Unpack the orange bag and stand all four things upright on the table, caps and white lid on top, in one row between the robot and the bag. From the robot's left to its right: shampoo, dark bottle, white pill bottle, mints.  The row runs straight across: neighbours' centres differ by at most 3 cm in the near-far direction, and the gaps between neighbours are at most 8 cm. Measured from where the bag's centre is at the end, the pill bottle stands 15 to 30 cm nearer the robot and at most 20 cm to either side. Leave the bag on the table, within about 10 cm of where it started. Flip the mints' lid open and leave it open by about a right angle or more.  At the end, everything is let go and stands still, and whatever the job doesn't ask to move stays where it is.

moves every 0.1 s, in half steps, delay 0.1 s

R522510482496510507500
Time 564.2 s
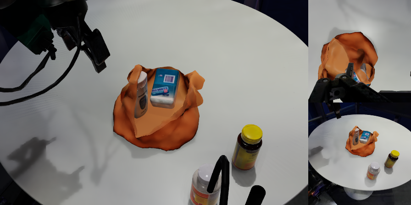C547 R467616386514598515429500570088e394526278

R544520464493520515500
R551524459492522517500
R560528455492528521500
R564528456489530524500
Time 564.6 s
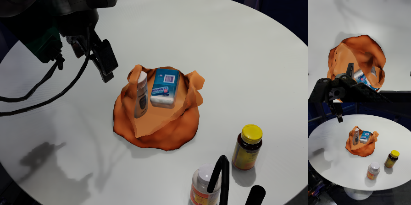C547 R472619381512599512434499575088e395526279

R556522467489528522500
R560522465489530524500
R565524464488532526500
R557520469491528525500
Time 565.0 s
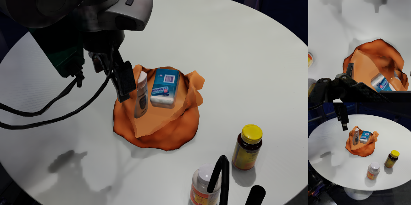C547 R481623373504600507445496583088e399525283

R562522466491530525500
R565524462488532526500
R557520469489528524500
R564522468489530524500
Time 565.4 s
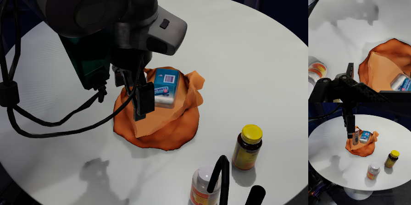C547 R489627366494600503457495590088e406525289

R568522465488532526500
R561520470491528525500
R566520465491528525500
R571520462491528525500
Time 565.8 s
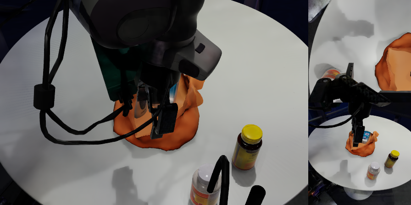C547 R498631359485599500470495595088e414525295

R571518462489528522500
R578516459492526521500
R578512459492524521500
R575510462492520519500
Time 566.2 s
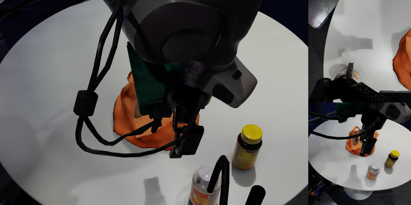C547 R508634351477597499483497598088e422527300

R558506475495514515500
R551502482497510514500
R544500485498508512500
R540498484500506512500
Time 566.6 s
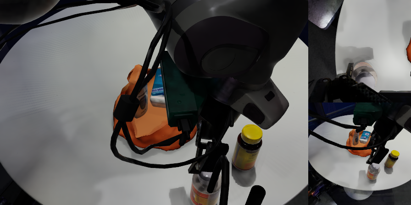C547 R516636345472596498491499600088e430530304

R536496485500504510500
R531496488500504510500
R528496492500502508500
R524496493500502508500
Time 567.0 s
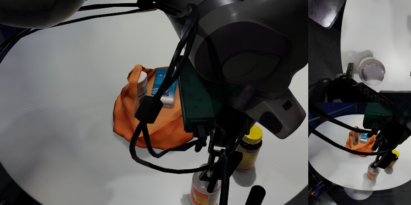C547 R520636342469595498494500600088e434531306

R524496495502502509500
R522496494502502509500
R522496494502502509500
R517496497503500507500
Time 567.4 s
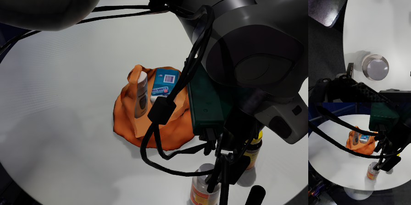C547 R523636341468595498496501600088e436532307

R512496500503500507500
R507494504503498507500
R505494503503498507500
R505494503503498505500
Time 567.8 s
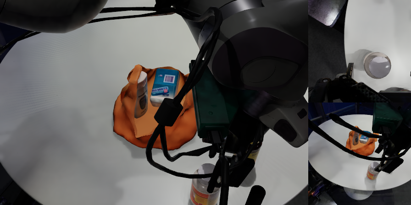C547 R524637340468595498496501600088e437533307

R505494503
R505494503
R504496501
hold
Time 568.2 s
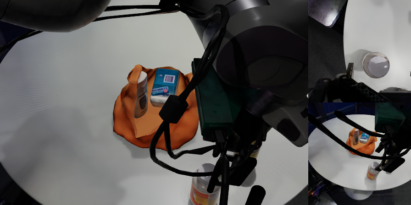C547 R524636340466594499496500600088e438533307

hold
hold
hold
hold
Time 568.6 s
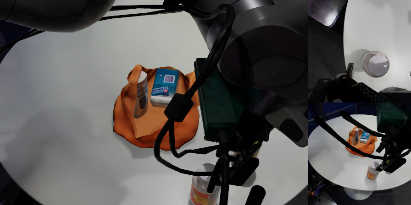C547 R525636341466594499495499600088e438534308

hold
R498516502498500500476
R498528502498500500476
R498538502498502500479
R499534504500502500489
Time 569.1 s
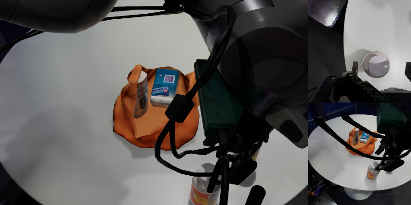C547 R524637340465594498495500600070e439534308

R501534504
R503530505
R505530503
R505530503501500494500
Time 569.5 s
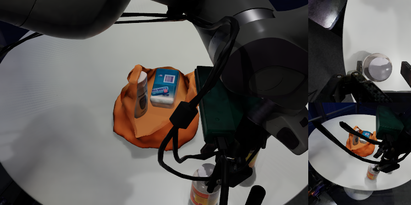C547 R524641341463593498496501600064e441535309

R504530503501500494500
R502532502501500494500
R501526504501500494500
R501520504501500494500
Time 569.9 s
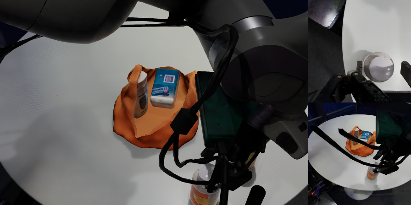C547 R524643340463593498496501600064e442536310

R501516504501500494500
R501512504501500494500
R501512504501500494500
R499510504
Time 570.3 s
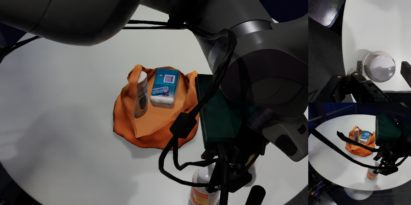C547 R524644340463593498496501600064e442536310

R497506504
R495500503
R496496501
R496494499
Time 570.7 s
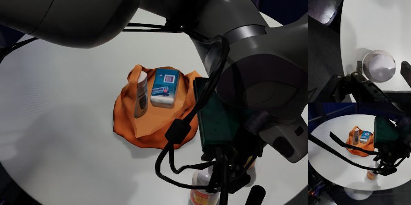C547 R525646341465594498496501600064e442536310

R496492499
R498494500
R498496500
hold
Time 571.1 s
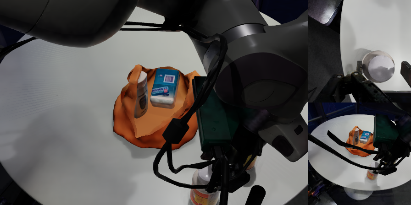C547 R524646341465594498496500600064e441536310

hold
hold
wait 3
R502500498500500500460
R502500498500500500460
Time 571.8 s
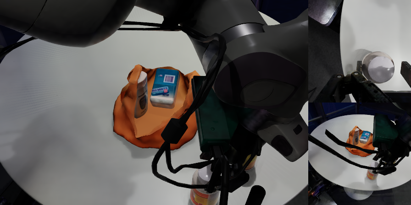C547 R524646341465594498496500600062e441535310

R502500498500500500460
R502500498500500500460
R502500498500500500460
R502500498500500500461
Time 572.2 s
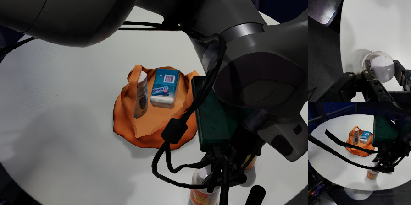C547 R524646341465594498496500600040e441535310

R502500498500500500461
R502500498500500500461
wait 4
R493478503
R485456505
R456454515500504500490
R427458526500506500490
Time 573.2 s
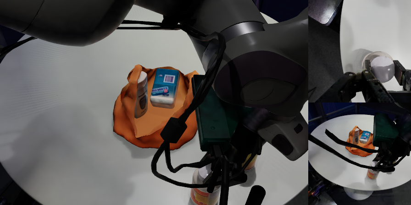C547 R524644341466594499496500600040e440535309

R404470531498506502490
R387480532498508502490
R385488532498508502490
R390492528498508500490
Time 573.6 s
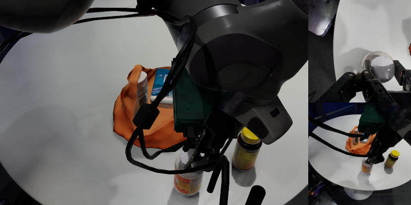C547 R514640346465594500499500600040e433531307

R392494527500508498490
R392494527500508498490
R394494527500508498490
R394494531500510498490
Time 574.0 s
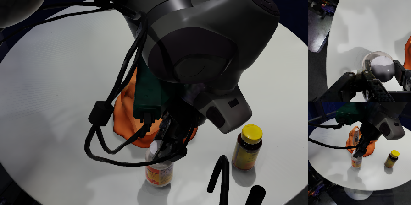C547 R502640350464593500502501600040e426528303

R393494533503510496490
R395494534503510496490
R393494535502510498490
R391494535504512499490
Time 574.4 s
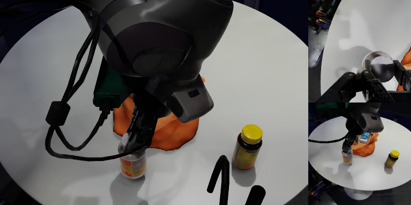C547 R486640356465594500505502600040e417526298

R395494534504512499490
R395496534504512499490
R397496532504510499490
R404496531502510498490
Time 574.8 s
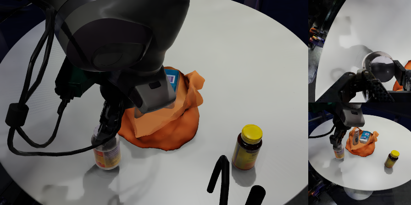C547 R474640360465594502509502600040e411525294

R422496523502508498490
R435502519502508500490
R448508516504508501490
R454512515504508501490
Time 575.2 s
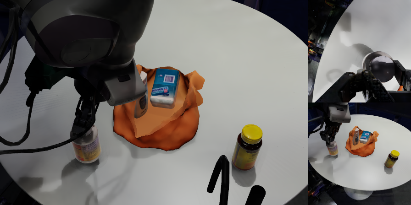C547 R462640364466594502512502599040e405524290

R460514514504506501490
R463512513
R471506510
R478508510
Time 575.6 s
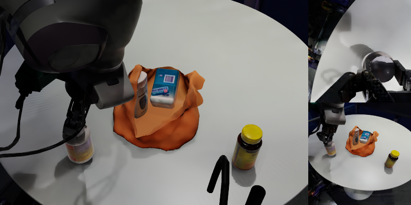C547 R458643365466594504513501599040e404524289

R482510507
R484514507
R486516507
R486512507
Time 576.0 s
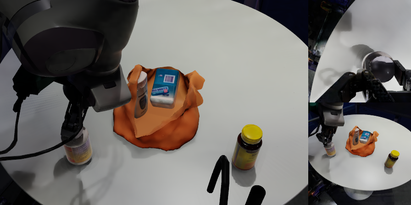C547 R458644365467594504514501599040e404524289

R486508509
R488504510
R488504510
R490502510
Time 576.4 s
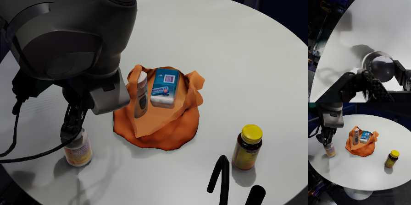C547 R457645365467594504514500599040e404524289

R488502510
R490502508
R493502505
R497502504
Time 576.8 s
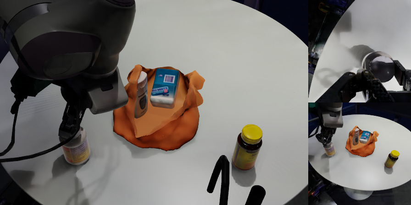C547 R456645366466594505514500599040e404524289

hold
hold
hold
R500500500498500500523
R500500500498500500523
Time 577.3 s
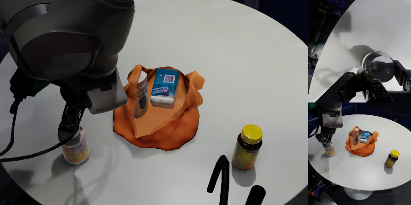C547 R456645366466594505514500599040e404524289

R500500500498500500523
R502500498500500500516
R502500498500500500506
hold
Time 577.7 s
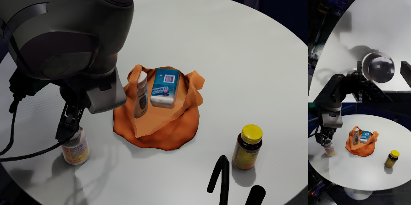C547 R456645366466594505515500599063e404524289

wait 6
R510462502
R517424508500500502500
R539416518500500508500
R558418526500500512500
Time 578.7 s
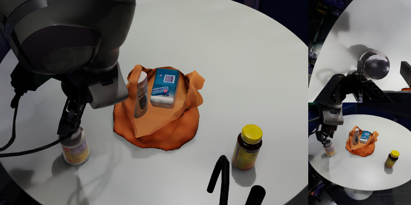C547 R457642368466594506515499599062e404524289

R574436529499500516500
R559462522497498516500
R561478529496496518500
R564482538498494520500
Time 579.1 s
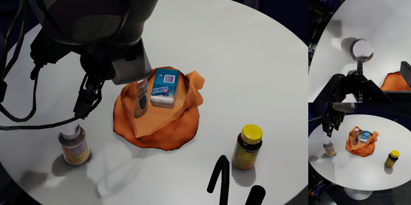C547 R466632372463593508518498598062e408525292

R572476546499492522500
R559478539500492518500
R565480540502492521500
R569482543502494521500
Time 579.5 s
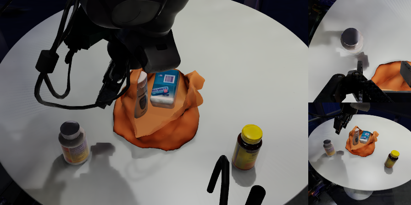C547 R474629376459591508518500598062e415526300

R578480549503494523500
R563484540502494519500
R567490542502492519500
R570494545504492519500
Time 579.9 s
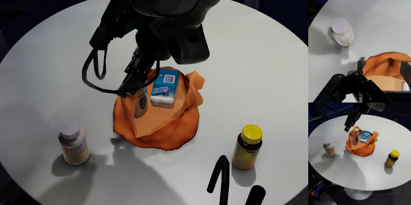C547 R485628382452587508518500598062e426530309

R579494551504494521500
R565494540504494519500
R569502543504494519500
R568506545504492519500
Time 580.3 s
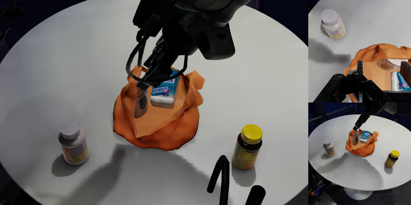C547 R495628388447584509518501598062e436536318

R570506547504492519500
R561506543505492517500
R534514534503492513500
R509518524504492511500
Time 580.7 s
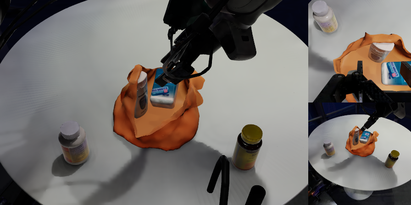C547 R503631394442581510518501598062e446544324

R492516517504494509500
R485510513505494507500
R485504511505494505500
R486504509505494505500
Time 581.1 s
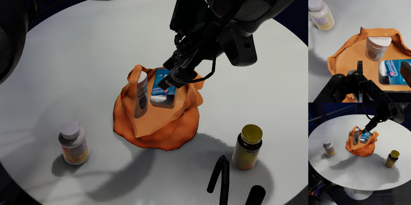C547 R504635396439579509517502599062e449548327

R486506509505496503500
R484508509505496503500
R484510509505496503500
R486508507506496501500
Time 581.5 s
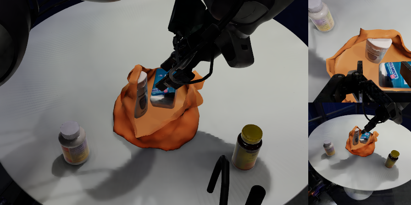C547 R502637396438578508516503599062e449548327

R490504508506498501500
R493502507506498501500
R494498507506498501500
R494498507506498501500
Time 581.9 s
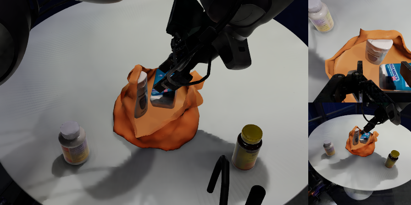C547 R501638396438578508516503599062e449548328

R494496507506498501500
R497498505
R498498502
hold
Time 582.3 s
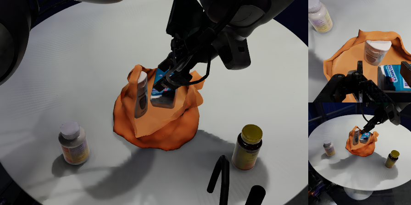C547 R501638397438578509515501599062e449548328

hold
hold
hold
R484516499
R467534499
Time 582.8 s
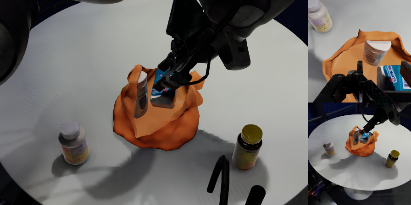C547 R501638397438578509515500599062e449548328

R457546499
R451546498
R462530498
R468522497
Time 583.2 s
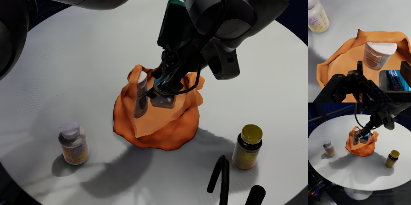C547 R497644398437577509515500599062e448548328

R472516498
R474516499
R480510498
R482508498
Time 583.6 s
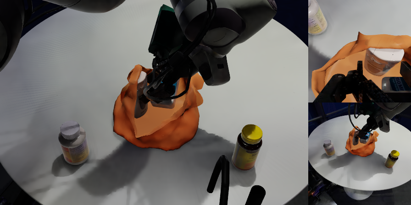C547 R493649398437577509515501599062e447547328

R484508499
R484508499
R482508498
R482508498
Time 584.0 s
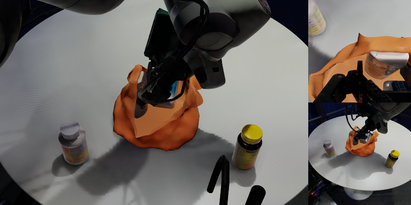C547 R491651398437577509515501599062e446547329

R484508499
R488502498
R490498498
R494496499
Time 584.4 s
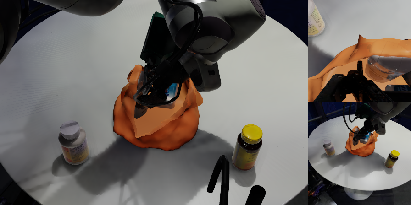C547 R489653399437577509515501599062e446546329

R496494499
R496494499
R496494499
R496494499
R496496497
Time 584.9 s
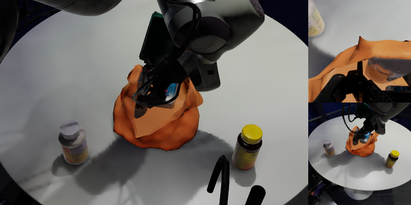C547 R489653399437577509515500599062e445546328

hold
hold
hold
hold
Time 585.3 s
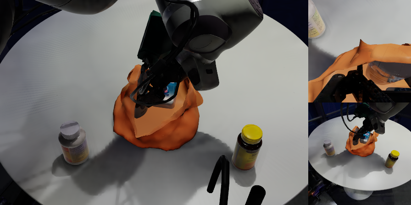C547 R488652398437578509515500599062e445545328

hold
hold
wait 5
R502500502500498500460
R502500502502498500460
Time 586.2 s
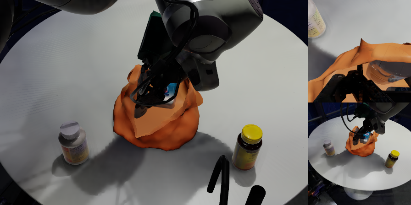C547 R488652398438578509515500599061e444545328

R502500500500500500460
R502500500500500500460
R502500500500500500460
R502500500500500500460
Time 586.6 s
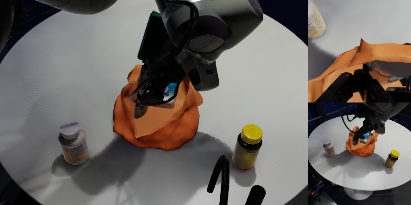C547 R488652398438578509515500599047e445545328

R502500500500500500460
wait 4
R509500494492488500490
R517498487484478501490
R524496481475468501490
R529496477469462502490
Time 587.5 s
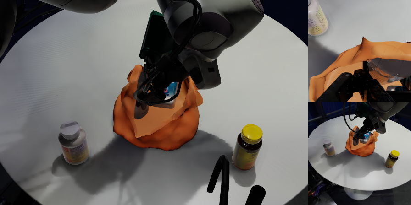C547 R489652398438578507512501599047e445546329

R533492478469462502490
R535486477471464502490
R532470476479476502490
R530454475485484501490
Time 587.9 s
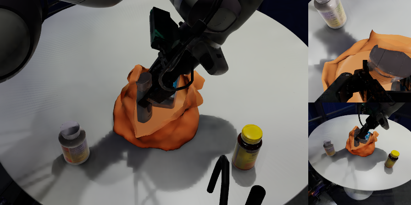C547 R492650394439577485494514599047e448552334

R525426477491490502490
R521400480493494503490
R517380485494496501490
R515366489494496501490
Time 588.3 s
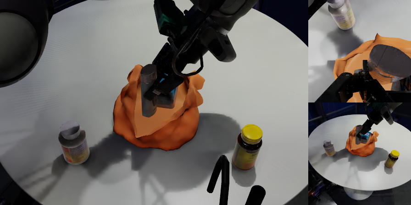C547 R495642393438576481490517598047e449554335

R496360489
R480360490494500499490
R449396488496504499490
R424428484498506500490
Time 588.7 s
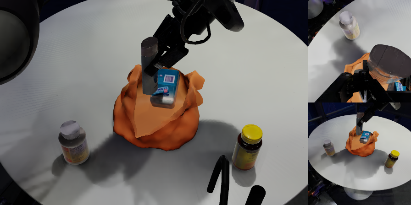C547 R495625393439576480488516598047e449552333

R402454482498506500490
R386476481500508502490
R379492481502510500490
R378498479504510501490
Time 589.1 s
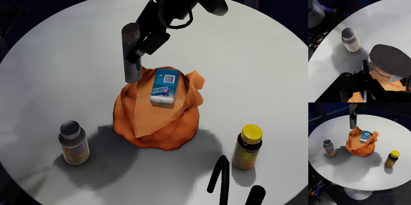C547 R486616392439577481487515598047e442544329

R404500478502510500490
R407506477502510498490
R404514478504512499490
R396522481504512499490
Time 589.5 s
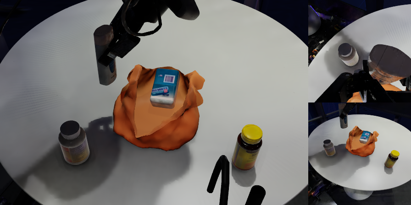C547 R472617391438577484489512599047e432536322

R414516482502510498490
R412522480502510498490
R410528481503510496490
R402536482504510499490
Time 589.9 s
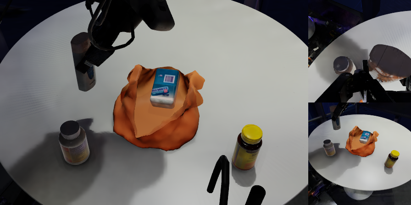C547 R461621389437577487491509599047e426531316

R420526483502510498490
R418530481502510498490
R418532483503510496490
R409540483503510496490
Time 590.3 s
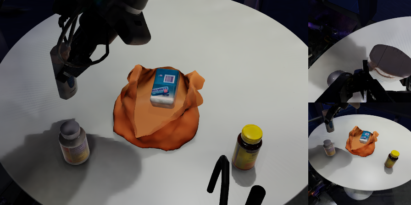C547 R451626388437577490492507599047e421529312

R426530485501510496490
R422532482503510496490
R420534483503510496490
R410540481505510497490
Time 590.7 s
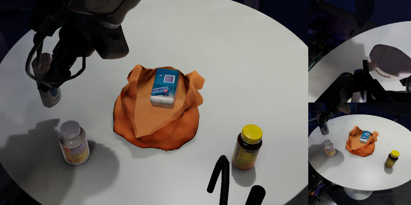C547 R440632387436577494494504600047e416527307

R428530483502508498490
R426534481502508498490
R430538484503508496490
R430542484503508496490
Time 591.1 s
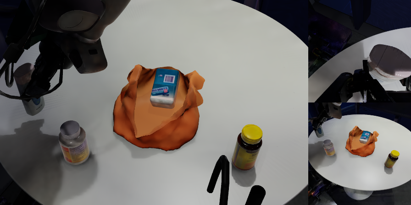C547 R430638386436577497497502600047e413526304

R440534484503506496490
R456534485
R472532488
R479532492
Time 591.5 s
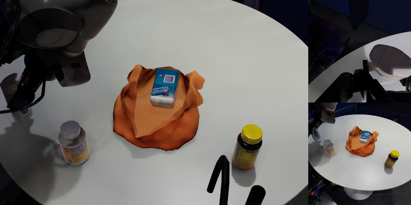C547 R423644385436577499499501600047e410525302

R483532492
R485530495
R486522497
R488522500
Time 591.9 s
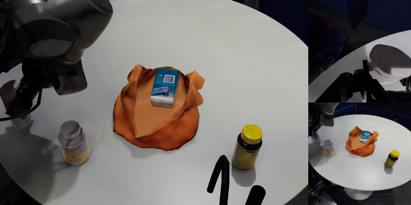C547 R421648384437578500500500600047e410525302

R490522500
R490526500
R492528500
R492526500
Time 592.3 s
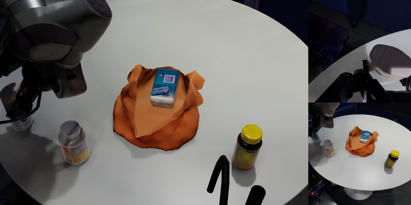C547 R421650384437578500500500600047e411526303

R492520500
R490514500
R490510500
R490508500
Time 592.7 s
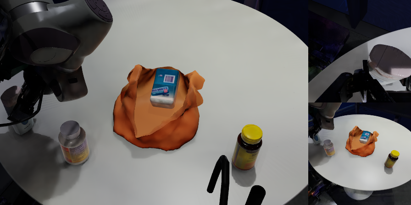C547 R421652384437578500500500600047e411526305

R492506500
R496506499
hold
hold
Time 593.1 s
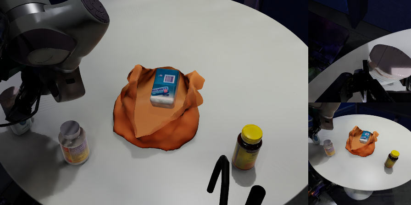C547 R420652384437578500500500600047e411526305

hold
hold
hold
R502498500500500500518
R500498500500500500518
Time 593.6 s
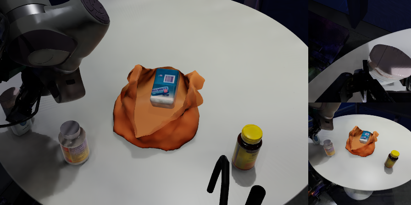C547 R420653384437578500500500600047e411526305

R500498500500500500518
R500498500500500500511
hold
hold
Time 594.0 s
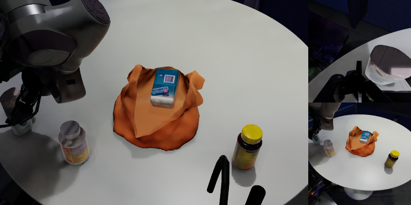C547 R420653384437578500500500600064e411526305

hold
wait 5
R522470501
R547440499
R556404497498500498500
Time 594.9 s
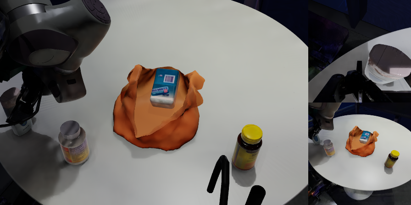C547 R421652385437578501501499600064e411526304

R559378492497502493500
R573380482493506484500
R585390473490510478500
R595428466488510477500
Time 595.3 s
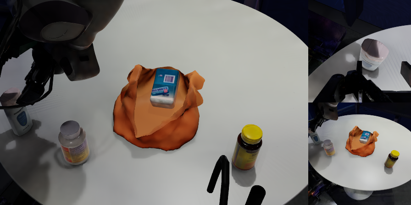C547 R431637386440580504502497600064e409525299

R597460463488510481500
R599486465487508483500
R599500467487508485500
R600504472487508485500
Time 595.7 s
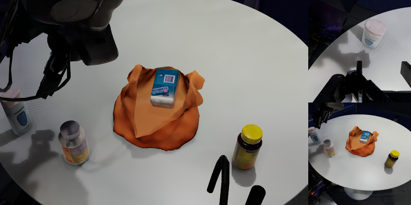C547 R445630382449586506506497600064e407525295

R603506476487508485500
R608508479489508485500
R612508482489508483500
R614510483489508483500
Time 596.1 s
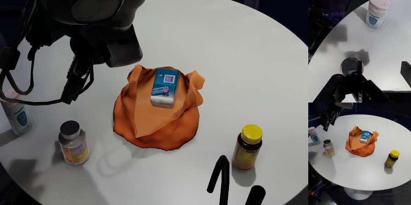C547 R456629379455589505509499600064e409525295

R614510483489508483500
R613510485489508483500
R613510485491508484500
R616512483491508482500
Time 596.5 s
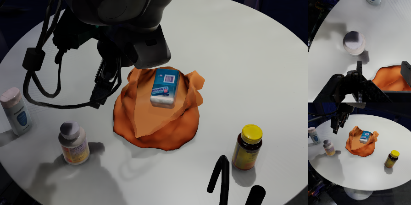C547 R471629376461592505513500599064e413525298

R616512483491508482500
R616510481491506482500
R616510483489506483500
R616510483489506483500
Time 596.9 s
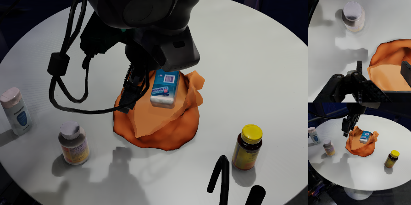C547 R488630373470595506518500598064e417526301

R616510483491506484500
R618510481491506482500
R618510481491506482500
R618510481491504482500
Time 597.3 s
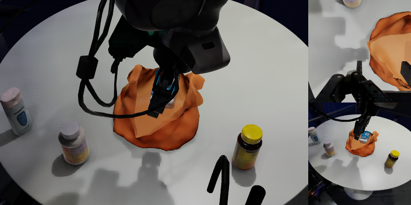C547 R502630371477597505522500598064e422527304

R618510481491504482500
R618510481491504484500
R618512481491504484500
R619512479491504484500
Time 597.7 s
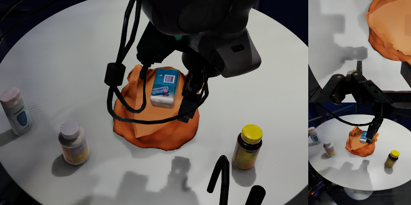C547 R517630368485599505526499597064e427529307

R621514480491502484500
R614514481491502484500
R591512486490500488500
R580512488490500488500
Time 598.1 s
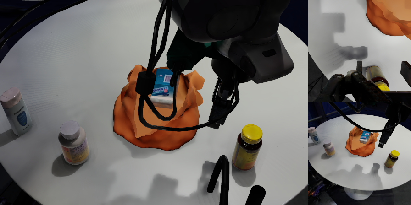C547 R529631365491599505528498596064e433532309

R571510490492500490500
R567508491492500490500
R561508490492500490500
R555508489492498490500
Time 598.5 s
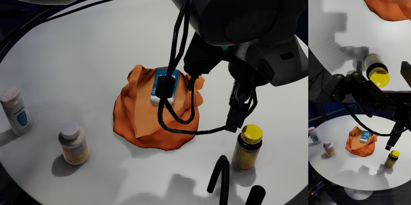C547 R538632364495600504530498595064e437534312

R549508490493498493500
R545506491493498493500
R543506490493498493500
R542506492493498493500
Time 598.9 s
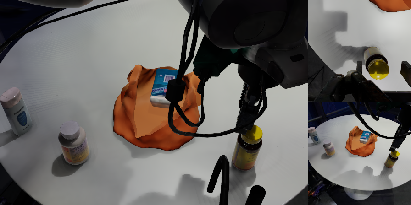C547 R542633364497600503531498595064e439535313

R540506492493498494500
R534504493493496494500
R530504494493496494500
R524504493493496494500
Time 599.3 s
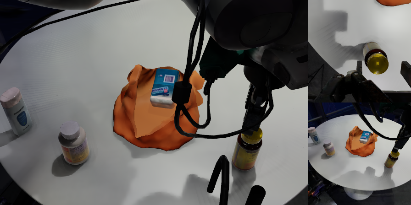C547 R545633363498600503531498595064e440536314

R522504494493496496500
R520504494493498496500
R520504494493498496500
R517504495495498497500
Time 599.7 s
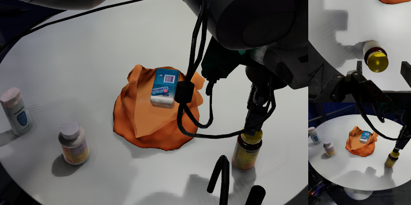C547 R546633363498600503531498595064e441537314

R511502498
R504500501
hold
hold
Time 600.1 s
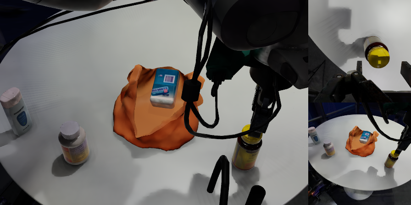C547 R549633362500600500530500595064e442538315

hold
hold
R496500497
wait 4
R496516499
R496530501
R496540501
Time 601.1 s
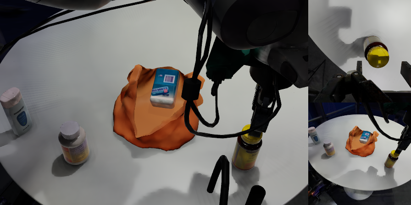C547 R549634362500600500530500595064e442538315

R500536502
R501536504
R501532506
R500528508
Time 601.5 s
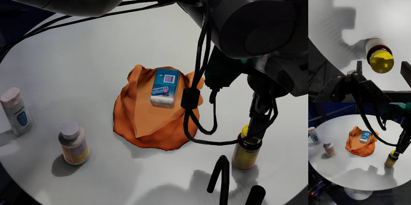C547 R548638362499600499530501595064e443538316

R500528508
R500526510
R500528510
R500526510
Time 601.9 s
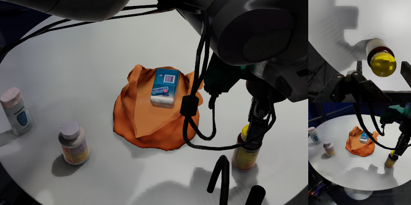C547 R548641362499600499530502595064e444539317

R500520510
R498514510
R498510510
R498508510
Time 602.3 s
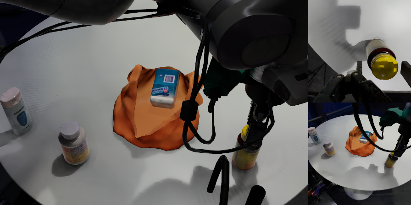C547 R548643362499600498530502595064e444540317

R498506508
R496504507
R497502505
hold
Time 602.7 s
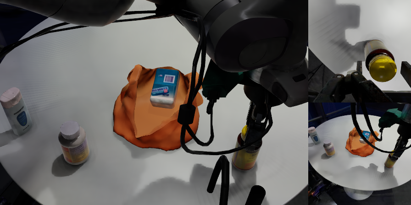C547 R548644363500600499530501595064e444540317

hold
hold
hold
hold
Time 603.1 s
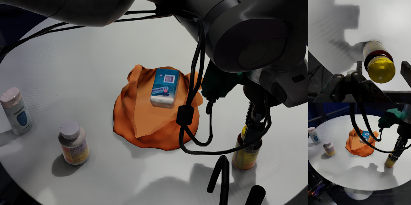C547 R548644363500600500530500595064e444540317

hold
hold
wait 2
R500498500500500500460
R500498500500500500460
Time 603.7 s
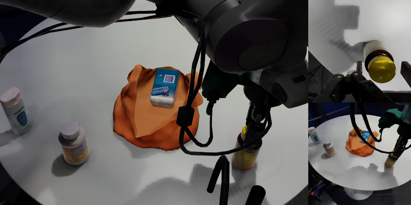C547 R548644363500600500530500595062e444540317

R500498500500500500460
R500498500500500500460
R500498500500500500460
R500498500500500500460
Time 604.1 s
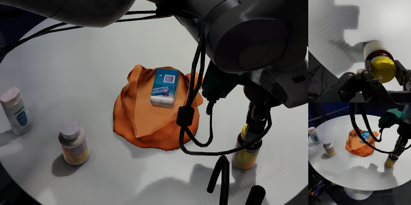C547 R548644363500600500530500595040e444540317

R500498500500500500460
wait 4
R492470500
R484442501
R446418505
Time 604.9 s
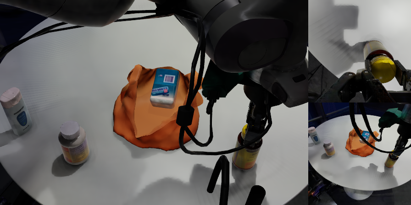C547 R548643363500600501530499595040e443539316

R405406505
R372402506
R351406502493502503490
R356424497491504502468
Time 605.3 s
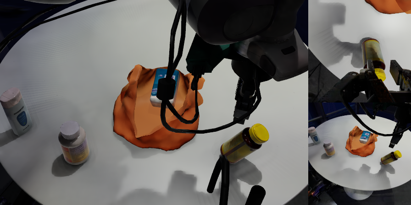C547 R541632366500600504528496596032e437534313

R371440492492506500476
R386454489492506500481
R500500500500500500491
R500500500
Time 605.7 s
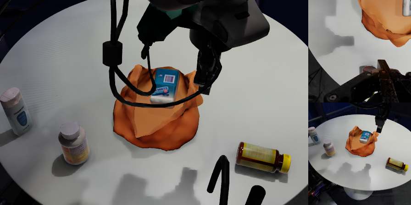C547 R522618370500600504527496596000e423528304

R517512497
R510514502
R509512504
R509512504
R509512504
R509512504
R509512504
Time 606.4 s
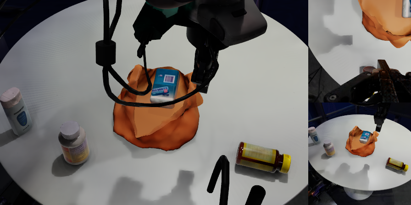C547 R522618369500600505527495596000e422527303

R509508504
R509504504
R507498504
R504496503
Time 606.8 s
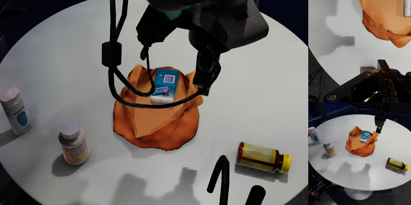C547 R523620369500600504527496596000e423528304

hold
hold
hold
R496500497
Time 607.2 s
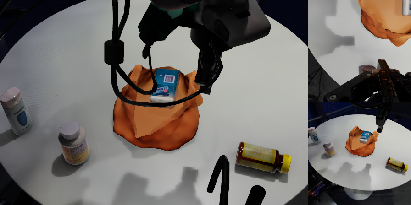C547 R523619370500600504527496596000e424528304

R496500497
R522514490503500507540
R546526483507500514540
R570536476509500518540
R586544469508500522540
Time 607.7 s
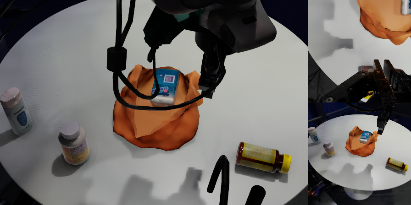C547 R526620369498600507528494596017e426529305

R590546470507498524540
R589546475507498524540
R590544480509496524540
R590542480509496526539
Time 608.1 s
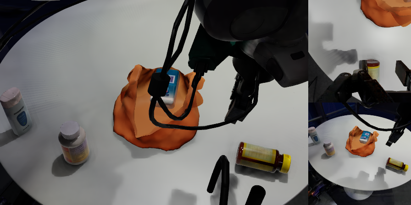C547 R538627364488598513529491595054e437534311

R590542480509496526529
R590546480509498524520
R590550482509498524511
R583550484507498524500
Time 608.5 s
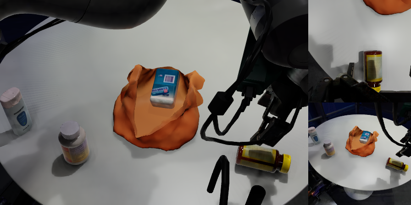C547 R550634360477596518530489595087e452544315

R563536491507496518500
R552536494505496515500
R539532498505498513500
R533526499506498511500
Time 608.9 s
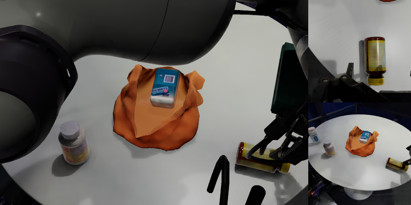C547 R558641358469593521530489595088e464556316

R529524498506500511500
R526518495504500509500
R522514494504500509500
R518510493505500507500
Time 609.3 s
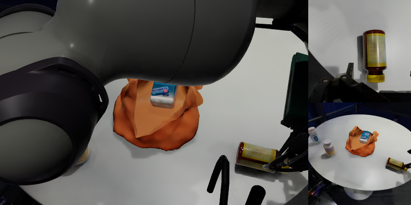C547 R562646358466591522530488595088e470564316

R518510493505500507500
R516508493503500507500
R516508491503500507500
R512504492503502507500
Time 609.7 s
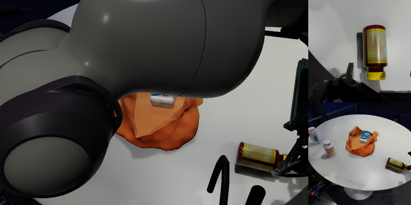C547 R563648358464590523530488595088e473568315

R509500494503502505500
R506496493
R504492493
R502490492
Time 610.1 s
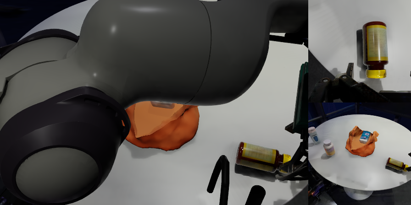C547 R564650358463590523530488595088e474571315

R502490492
R502492492
R503496495
hold
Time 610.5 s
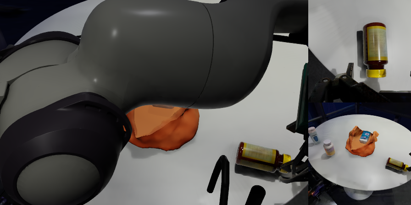C547 R565648357462589525530487594088e475571314

hold
R499504504
hold
hold
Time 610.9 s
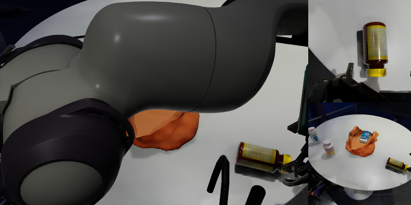C547 R565648357462589525530486594088e475572313

hold
hold
hold
R485518501496494501500
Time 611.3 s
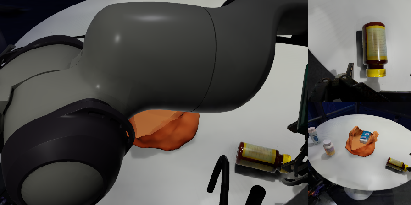C547 R565648358462589525531487594088e475572314

R476536505494490501500
R474536505494490501500
R474544507496490499500
R479544504498492498500
R484542499501494496500
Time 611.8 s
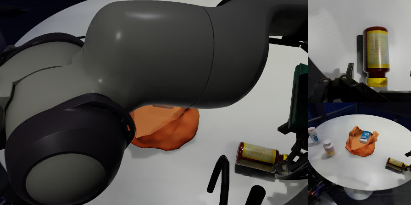C547 R561653360459589521528490595088e475573316

R489532496501496496500
R489526494503496495500
R491522494503496495500
R489520496503494495500
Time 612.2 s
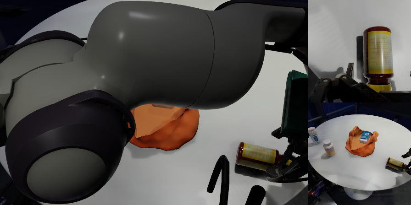C547 R560658361459589521528491595088e475573317

R486518497503494495500
R486516497503494495500
R486516497503496495500
R489512496503496495500
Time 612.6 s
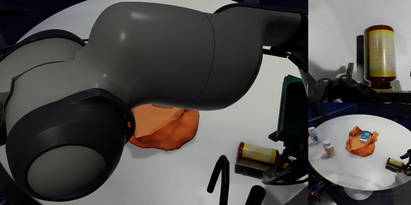C547 R559661361459589520528491596088e474573317

R489506494503496495500
R491500494503496495500
R491496494505494495500
R491494492505494495500
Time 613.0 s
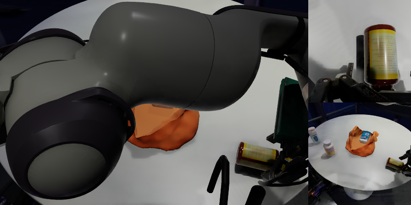C547 R559662362459589520528492596088e474572318

R491496492505496495500
R487498491
R483506492
R481514492
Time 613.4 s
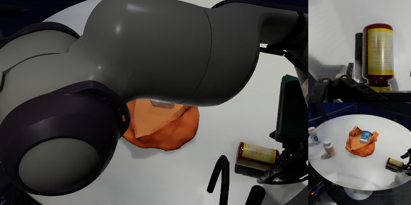C547 R560660362462590521526488596088e473570317

R485520495
R491518496
R498512500
R502502500
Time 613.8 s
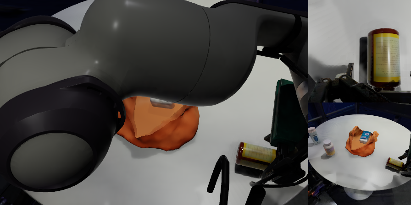C547 R557662360460589521526489596088e472568317

R505498503
R505498503
R505498503
R505498503
R505498503
R505498503
R504500503
hold
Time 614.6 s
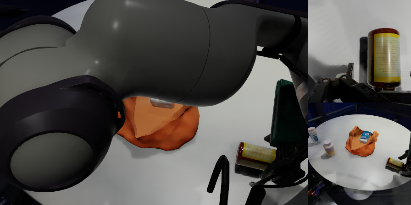C547 R557662361461589521526489596088e472568317

hold
hold
hold
R501506504500500502460
R503510507500500502460
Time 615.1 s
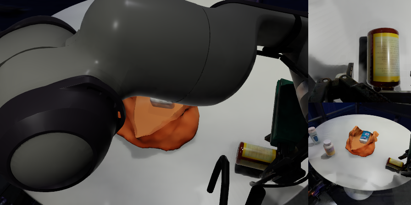C547 R558661361461590521526489596086e472568317

R503508507500500502460
R501506504500500502460
R500502502500500502460
R500500500500502502460
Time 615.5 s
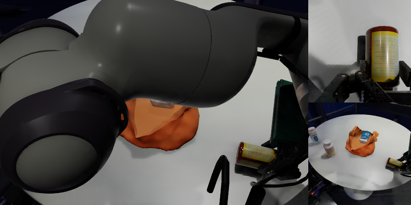C547 R558663362461590521525488596052e473569317

R498500500500502502460
R498500500500502502460
R498470502492506498460
R496440501486512497490
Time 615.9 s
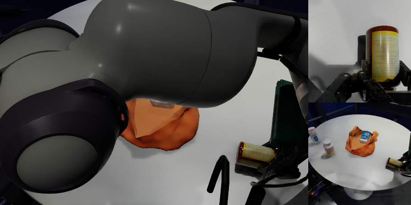C547 R558663362461590521526489596050e472569318

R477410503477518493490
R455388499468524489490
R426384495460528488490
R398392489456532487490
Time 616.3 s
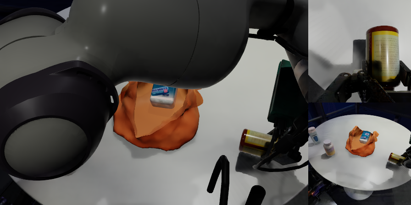C547 R559655364465592518533494594050e470566319

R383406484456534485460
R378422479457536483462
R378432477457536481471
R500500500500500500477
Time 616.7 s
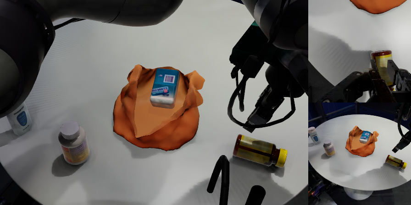C547 R547639367472596502548512587023e456551323

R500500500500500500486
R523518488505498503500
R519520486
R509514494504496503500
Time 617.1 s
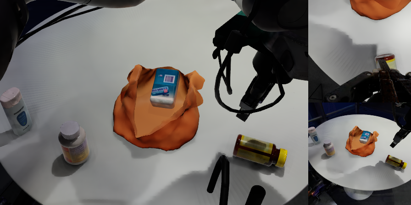C547 R543635367475597497554516582000e451547323

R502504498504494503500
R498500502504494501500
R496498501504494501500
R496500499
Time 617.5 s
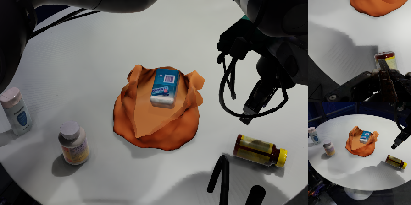C547 R544637367475597497554516583000e452548324

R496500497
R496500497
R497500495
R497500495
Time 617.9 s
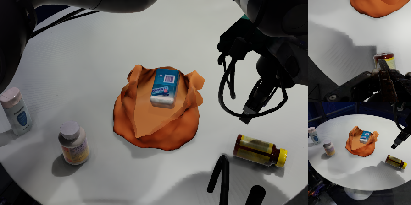C547 R544637367475597498552515584000e453549323

R518516490513494507540
R540534484525488509540
R540534484523488509540
R553540482523488509540
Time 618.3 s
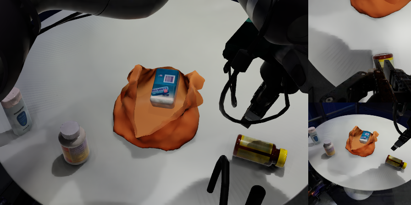C547 R546638366472596504549511587017e454550322

R553540492523486509540
R551536500523486509540
R540528504515488507540
R536524503513490507539
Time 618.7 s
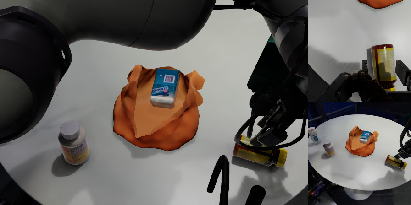C547 R552644362468594514543502590054e461555319

R533520507511492504529
R531518508511492504520
R527516506509492504511
R526514503509494504500
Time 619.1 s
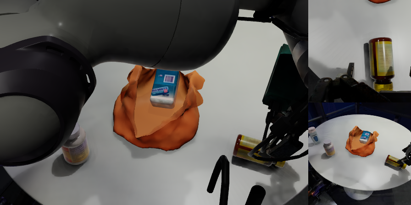C547 R556647362465592519539497592087e466560318

R526514503509494504500
R524514503507494504500
R524514501507496504500
R520512504505496503500
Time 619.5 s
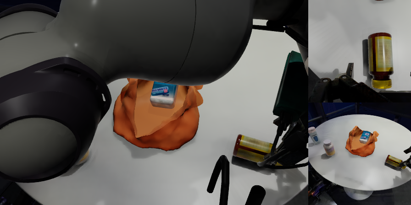C547 R558648361462590522537493593088e470564317

R515508505
R511506506
R509502508
R507502507
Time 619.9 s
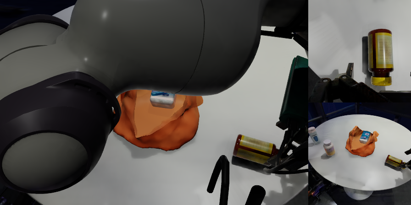C547 R560649361461589524536491593088e472567316

R507502507
R505502503
R504504501
hold
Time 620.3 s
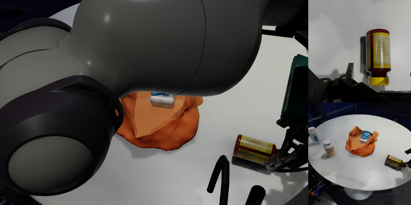C547 R560649362461589524535490593088e472568316

hold
hold
hold
hold
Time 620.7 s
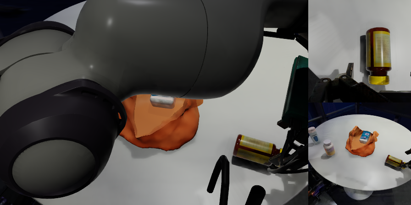C547 R561650362461589524535490593088e473569316

hold
hold
hold
hold
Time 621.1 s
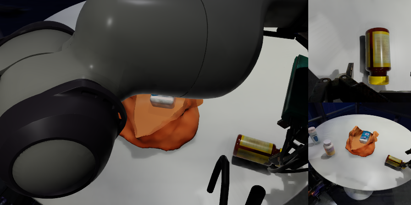C547 R561650362461589524536491593088e473569316

R493520505496498499500
R487538512
R487540512
R487548512
R490548510497498495500
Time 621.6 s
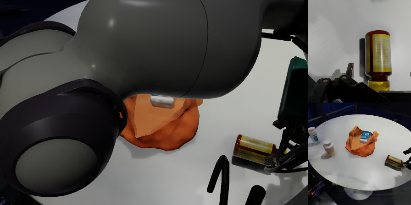C547 R559652363459588523535492593088e473570317

R491546506497500493500
R495536503497498493500
R494530501497498493500
R494524501499498494500
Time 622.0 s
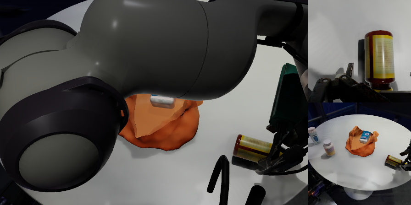C547 R557658365459588522535493593088e473570318

R496524501499498494500
R494526501499498494500
R494526501499498494500
R492524500499498494500
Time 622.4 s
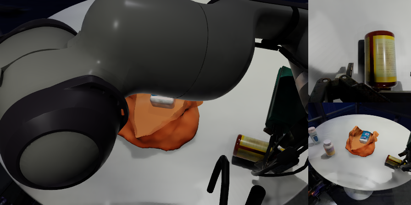C547 R556660366459589522535493593088e472570319

R494518499499498494500
R496514497499498494500
R499508496501498494500
R499506496501498494500
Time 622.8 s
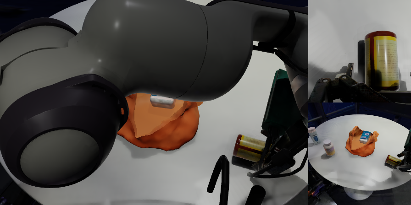C547 R555662366459589522535494593088e472570319

R499506496501498494500
R501506496501498494500
R497504495501498494500
R493500496
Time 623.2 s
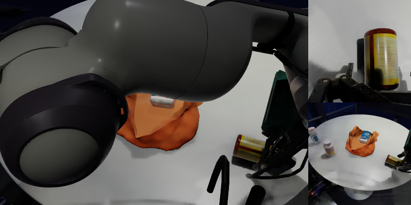C547 R556663366460589522536493593088e472570319

R493498496
R493498496
R497498495
R501502496
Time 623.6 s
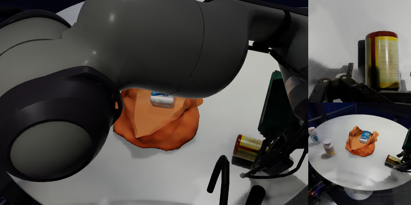C547 R555663366462590522535492593088e471567319

R503502496
R504504499
R504502499
R504502499
R504502499498500500460
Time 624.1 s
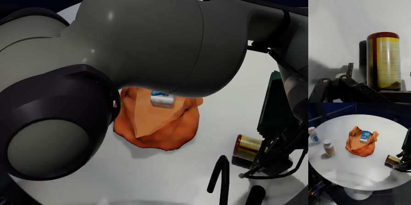C547 R555663366462590522535492593088e470567319

R504502501498500500460
R504502501500500500460
R504502503500500500460
R504502503500500500460
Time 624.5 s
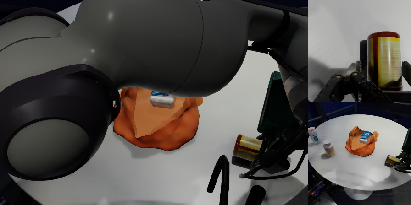C547 R555663366462590522535492593065e470567319

R504502503500500500460
R504502503500500500460
R504502503500500500460
R504502503500500500460
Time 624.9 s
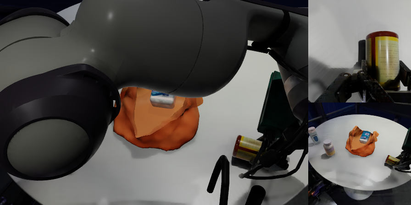C547 R555663366462590522535492594050e470567319

R504502503
R504502501
hold
hold
R500492500
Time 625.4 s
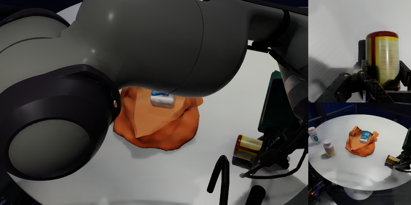C547 R555663366462590522534492594050e470567319

R498482500
R498472500
R496464499
R494456499
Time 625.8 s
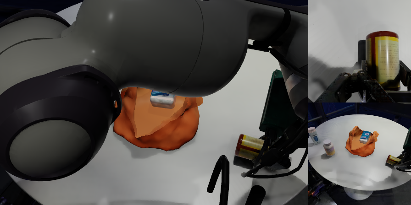C547 R556662366463590522534492594050e471567319

R490452498
R486458497
R485466495
R483472494499502506490
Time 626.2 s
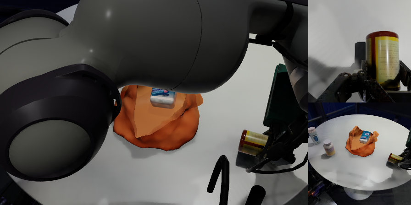C547 R558659367463590522533491594050e471567319

R483476494499502506490
R483476494499502506490
R487478495
R491482496
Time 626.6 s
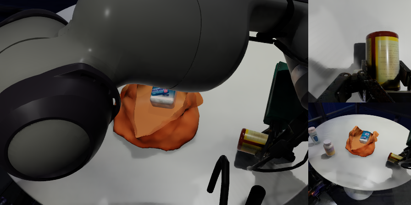C547 R556657366462590522533491594050e470567319

R493490496
R495498497
R496504497
R496506499
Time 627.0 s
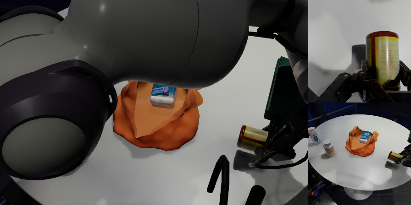C547 R556655366462590521534492594050e470566319

R496506501
R498504502
hold
hold
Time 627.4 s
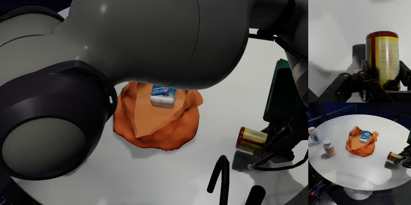C547 R555655366461590521534493594050e470566319

hold
hold
hold
hold
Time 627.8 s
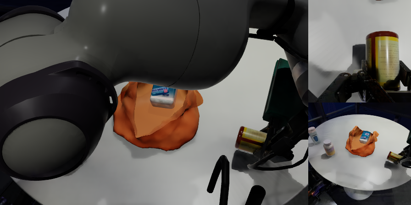C547 R555655366461589522534492594050e470565319

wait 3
R496476501491506496490
R489452502483514492490
R467430503472522488490
R446416505464528486490
R422416502460532486490
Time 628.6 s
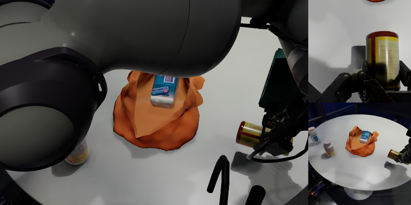C547 R554650366465592517540499592050e466561319

R408422499458534485490
R401430494458536485490
R400436488458538485490
R403442486460538484490
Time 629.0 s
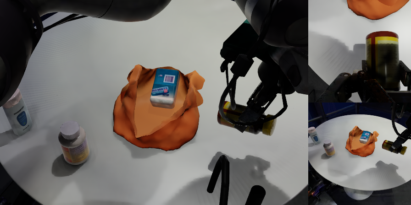C547 R544639368473596503552512584050e454549322

R405444487460538484490
R406450491460536484490
R407454493460536484490
R430468494471528490490
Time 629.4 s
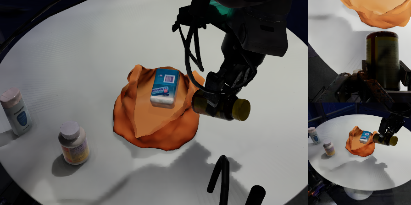C547 R530630368480597487567524570050e441539321

R428470493471528492490
R424470491467530491490
R441476490473526494490
R431474498471526492490
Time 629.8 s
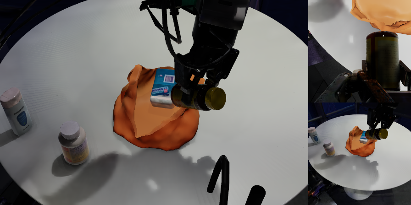C547 R519625369484595474578528556050e434536320

R424474503467530491490
R437478499473524494490
R429480506471526494490
R425482507467528491490
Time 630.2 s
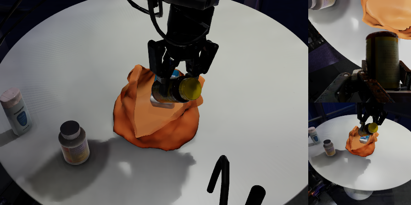C547 R508622371485591462586531541050e429535322

R438484504473524494490
R432486511469524492490
R425488515467528491490
R438490512471524492490
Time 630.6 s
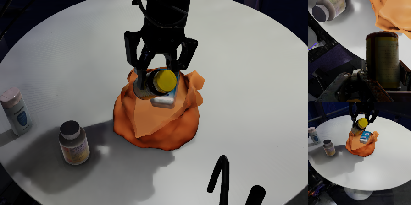C547 R497621372484586452591531526050e426535324

R433492519469526492490
R430494522465528491490
R445494519469524494490
R439494526467526493490
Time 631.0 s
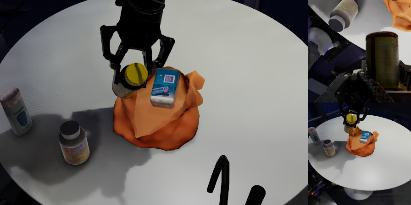C547 R486620374482580443595529511050e424535326

R432492531465528493490
R445492531471524494490
R435494538469526494490
R424494542467530493490
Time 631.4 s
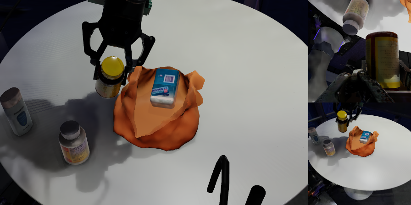C547 R478620375481573434597524498050e423537331

R435494538472528496490
R428496542470528496490
R422498543468532496490
R432496541474528497490
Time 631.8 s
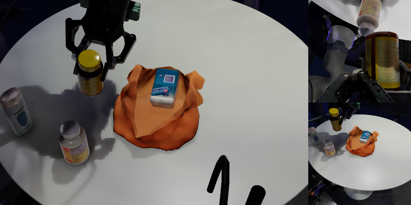C547 R466620378476563426597516482050e422541337

R430506543472528496490e483556572
R424514543470528496490e476562577
R430514541473526494490
R434534542475522495490
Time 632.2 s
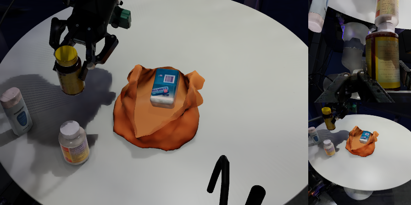C547 R457621381469556423595511470050e420545342

R437548538476520495490
R444552533478518496490
R455562530480516496490
R466564526484512497490e451578568
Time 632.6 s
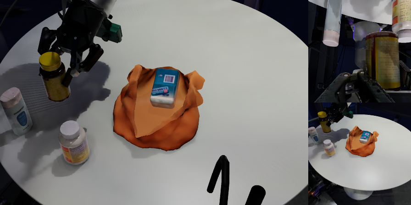C547 R447629383463548420592504460050e413552351

R473560521488510498490
R482544519492508498490
R490536518498506500490
R494530517e465552534
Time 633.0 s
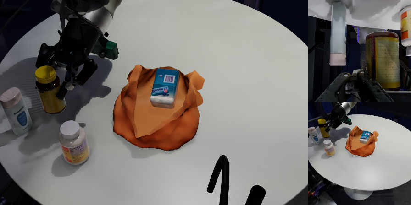C547 R443638384461542418590499457050e408559358

R498526518e459552532
R499526516
R497526516
R497526514e463554529
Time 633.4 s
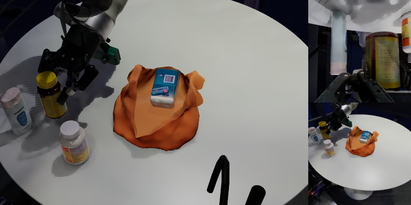C547 R443641384460543419589498454050e405563360

R499524514e463556529
R501522515
R499516514
R497510516e473546521
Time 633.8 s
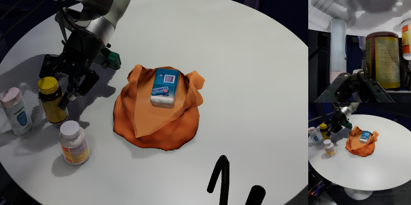C547 R443646383460543419589497454050e401568363

R497504516e478538516
R497498516
R492494517
R492494517503498507490
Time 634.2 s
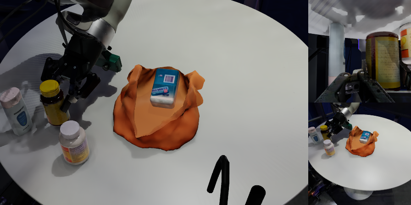C547 R443647383460543419589497455050e399571364

R492492517503500507490
R495494515
R499496514
R502498509
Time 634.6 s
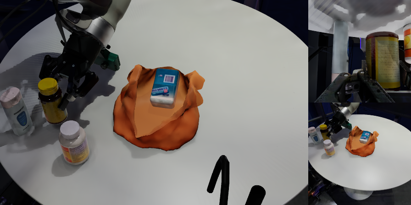C547 R442646384459543420589500454050e398572365

R503500505
hold
hold
hold
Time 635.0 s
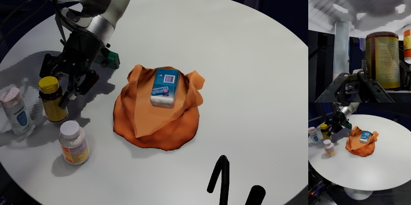C547 R442647385460543419589500455050e398574365

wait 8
R496498501
R496498501
R488508481
R479516461
R479516461
R477522452e439498489
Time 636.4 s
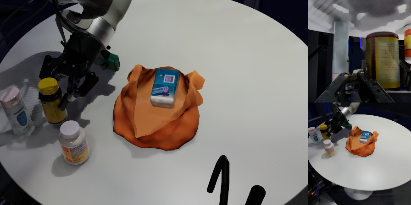C547 R442647384458542419589500454050e397573365

R479524451e431504490
R484526450503496495490
R492526458504494493490
R499532465504496493490
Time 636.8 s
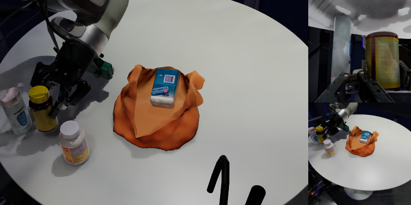C547 R438647379457541420588502453050e392572364

R504532470503496495490e453526501
R506532473503498495490e458532504
R509532475501496494490
R509530477502496492490
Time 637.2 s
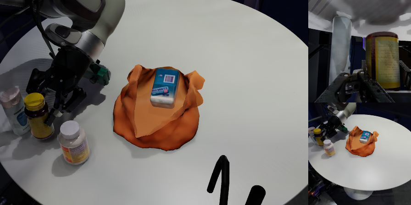C547 R436650376457541420588502453050e387573363

R510530482502494492490
R513530486502496492490
R513526488502496492490e471534504
R515522489504496493490e473532505
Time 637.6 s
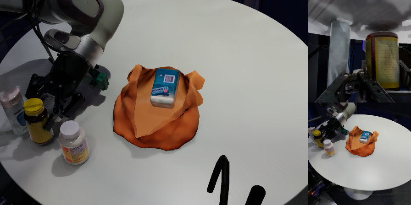C547 R435652375457541420588502453050e385576364

R515518489502496492490
R513514488501494494490
R513512488501496494490
R512510490501496494490
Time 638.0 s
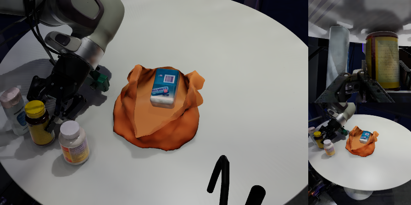C547 R436654374457542420589502454050e384578364

R510508490501496494490
R507508493
R505506495
R502504498
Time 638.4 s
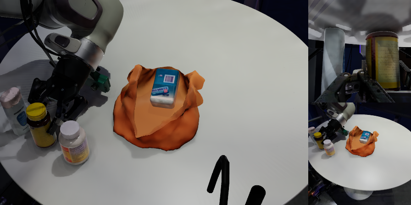C547 R437655373460543419589500455050e382579364

hold
hold
hold
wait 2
R500500502500502500514
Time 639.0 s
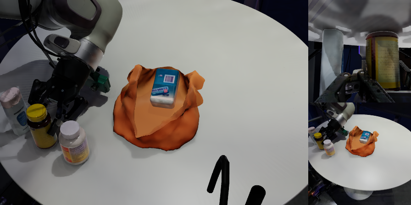C547 R437655373460543419590499456050e381580364

R500500502500502500513
R500500502500502500513
R500500502500502500506
hold
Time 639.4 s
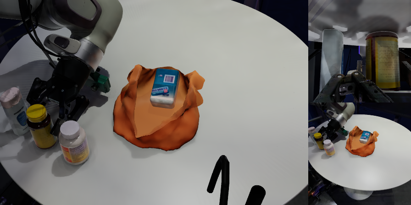C547 R437655373460543419590499456063e381580364

hold
hold
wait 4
R509486526
R519474549
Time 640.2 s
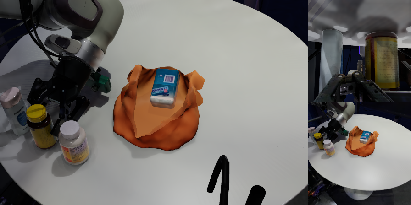C547 R437655373460543419589499455062e382580365

R531454570504498501500
R536438581508496502500
R538422571520490500500
R535406558531484498500
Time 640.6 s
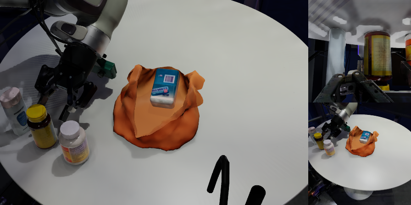C547 R442651382462548421590501457062e387579365

R530396543539478498500
R528394534545472499500
R530404523545470499500
R532416511545468499500
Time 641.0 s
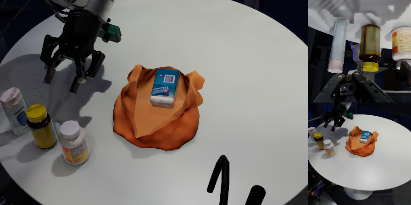C547 R448638390469563429593506465062e388570362

R541434498545468499500
R547446491545468499500
R552460484545468499500
R555468479545468499500
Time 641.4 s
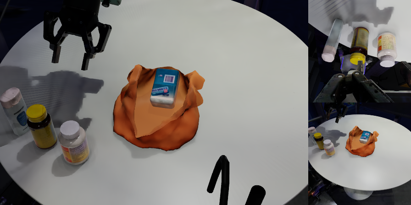C547 R454628394479578442597510478062e384560355

R558476475545468501500
R561482474545468501500
R561488474545466501500
R560490478547466501500
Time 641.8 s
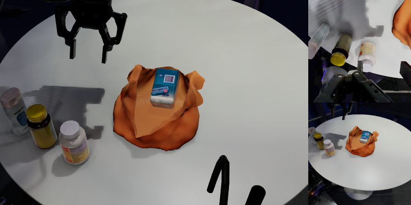C547 R465622393488591460599510493062e382551347

R557496483549466502500
R553500489549468502500
R552506494551468502500
R551508498551466500500e523444427
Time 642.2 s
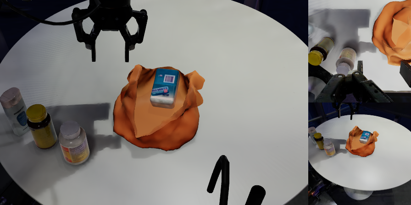C547 R477620391494598481599507509062e382544339

R551514502551466500500e531446427
R548516506549466500500
R547522510549466500500
R548526514551466500500
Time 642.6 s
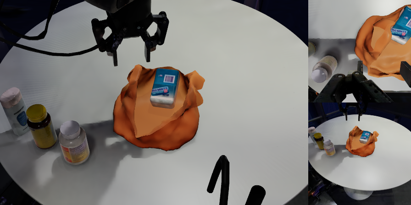C547 R489621391498600508597500524062e386537330

R547532518551466500500
R547536520551466498500
R548538524551464498500
R549540529551464498500
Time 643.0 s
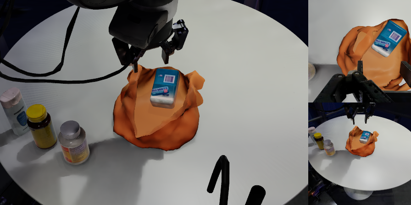C547 R498624393498595531593491535062e397531322

R540538535545468499500
R525532536541472500500
R522530541539474498500e550512523
R521530535530478494500e521522555
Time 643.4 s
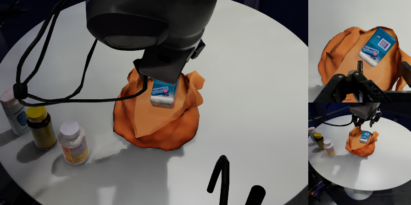C547 R505630396493586551589483542062e413528313

R512544533514482493500
R500556529501484494500
R494560529495486495500
R493558525493488496500
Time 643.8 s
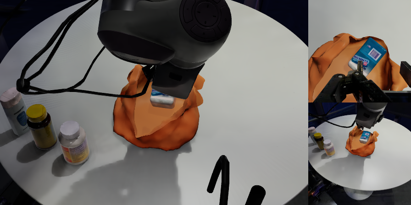C547 R508632401491578562587476543062e416530317

R496552518491490496500
R497546514493490496500
R498540510495490497500
R498538510495490497500
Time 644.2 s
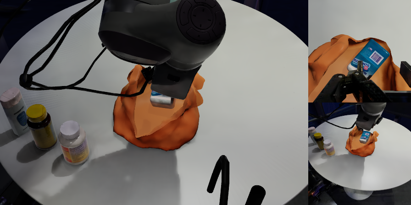C547 R507637404491579561586476544062e415532323

R498538510495490497500
R496536507495490497500
R495532503495490497500
R496528501494490499500
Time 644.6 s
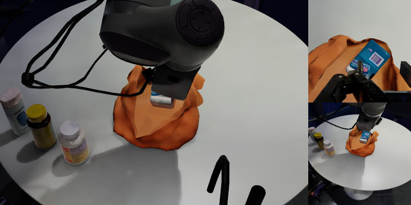C547 R507638406491579561586475544062e415533326

R496524499496490499500
R496522499496492499500
R496522499496492497500
R498522500495492497500
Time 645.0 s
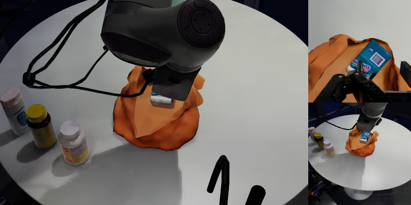C547 R507639406491579561586475545062e415534327

R498516500496494499500
R500510502
hold
hold
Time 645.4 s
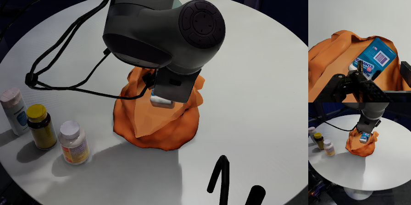C547 R507642406489580559584476549062e415535330

R500494500
R500494500
R498494500
R498496500
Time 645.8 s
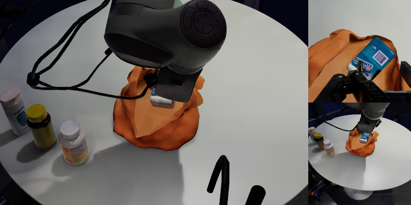C547 R507642406489581558584476549062e415535330

R496496499
R496496499
R496496499
R496496499
R496496499e517486469
R496496499e534478446
R499496496e548474426
R501492494e552472415
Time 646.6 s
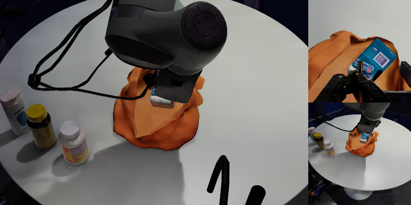C547 R507643406488580559584476549062e418535328

R501488494
R497492493
R493504494
R492518498494502499500
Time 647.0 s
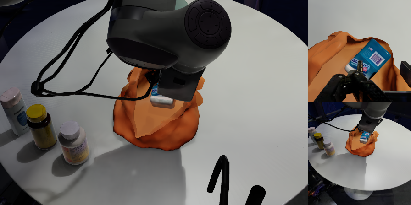C547 R508640406489579561584475548062e423532319

R494522501494502499500
R500518502
R506510499
R511504498
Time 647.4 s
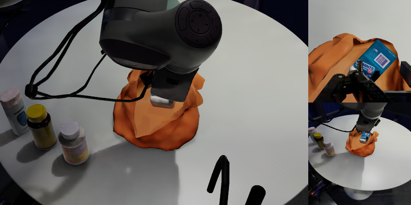C547 R506641406490580559584475548062e423531317

R511504498
R508504502
R505502505
R503502505
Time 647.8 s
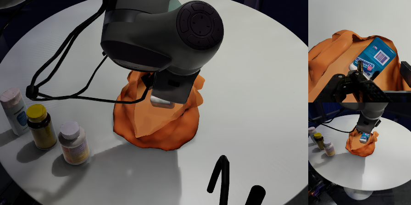C547 R506642405490580559584475548062e423531317

R503500507
R503498507
R501498504
hold
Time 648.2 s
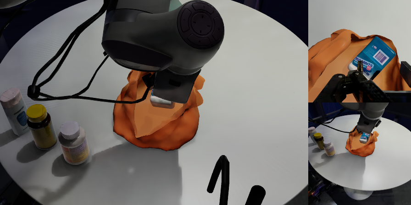C547 R507642405490580559584475548062e423531318

hold
hold
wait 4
R498500500500500502526
R498498500500500502526
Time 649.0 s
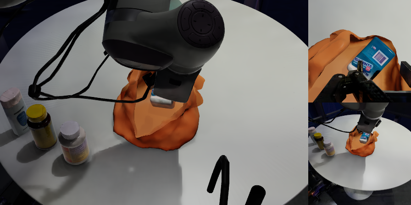C547 R507642406490580559584475548062e423532318

R500498500500500500523
R500498500500500500514
hold
hold
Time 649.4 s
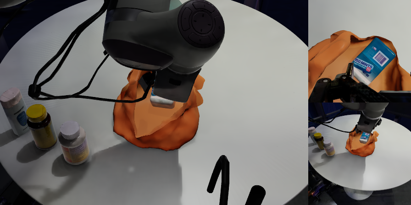C547 R507642406490580559584475548088e423532319

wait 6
R495522513
R490538527502498502500
R490542529
R493548535
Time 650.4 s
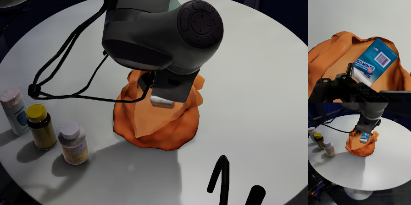C547 R506644407489580558584477548088e423532320

R499546536
R501542535
R505530527503498495500
R505526524503498495500
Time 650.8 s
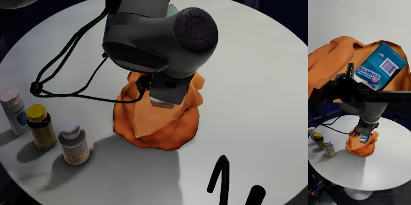C547 R504649410487581558585478549088e424534324

R508522522505498495500
R508522520505498495500
R506522520505500495500
R506524520505500495500
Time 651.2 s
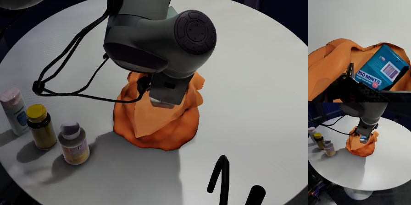C547 R504652412487581557585479549088e425536328

R506524520505500495500
R507520516503498495500
R510516512504498493500
R508512510503500495500
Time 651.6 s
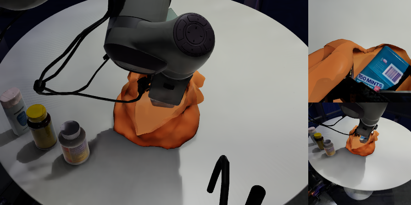C547 R503654414487581558585479549088e425537329

R507512507503500495500
R507512507505500495500
R507512506505500495500
R507510504
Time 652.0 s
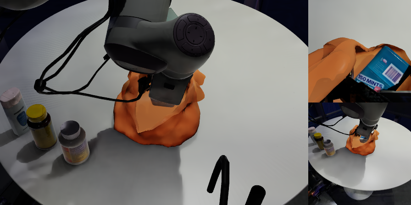C547 R503654415487580558584478549088e425537330

R506510499
R504508499
R502506498
R500504498
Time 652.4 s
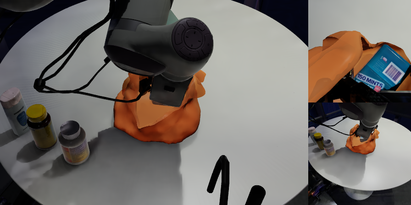C547 R504655416489580560584475549088e426538330

hold
hold
R500494500
R502490500
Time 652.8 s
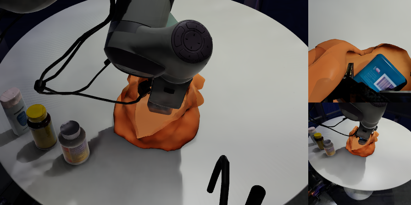C547 R504657415488580559584476549088e426538331

R502490500
R502490500
R499494496501504496500
R497498493501508494500
R494502491502512490500
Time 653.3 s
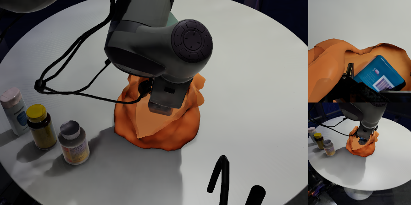C547 R505656415490580559584475548088e426538331

R486504487502512490500
R481506484502512490500
R479506481502512490500
R479506481502510492500
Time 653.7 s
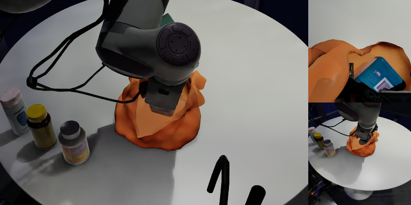C547 R507657415498580561585470543088e425538331

R479504481501508494500
R481502484
R483500484
R484498489
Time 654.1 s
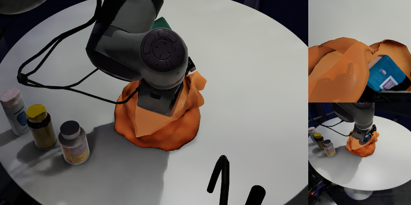C547 R506658414504579561586466538088e424537330

R485496493
R485494495
R489496496
R495496497
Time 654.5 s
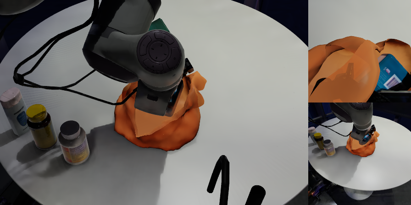C547 R505658413504579561586466538088e423536329

hold
hold
R504502501
R504502501
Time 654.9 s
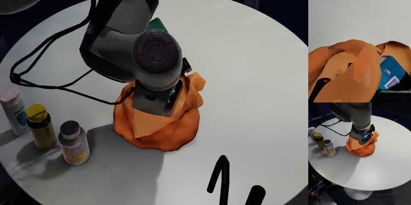C547 R504657413504579561586466538088e423536328

R504502501
R504502501
R504502501
R504504501
R502504500
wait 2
R502492502498486508500
R501482504497474514500
R502474498492472521500
R506470491487476524500
R507474487480482527500
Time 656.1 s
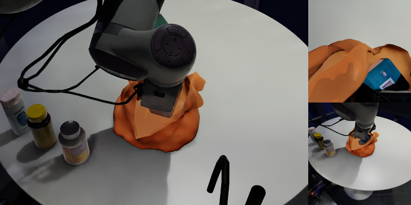C547 R503655413496579561583469546088e423536327

R503478484476484528500
R502464472479486524500
R505450458484486519500
R511432445486482509500
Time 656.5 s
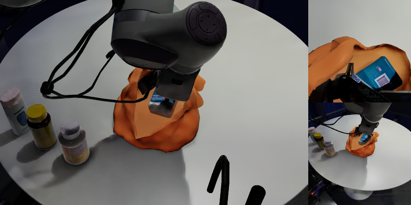C547 R503650410482582554580481556088e425536327

R515414436490476500500
R509420447490468490500
R500430459493462482500
R491452474493456476500
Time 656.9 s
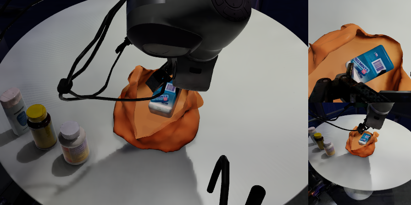C547 R507641403478585548574482565088e426534322

R488468479493454472500
R487480485492452470500
R488486487492452468500
R490488490493454466500
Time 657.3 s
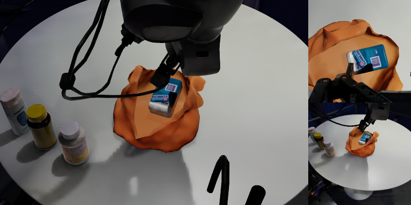C547 R507634401481589541552474581088e424531318

R490490490495454466500
R488492489495454466500
R488492489495454466500
R486492489495454466500
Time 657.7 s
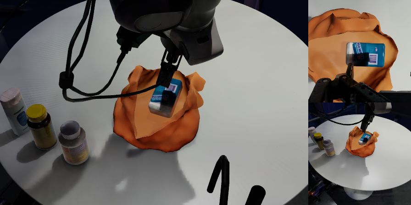C547 R507633401488593535527469591088e422530316

R486492491497452467500
R486494491497452465500
R486494491497452465500
R487498493497452465500
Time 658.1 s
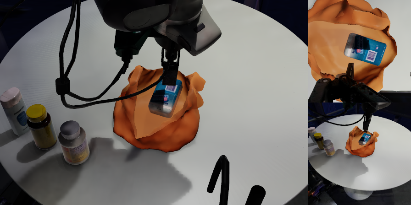C547 R507633401497595531500469595088e420529313

R487500495497452465500
R488508498495452464500
R490518500495452466500
R491526502495462473500
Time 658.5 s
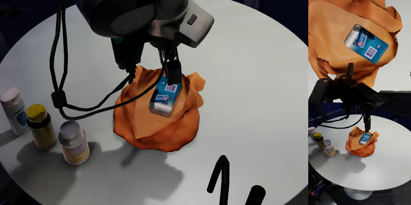C547 R506634402507595530473473592088e419528311

R495530503498472481500
R500528502497480485500
R504526503498486489500
R505526507498490491500
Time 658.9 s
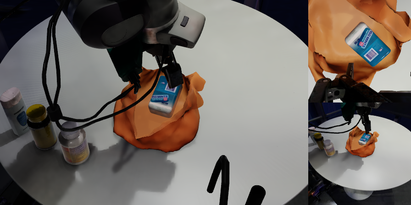C547 R506638403511594531458477588088e418528312

R506526509497492493500
R506526509499492494500
R506526509499492494500
R507522507499494494500
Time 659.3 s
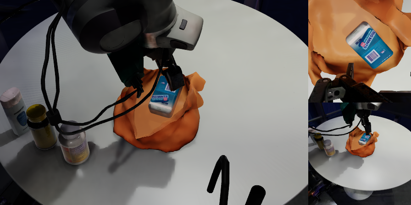C547 R506640403513594531454479586088e418529314

R505516505
R503510505
R503506505
R502504502
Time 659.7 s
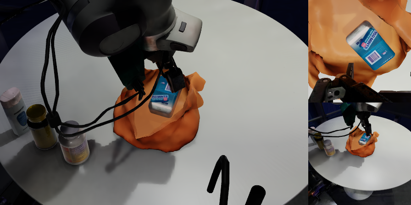C547 R506642404514594530452480585088e418529315

R502504502
R502504500
hold
hold
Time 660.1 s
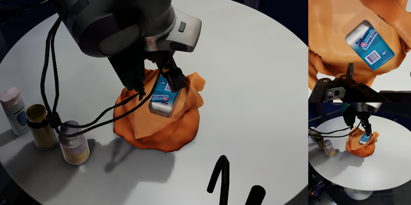C547 R506643404515594530451480585088e419530316

hold
hold
hold
R501510504497498504500
R502522509494496507500
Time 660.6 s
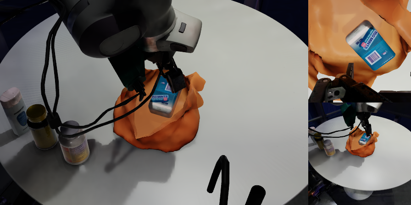C547 R506643404515594530451480585088e419530316

R504522509494496507500
R506524511495496505500
R505522513495496505500
R503520513495496505500
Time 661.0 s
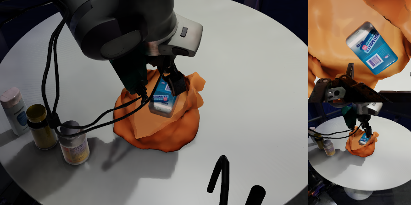C547 R507646405513595530450480585088e419531319

R504514511495498505500
R504512511497498505500
R504512511
R504512511
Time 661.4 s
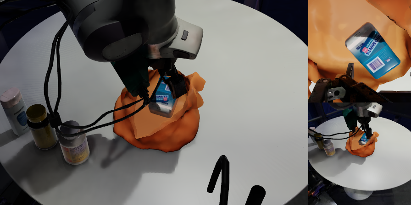C547 R507649406513595529450481584088e420532322

R504512509
R504508509
R502504509
R502498509
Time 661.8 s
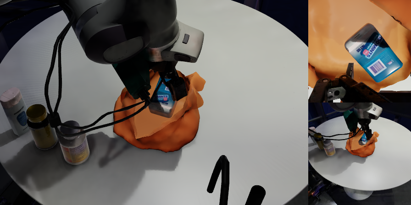C547 R507652406512595529450481584088e421533323

R502496509
R503494507
R503496507
R501496504
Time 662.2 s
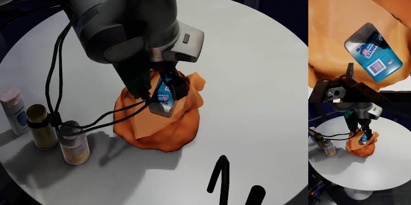C547 R507652406512595529450481584088e421533324

hold
hold
hold
hold
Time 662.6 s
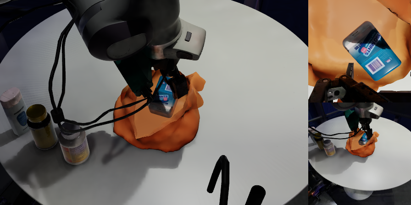C547 R508651407511595528450481584088e421533324

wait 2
R500506498
R503512496
R503518496
R505522497
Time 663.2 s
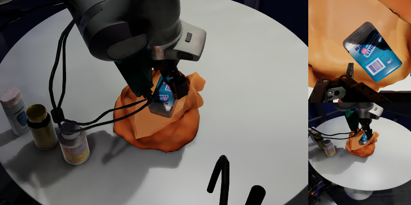C547 R508652407510595528450480584088e421534325

R504522501
R505522505
R505516507
R506514509
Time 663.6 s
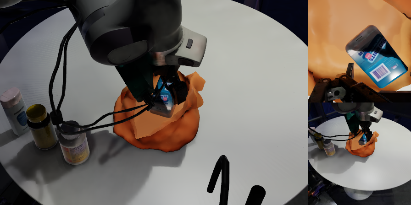C547 R507655406509596528450480584088e422535326

R506516509
R506512509
R509508508
R509504506501502494500
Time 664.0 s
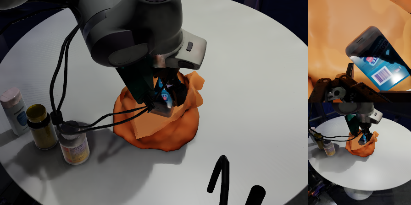C547 R507657407508596527450480584088e422536328

R509500506501502494500
R507498506501502494500
R507498504501502494500
R505500503
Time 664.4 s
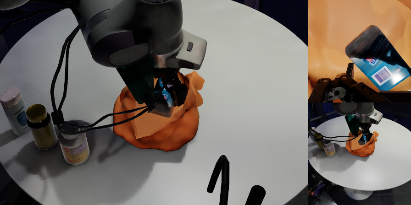C547 R508658407509596527450481584088e423536329

hold
hold
hold
hold
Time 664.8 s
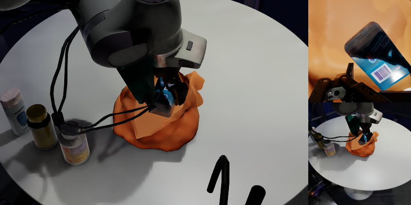C547 R509658408511595528449481584088e423536329

R496500497
R496500497
R496500497
R496498497
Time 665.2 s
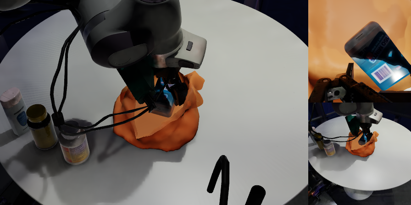C547 R509658408511595528450481584088e423536329

R496498497
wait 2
R495498497
R491498496
R493498496
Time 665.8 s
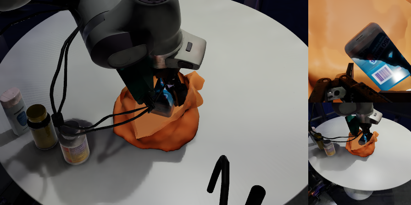C547 R508658408511596528450481585088e423536329

R493498496
R495496497
R496494497
R496494497
R496494499
R496494499
R496494499
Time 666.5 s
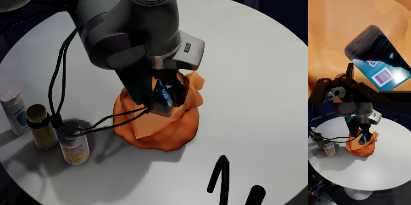C547 R508659407511596527450482585088e422536329

R498496498
hold
hold
hold
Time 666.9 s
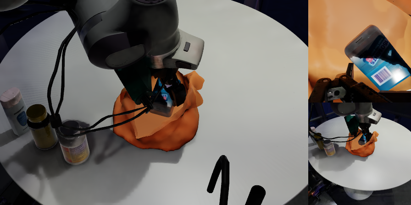C547 R507658407511595528450481585088e422536328

hold
hold
R500500500500500500464
R500500500500500500464
R500502500500500500467
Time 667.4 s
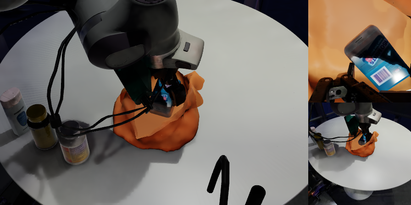C547 R507658407511595528450481585080e422536328

R500502500500500500477
R500502500500500500486
R500502500500500500486
R500502500500500500486
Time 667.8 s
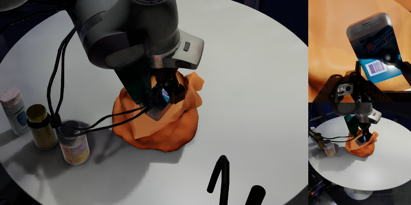C547 R507657407511595528450481585067e422536328

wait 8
R500490490
R500476482
R499454475
R499434475
R497408487502492500490
R493394496503486505490
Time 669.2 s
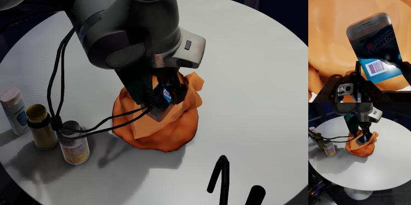C547 R509654405513595527449483584067e421534325

R500386500501476504490
R510380500501470504490
R525380499501460504490
R538382496500452502490
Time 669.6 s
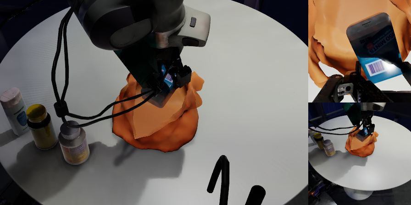C547 R508640405509595529441481579067e420530317

R546384493500448502490
R551386492498446500490
R538416496498460500490
R524444501498474500490
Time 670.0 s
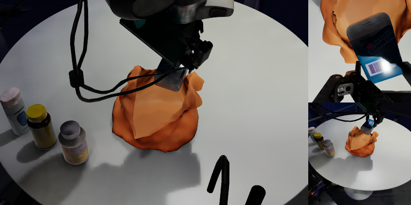C547 R513626403501595531426480564067e421529314

R513472505498484500490
R507484506498490502490
R507488506498492502490
R509488506498494502490
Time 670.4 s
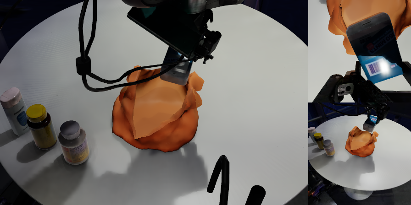C547 R515622403500595531422481559067e422529313

R511488504
R511492504
R508496502
R504500501
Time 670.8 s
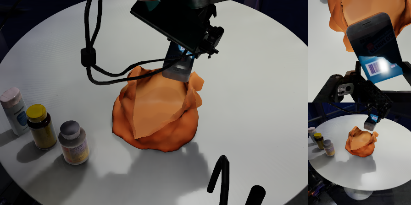C547 R516620404499595530420481557067e422530314

hold
hold
hold
hold
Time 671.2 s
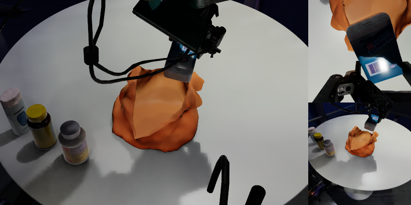C547 R516620404499596529420481557067e423530315

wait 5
R496500499502498500490e499498496
R495502493500494498490e498498491
R495504485501486496490e499496487
R491508474499478496490e498494481
R488512461497470493490e497492473
R482516449498462491490e495488464
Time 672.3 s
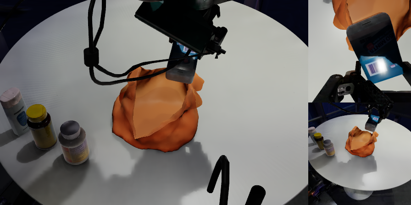C547 R516621403498596529416482552067e423530315

R478516440496454489490e491486455
R473516431495446487490e488484449
R471516425495440485490e485484444
R468516420493434484490e480482441
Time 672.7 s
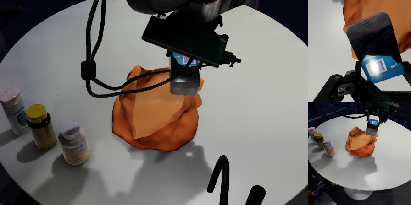C547 R515624396495596528406486532067e423529311

R464518415493430482490e476482440
R461518412493426482490e472482439
R457518412493424482490e466484438
R453518411494420480490e462484437
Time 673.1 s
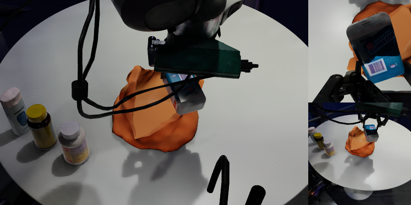C547 R512627387494597524400493503067e422528306

R451518410494418480490e458486438
R451518410492418480490e455486440
R453516411492418480490e451488443
R457516412492420480490e449490449
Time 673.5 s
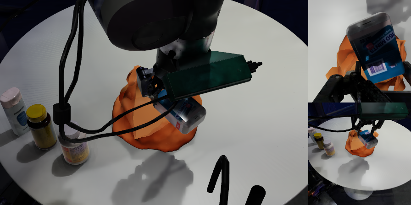C547 R507630374492598518409500459067e418526299

R459516414492422480490e447492452
R460518416491424482490e446494456
R461518421491426482490e447494460
R464516427491432484490e448496465
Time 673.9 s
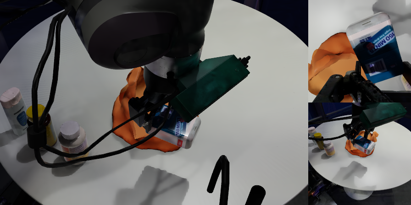C547 R502633362493599512431504428067e413525294

R469516432491436484490e449498469
R474514439491444486490e453498472
R477512444491450486490e456500477
R481510453492458488490e461500480
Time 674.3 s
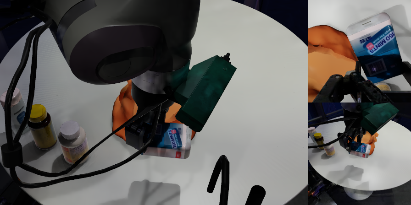C547 R498635355494600507454503411067e408525291

R485508462494466489490e465500483
R490506471496476489490e472500486
R494504480496486491490e478500487
R499504485498492491490
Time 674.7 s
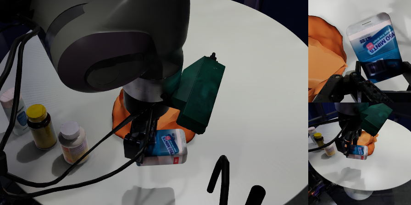C547 R496636350495600503470502405067e405524290

R500504490498494491490
R502504492498494491490
R502502492498496491490
R502502492500496492490
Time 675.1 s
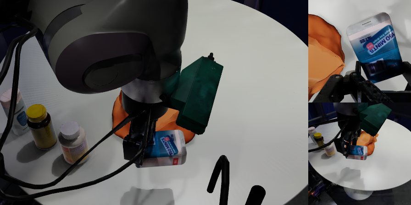C547 R495636349495600503472501404067e404524289

R499502494499496494490
R499502496
hold
hold
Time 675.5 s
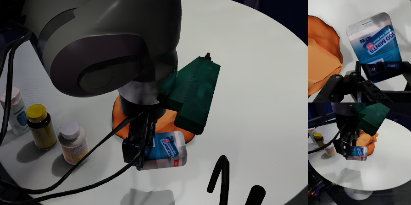C547 R495636348498600502473501404067e403524288

hold
hold
hold
R502530502
R499560504501500504490
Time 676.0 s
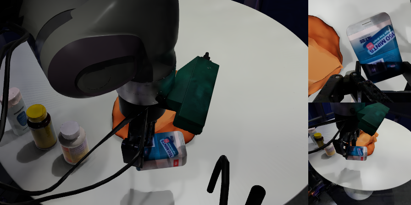C547 R495636348499600502474502403067e403525288

R499578504
R499590504500502508490
R503586507500502508490
R505578507500502508490
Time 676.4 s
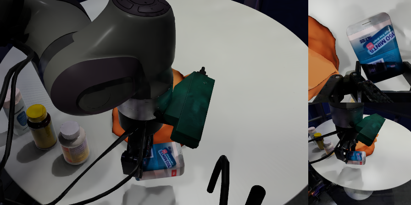C547 R494645347498600501475501403067e406524290

R504566509503502507490
R504548509503502507490
R502540509503504507490
R502532509503504505490
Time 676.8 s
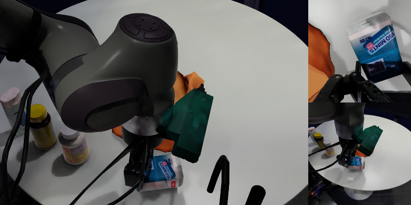C547 R495653347497600500475499403067e411525294

R502530509505504505490
R502530509505504505490
R502530509503504505490
R503530507503504505490
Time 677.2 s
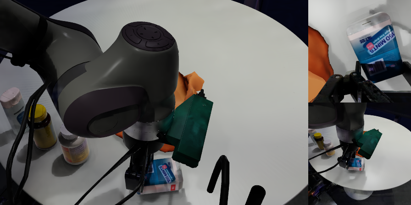C547 R495657347496600500475500403067e414525296

R503530507
R501524506503502505490
R501518506
R501512506504504503490
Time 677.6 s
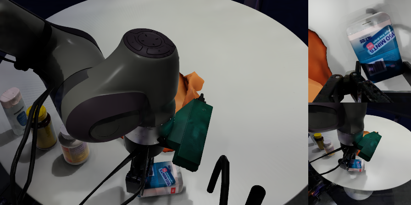C547 R495660347496600500475499403067e416525297

R500510508504504503490
R500508508504504503490
R501508506
R502506502
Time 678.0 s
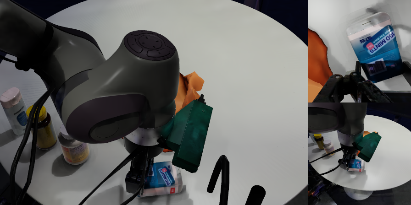C547 R495660348496600501474500403067e416526297

R504504501
R504502501
R504498503
R504498503
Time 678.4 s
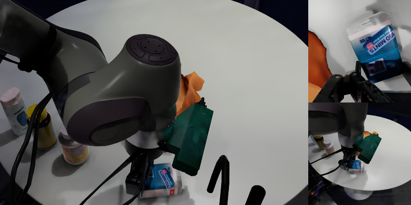C547 R495662348495600502473500404067e417526298

R504496503
R502498502
hold
hold
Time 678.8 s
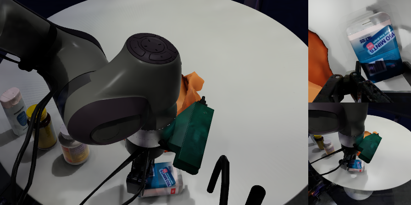C547 R495661348495600502473501404067e417526298

hold
hold
R500500500500500502521
R500500500500500502521
R500498500500500502521
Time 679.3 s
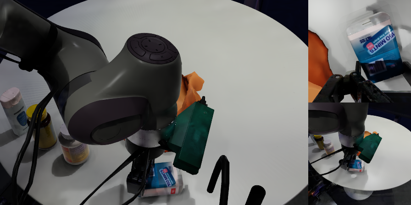C547 R495661348495600502473501404067e417526298

R498500498500500502512
R495502497
R495502497
R495502497
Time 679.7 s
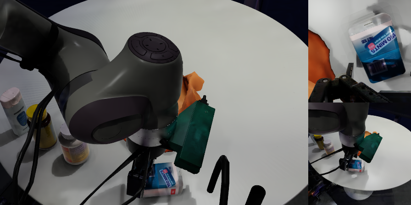C547 R495661348495600502473501404088e417526298

R496500497
hold
hold
hold
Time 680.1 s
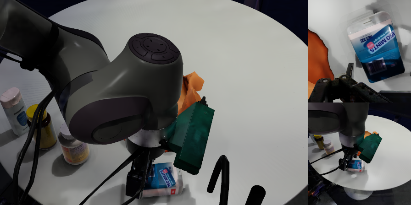C547 R495661348494600502473500404088e417526298

hold
R502464498
R502428498
R505412497494510499500
R505408495488520498500
R504432491480534496500
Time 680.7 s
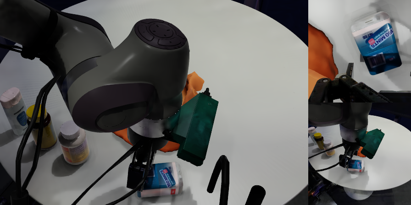C547 R495656349493600502473500404088e416525297

R505458487472542496500
R506478489468546497500
R510490490466550497500
R516496493466550497500
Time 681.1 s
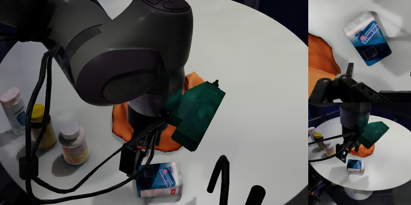C547 R495647348491599493455490411088e413525295

R520502494464552497500
R522504494464552499500
R524504495464552497500
R525504497464550497500
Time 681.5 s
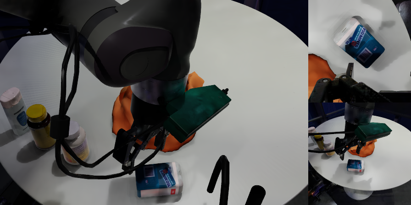C547 R495646347486597481436476427088e417526299

R527504497462550496500
R525504497462550496500
R527504499462550496500
R527504499462550494500
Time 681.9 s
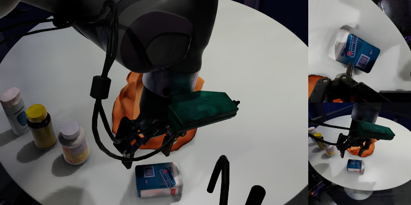C547 R496646347477593471422465449088e424528304

R526504501462550494500
R526504501462550494500
R524502501460550494500
R524502501460550494500
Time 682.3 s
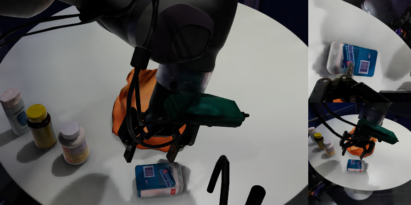C547 R497646347469588465414458471088e430531309

R524502501462550496500
R526504503462550496500
R524504505464550497500
R523506509464552497500
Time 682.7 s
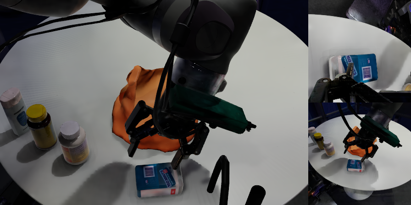C547 R498646346458581458411455502088e438535314

R521504508464552497500
R521504508464552497500
R521504508462552496500
R521504508462552494500
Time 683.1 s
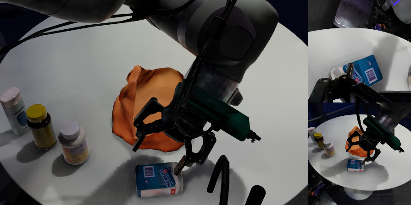C547 R499646346448574458415455526088e444540318

R521504508462552496500
R521506508462552496500
R521506506462552496500
R521508506460552496500
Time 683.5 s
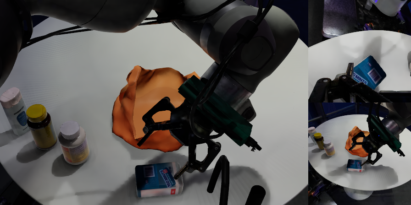C547 R500646346437568461425460552088e450545321

R521508506460552496500
R522508504460552496500
R522510504460552498500
R520510502462552498500
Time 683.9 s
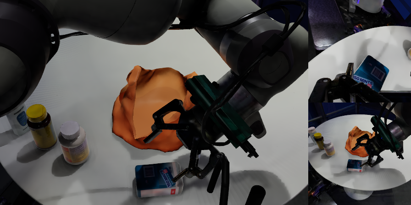C547 R501647347427561469442470576088e456551323

R520512502462552498500
R518518500460552498500
R518522500460552498500
R516536499461550500500
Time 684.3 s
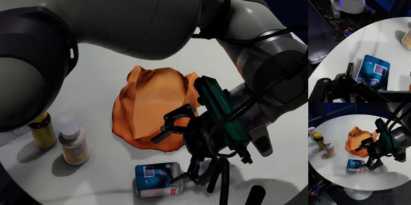C547 R501648348421556478460480589088e459555324

R513544499464544499500
R511546496467536499500
R511544496474526499500
R513538499480516496500
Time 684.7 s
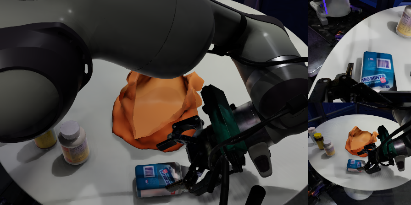C547 R502653348416552488481492598088e463559324

R515534499485510495500
R516532499487508493500
R516532499487508493500
R516534499487508491500
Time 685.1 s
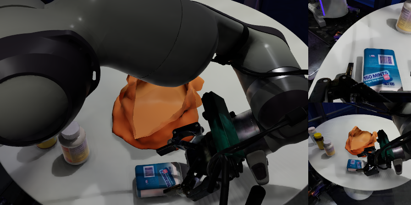C547 R501657348414550489484494599088e464562324

R516534499487508491500
R516530499489508492500
R516522499489506494500
R515518499489506494500
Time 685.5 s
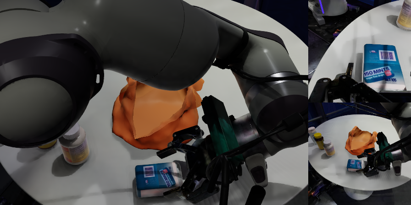C547 R501659348414551489484495599088e465563325

R517516497489506492500
R515514497489506492500
R515514497489506492500
R513512497491506494500
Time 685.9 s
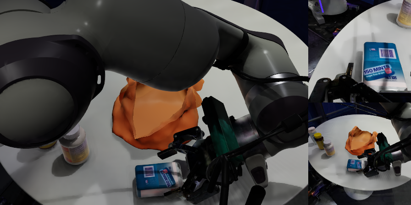C547 R502660348415551489485495599088e465563325

R509508496493504496500
R505506497
R502502498
hold
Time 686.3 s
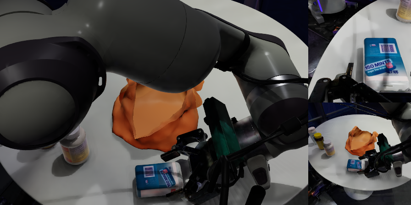C547 R503661348416553490488500599088e466563325

hold
hold
hold
R498500498500498500460
R498500498500498500460
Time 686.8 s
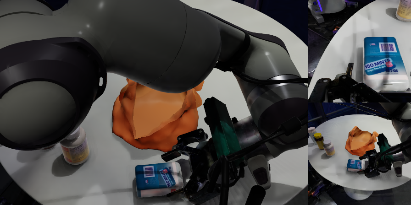C547 R503661348416553490488500599086e466564325

R498500498500498500460
R498500498500498500460
R498500498500498500460
R500500498500500500460
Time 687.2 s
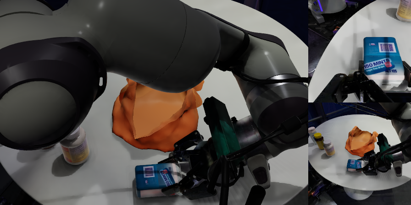C547 R503661348416553489487500599059e466564325

R500500498500500500460
R500500498500500500460
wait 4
R496490499501506486490
R494480501504514470490
R491474502503520456490
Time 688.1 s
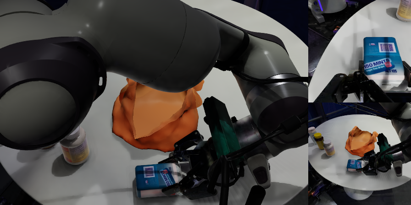C547 R504661348417554490488500599059e464562324

R483468505505524448490
R472466507503524445490
R460466506503526447490
R452468504502526449490
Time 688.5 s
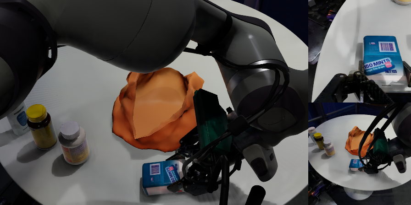C547 R507659349432574497497501600059e454549320

R449470500500526451490
R450472496498526451490
R452472494498526451490
R454474495498526451490
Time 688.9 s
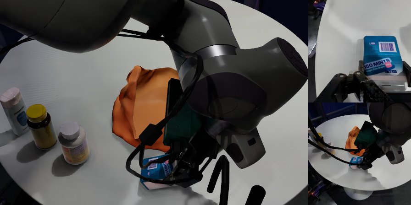C547 R506657351454589502508502600059e439536314

R456476495498526451490
R458480493496526452490
R458482493494526452490
R462486494493526454490
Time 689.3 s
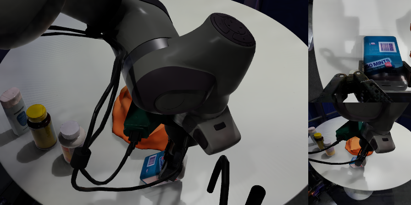C547 R506654351480598502520502598059e426529305

R464488497493526454490
R468492497491526453490
R470494498491524455490
R474496497489524455490
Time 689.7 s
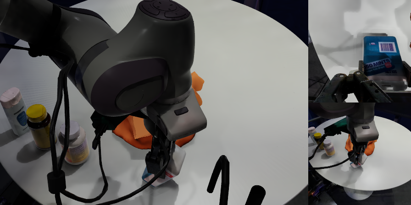C547 R505652351505600495532503595059e418526298

R478498496488524457490
R483502492487524456490
R488504489486526458490
R492508488484526458490
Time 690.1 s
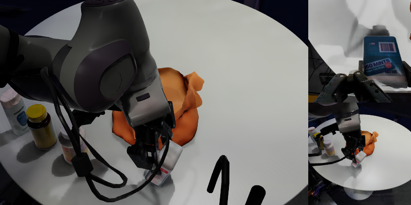C547 R505652352528595484542502591059e414525297

R495512487482526459490
R493516484487520475490
R493520486492512490490
R495516485496508499490
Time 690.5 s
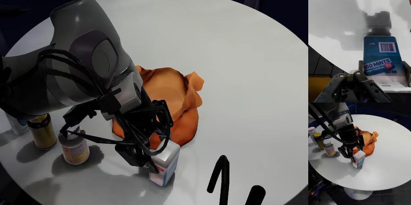C547 R505652352544586475551499586059e414525299

R497510483496506501490
R499506485496504501490
R497506487
R496506489
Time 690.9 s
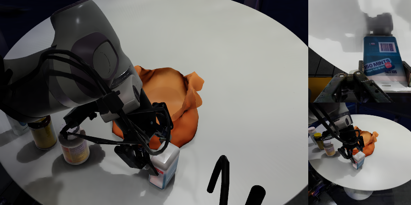C547 R505653352544586475552498585059e414525299

R496506489
R496506489
R495504493
R496502497
hold
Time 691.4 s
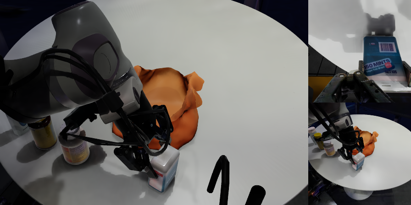C547 R505654350543586473553500585059e415526300

hold
hold
hold
R498500500500500500529
R498500500500500500529
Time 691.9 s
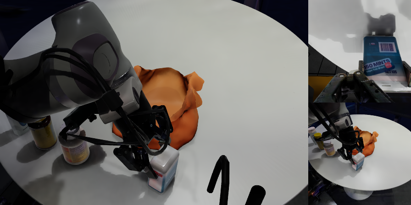C547 R505654350543586472553500585059e415526300

R498500500500500500529
R498500500500500500521
R498500500500500500513
hold
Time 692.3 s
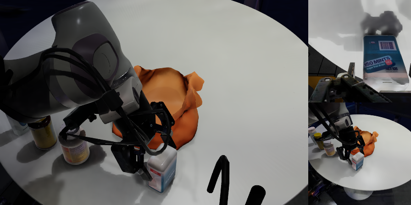C547 R505654350543586472553500585084e415526300

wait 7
R491468504500494502500
R483436511499490504500
R486422509500474510500
R489418506499460516500
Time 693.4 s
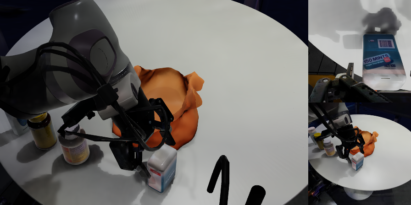C547 R504651351544586473551501586087e413525298

R497432495498450520500
R499452484497448524500
R500470482497446526500
R501480486499444526500
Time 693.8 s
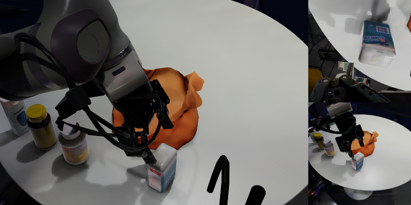C547 R505640352542588479532507594087e407524291

R499488494501442525500
R498492500503442525500
R498494502503440523500
R497494505505440524500
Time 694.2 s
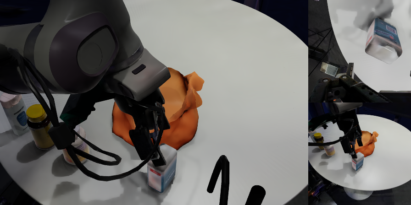C547 R505638349535592486506513599087e406525287

R499496506505442524500
R499496506505442524500
R500496508504442521500
R504494509504442521500
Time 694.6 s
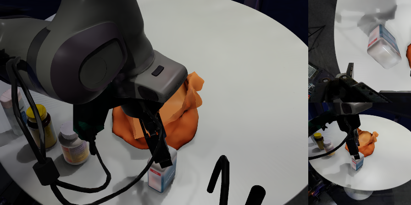C547 R504638349526596493477513597087e406525284

R504494509502442521500
R507494506502442521500
R507494504500444520500
R507496504499444522500
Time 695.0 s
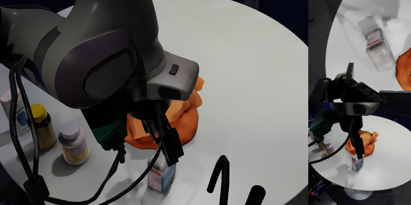C547 R504638350518598499451510586087e408525283

R509498504499444522500
R513500507499444522500
R515500505498444522500
R517500506498444522500
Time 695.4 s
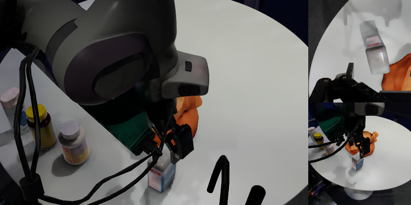C547 R503638349507600501429504570087e410525283

R517500506499460516500
R519500506500476510500
R518500504501488504500
R516500503504492503500
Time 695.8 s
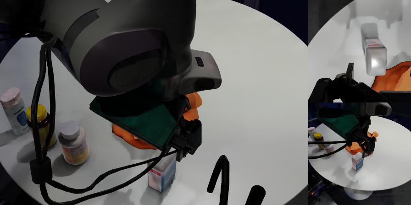C547 R503638350500600499417500556087e412525286

R514498503504494503500
R514498503504496503500
R514498501
R510500502
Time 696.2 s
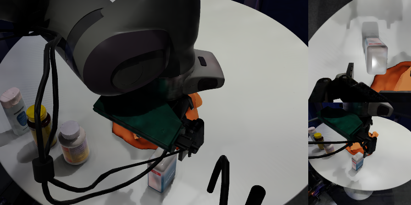C547 R503638350499600500416499554087e413525287

R506500501
hold
hold
hold
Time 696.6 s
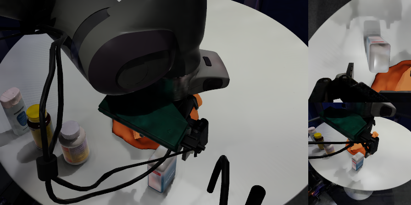C547 R505638350498600500416498554087e414525288

hold
hold
R498512500502500500469
R496522501502498500469
R496528501500498500472
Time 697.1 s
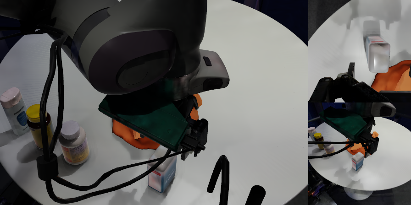C547 R505638350498600501416498554080e414525289

R498526502500498498482
R500528502501498496491
R499526504
R501528504505498497500
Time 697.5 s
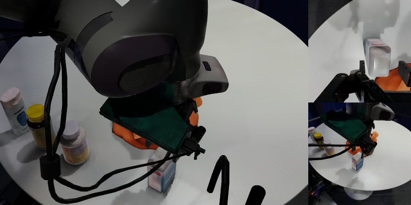C547 R504641350497600499415498553056e415525290

R499530504505498497500
R501530504505498495500
R501524504503500495500
R501518504503500495500
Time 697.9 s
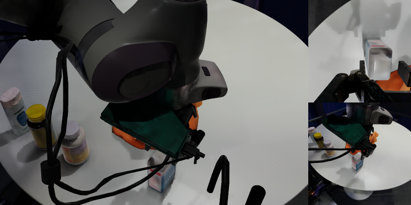C547 R504643350496600499415497552056e416525291

R501514504505500495500
R501510504505500495500
R501510504505500495500
R501510504505500495500
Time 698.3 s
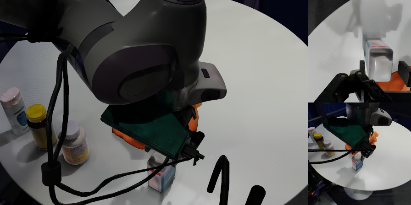C547 R504644350496600499415497552056e416525292

R500508502
R498504500
hold
hold
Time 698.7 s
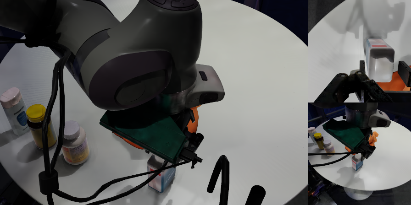C547 R504646351498600501415498552056e416525292

R500496500
R498496500
R498496500
R498496500
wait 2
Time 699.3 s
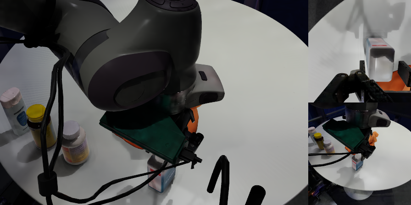C547 R504645351499600501415498552056e416525292

hold
hold
R500500498498500500460
R500500498498500500460
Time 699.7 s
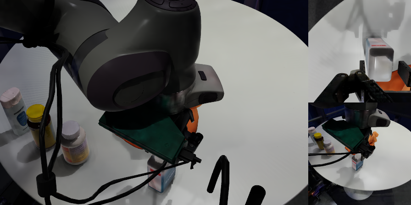C547 R504645351499600501415498552054e416525291

R500500498498500500460
R500500498498500500460
R500500498498500500465
R500500498498500500465
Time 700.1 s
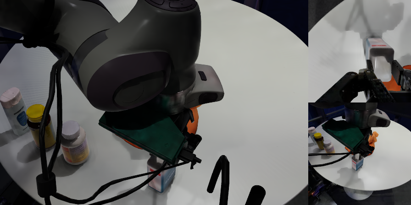C547 R504645351499600501415498552035e416525291

R500500498498500500465
hold
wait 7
R491498504490500488490
R480496510483500474490
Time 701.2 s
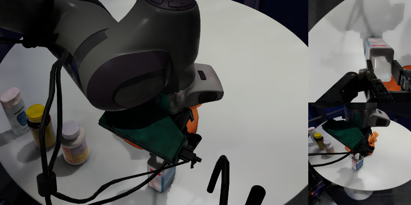C547 R504645351499600500414499552035e415525291

R467496520477502463490
R459498528478502457490
R457502530481502453490
R461504529483502454490
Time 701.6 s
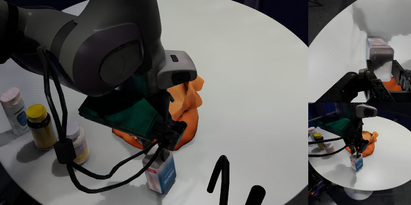C547 R501645352517597485416522549035e412525291

R464508527483500454490
R466508528483500456490
R467514524481502455490
R467516522479502455490
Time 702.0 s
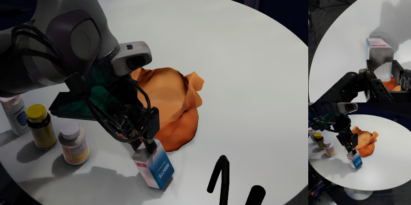C547 R496646355538589476423545545035e409525291

R478516516484502468490
R482524517487502475490
R487524516486504479490
R489524514488504479490
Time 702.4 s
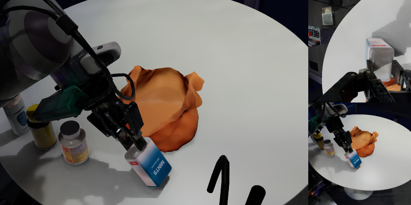C547 R492648357555577467434564539035e409525296

R490520516498502500490
R492516517510502518490
R495512513521502535490
R493510515529502549490
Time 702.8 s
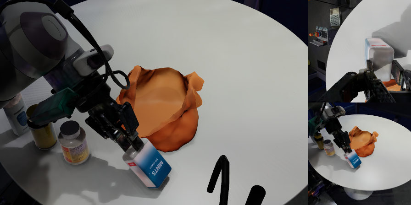C547 R491649358557574465436567539035e409525298

R494508511532500554490
R492504509534498554490
R493500507534496554490
R494494509534496552490
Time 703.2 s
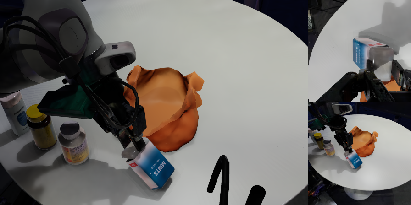C547 R490649358537590475424544548035e409525293

R496490511527496536490
R499490516518496520490
R496494518512494511490
R494498521509496506490
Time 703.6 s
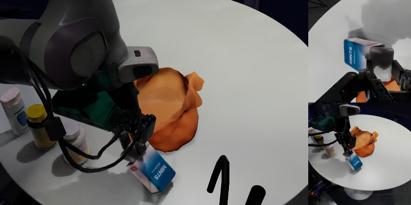C547 R490648357521596484418526551035e409525290

R496498520509496506490
R496498520509496504490
R497498516507498504490
R498500510
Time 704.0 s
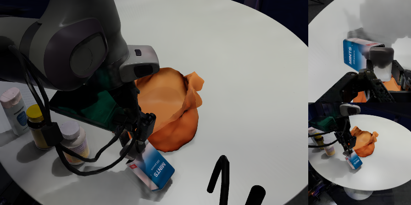C547 R490648358520597486417524551035e409525290

R499500506
hold
hold
hold
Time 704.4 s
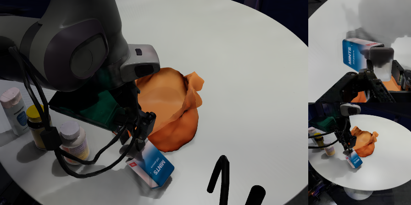C547 R490648359519598489417522551035e409525289

hold
R500490500506494511490
R498482500512488523490
R496476497517484534490
R493472493521482539490
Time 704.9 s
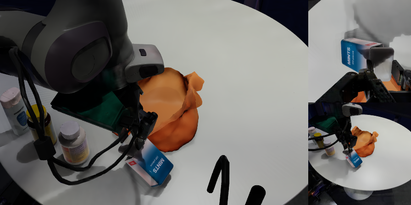C547 R489647360515599492415517550035e409525289

R482470488518482542490
R469470490517480544490
R457470491515480548490
R450470494515480548490
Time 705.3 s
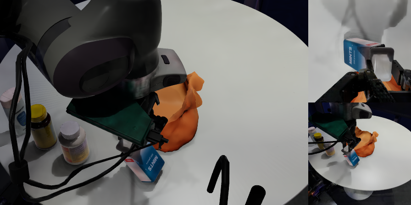C547 R488643359492599506410490542035e411525286

R448474493514480550490
R448480493514480550490
R453486492510478549490
R457494493508478551490
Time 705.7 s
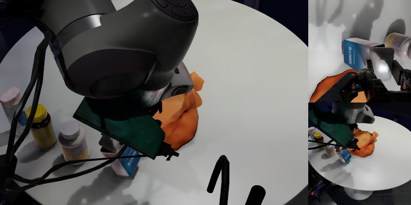C547 R480639358470594514411467531035e412525285

R464498495506478550490
R473502494504478552490
R485504495502478551490
R495504495501478553490
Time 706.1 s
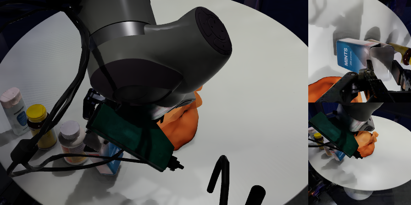C547 R472637357444581518421442517035e418526293

R505512495501484555490
R515520495500490559490
R522526492500494561490
R527528489500494561490
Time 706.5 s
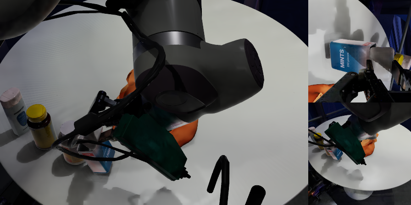C547 R470637358425563517437423508035e428530308

R535524489499494563490
R540518492501494564490
R546514493502494562490
R549512492501496555490
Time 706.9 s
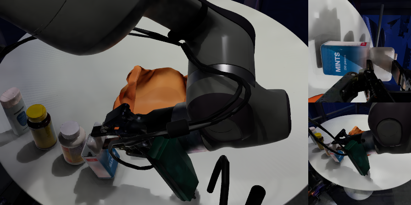C547 R473639357412543518457410504035e441540322

R545508491500496549490
R535504491499494536490
R530504492498494530490
R526502493498494528490
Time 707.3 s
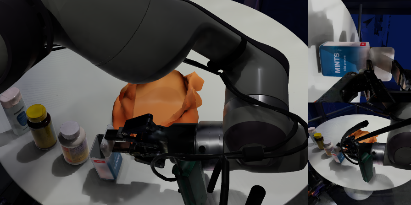C547 R478640356404522519478403501035e455553328

R526502493498496528490
R526502491498496530490
R527502489499496533490
R523500488498496528490
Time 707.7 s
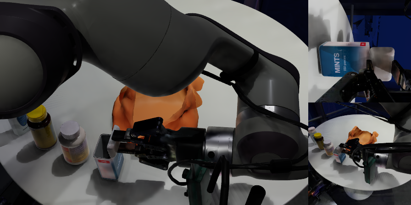C547 R481641356402512518488401499035e461560328

R518500490498496522490
R514498491495496515490
R510498492496496511490
R506496493496496511490
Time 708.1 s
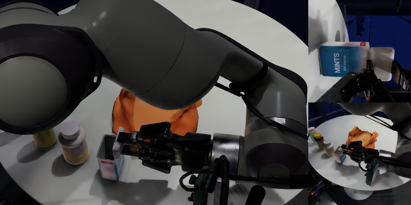C547 R483641356402506518494400498035e465565328

R504496493496498511490
R504498493494498509490
R504500493493498507490
R503498495493498505490
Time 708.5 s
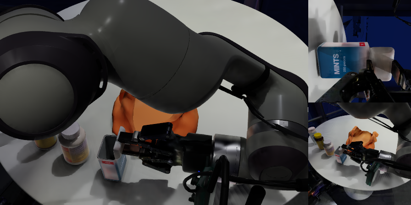C547 R483641356401503517497400497035e466567328

R501498496
hold
hold
R496498497
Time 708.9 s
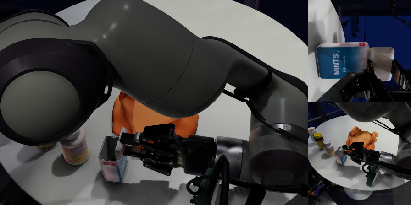C547 R484641355401501517499400500035e467568328

R496498497
hold
hold
hold
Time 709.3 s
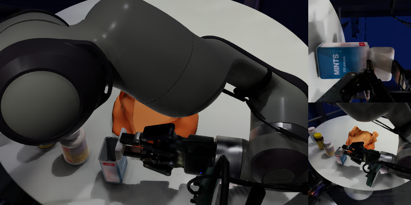C547 R484641355401501516499400500035e467568328

hold
R498498502500500498526
R498498502500500498526
R498500502500500498526
R498500502500502498518
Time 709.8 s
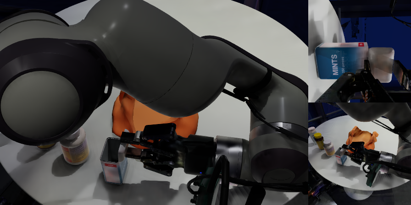C547 R484641355401501516499400501047e467568328

R498500502500502498509
hold
hold
R498502500
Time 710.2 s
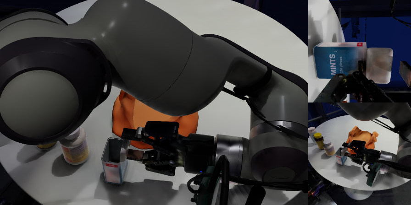C547 R484640355401501516499400500061e467568328

R498504500
R498504500
R500504500
R500504500
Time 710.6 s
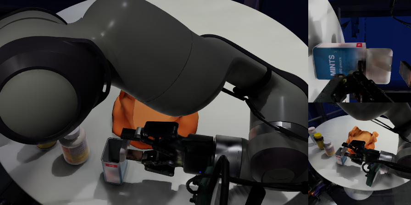C547 R484640355401501516499400500061e467568327

R524494501499500485500
R545486499495500473500
R545482499497500473500
R545466507495498466500
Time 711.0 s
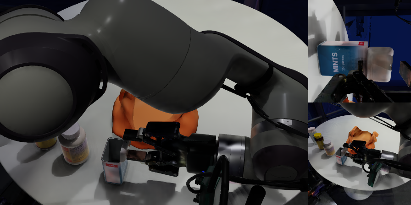C547 R486640355402507517493400501061e466566327

R541456517492498460500
R539450527489496455500
R536444532488496451500
R524456523491498463500
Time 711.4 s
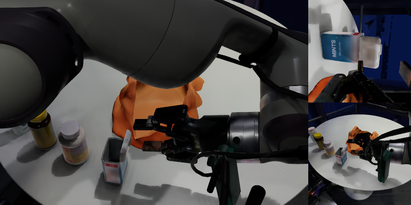C547 R492634357405527517473404503061e461558326

R514474513494498478500
R504494501495500493500
R501512494
R501518494
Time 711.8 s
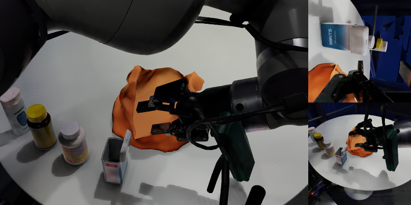C547 R495628360410540516461408504061e455552325

R503516496
R504510499
R506506501
R506502501
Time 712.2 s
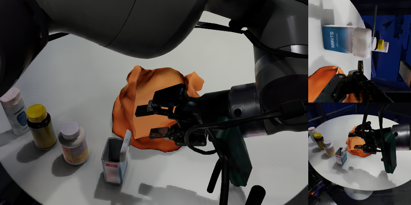C547 R494630359409539516461408506061e455552325

R506500501
R508500502
R506498501
R506498501
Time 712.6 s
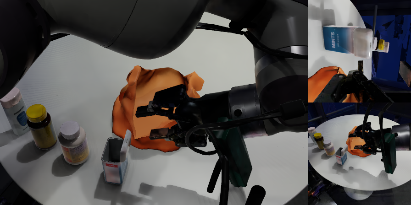C547 R494630359409539515461408506061e456552325

hold
hold
hold
R498498498
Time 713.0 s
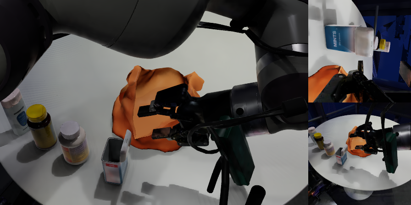C547 R495631359410540515461408507061e456553326

R496496499
R496496499
R496496501
R496496499
R496496499
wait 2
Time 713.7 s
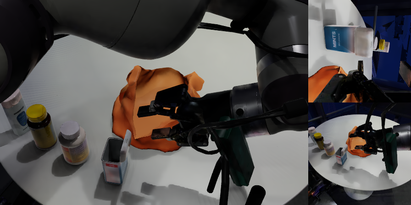C547 R495630359409539515461408506061e456553325

hold
hold
hold
hold
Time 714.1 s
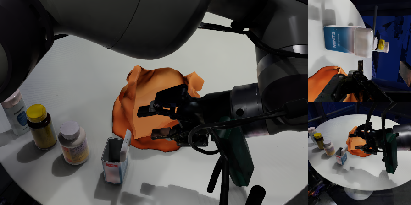C547 R495630359409539515462408506061e456553325

hold
hold
hold
hold
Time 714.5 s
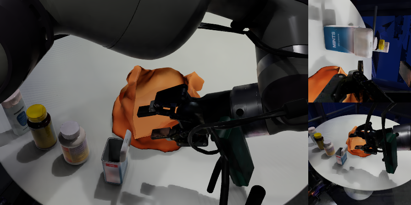C547 R495630359409539515462408506061e456553325

hold
hold
hold
hold
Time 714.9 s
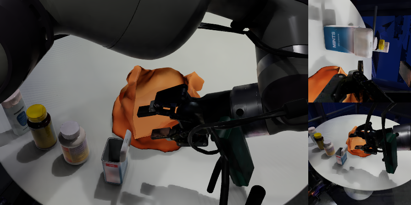C547 R495630359409539515462408506061e456553325

done
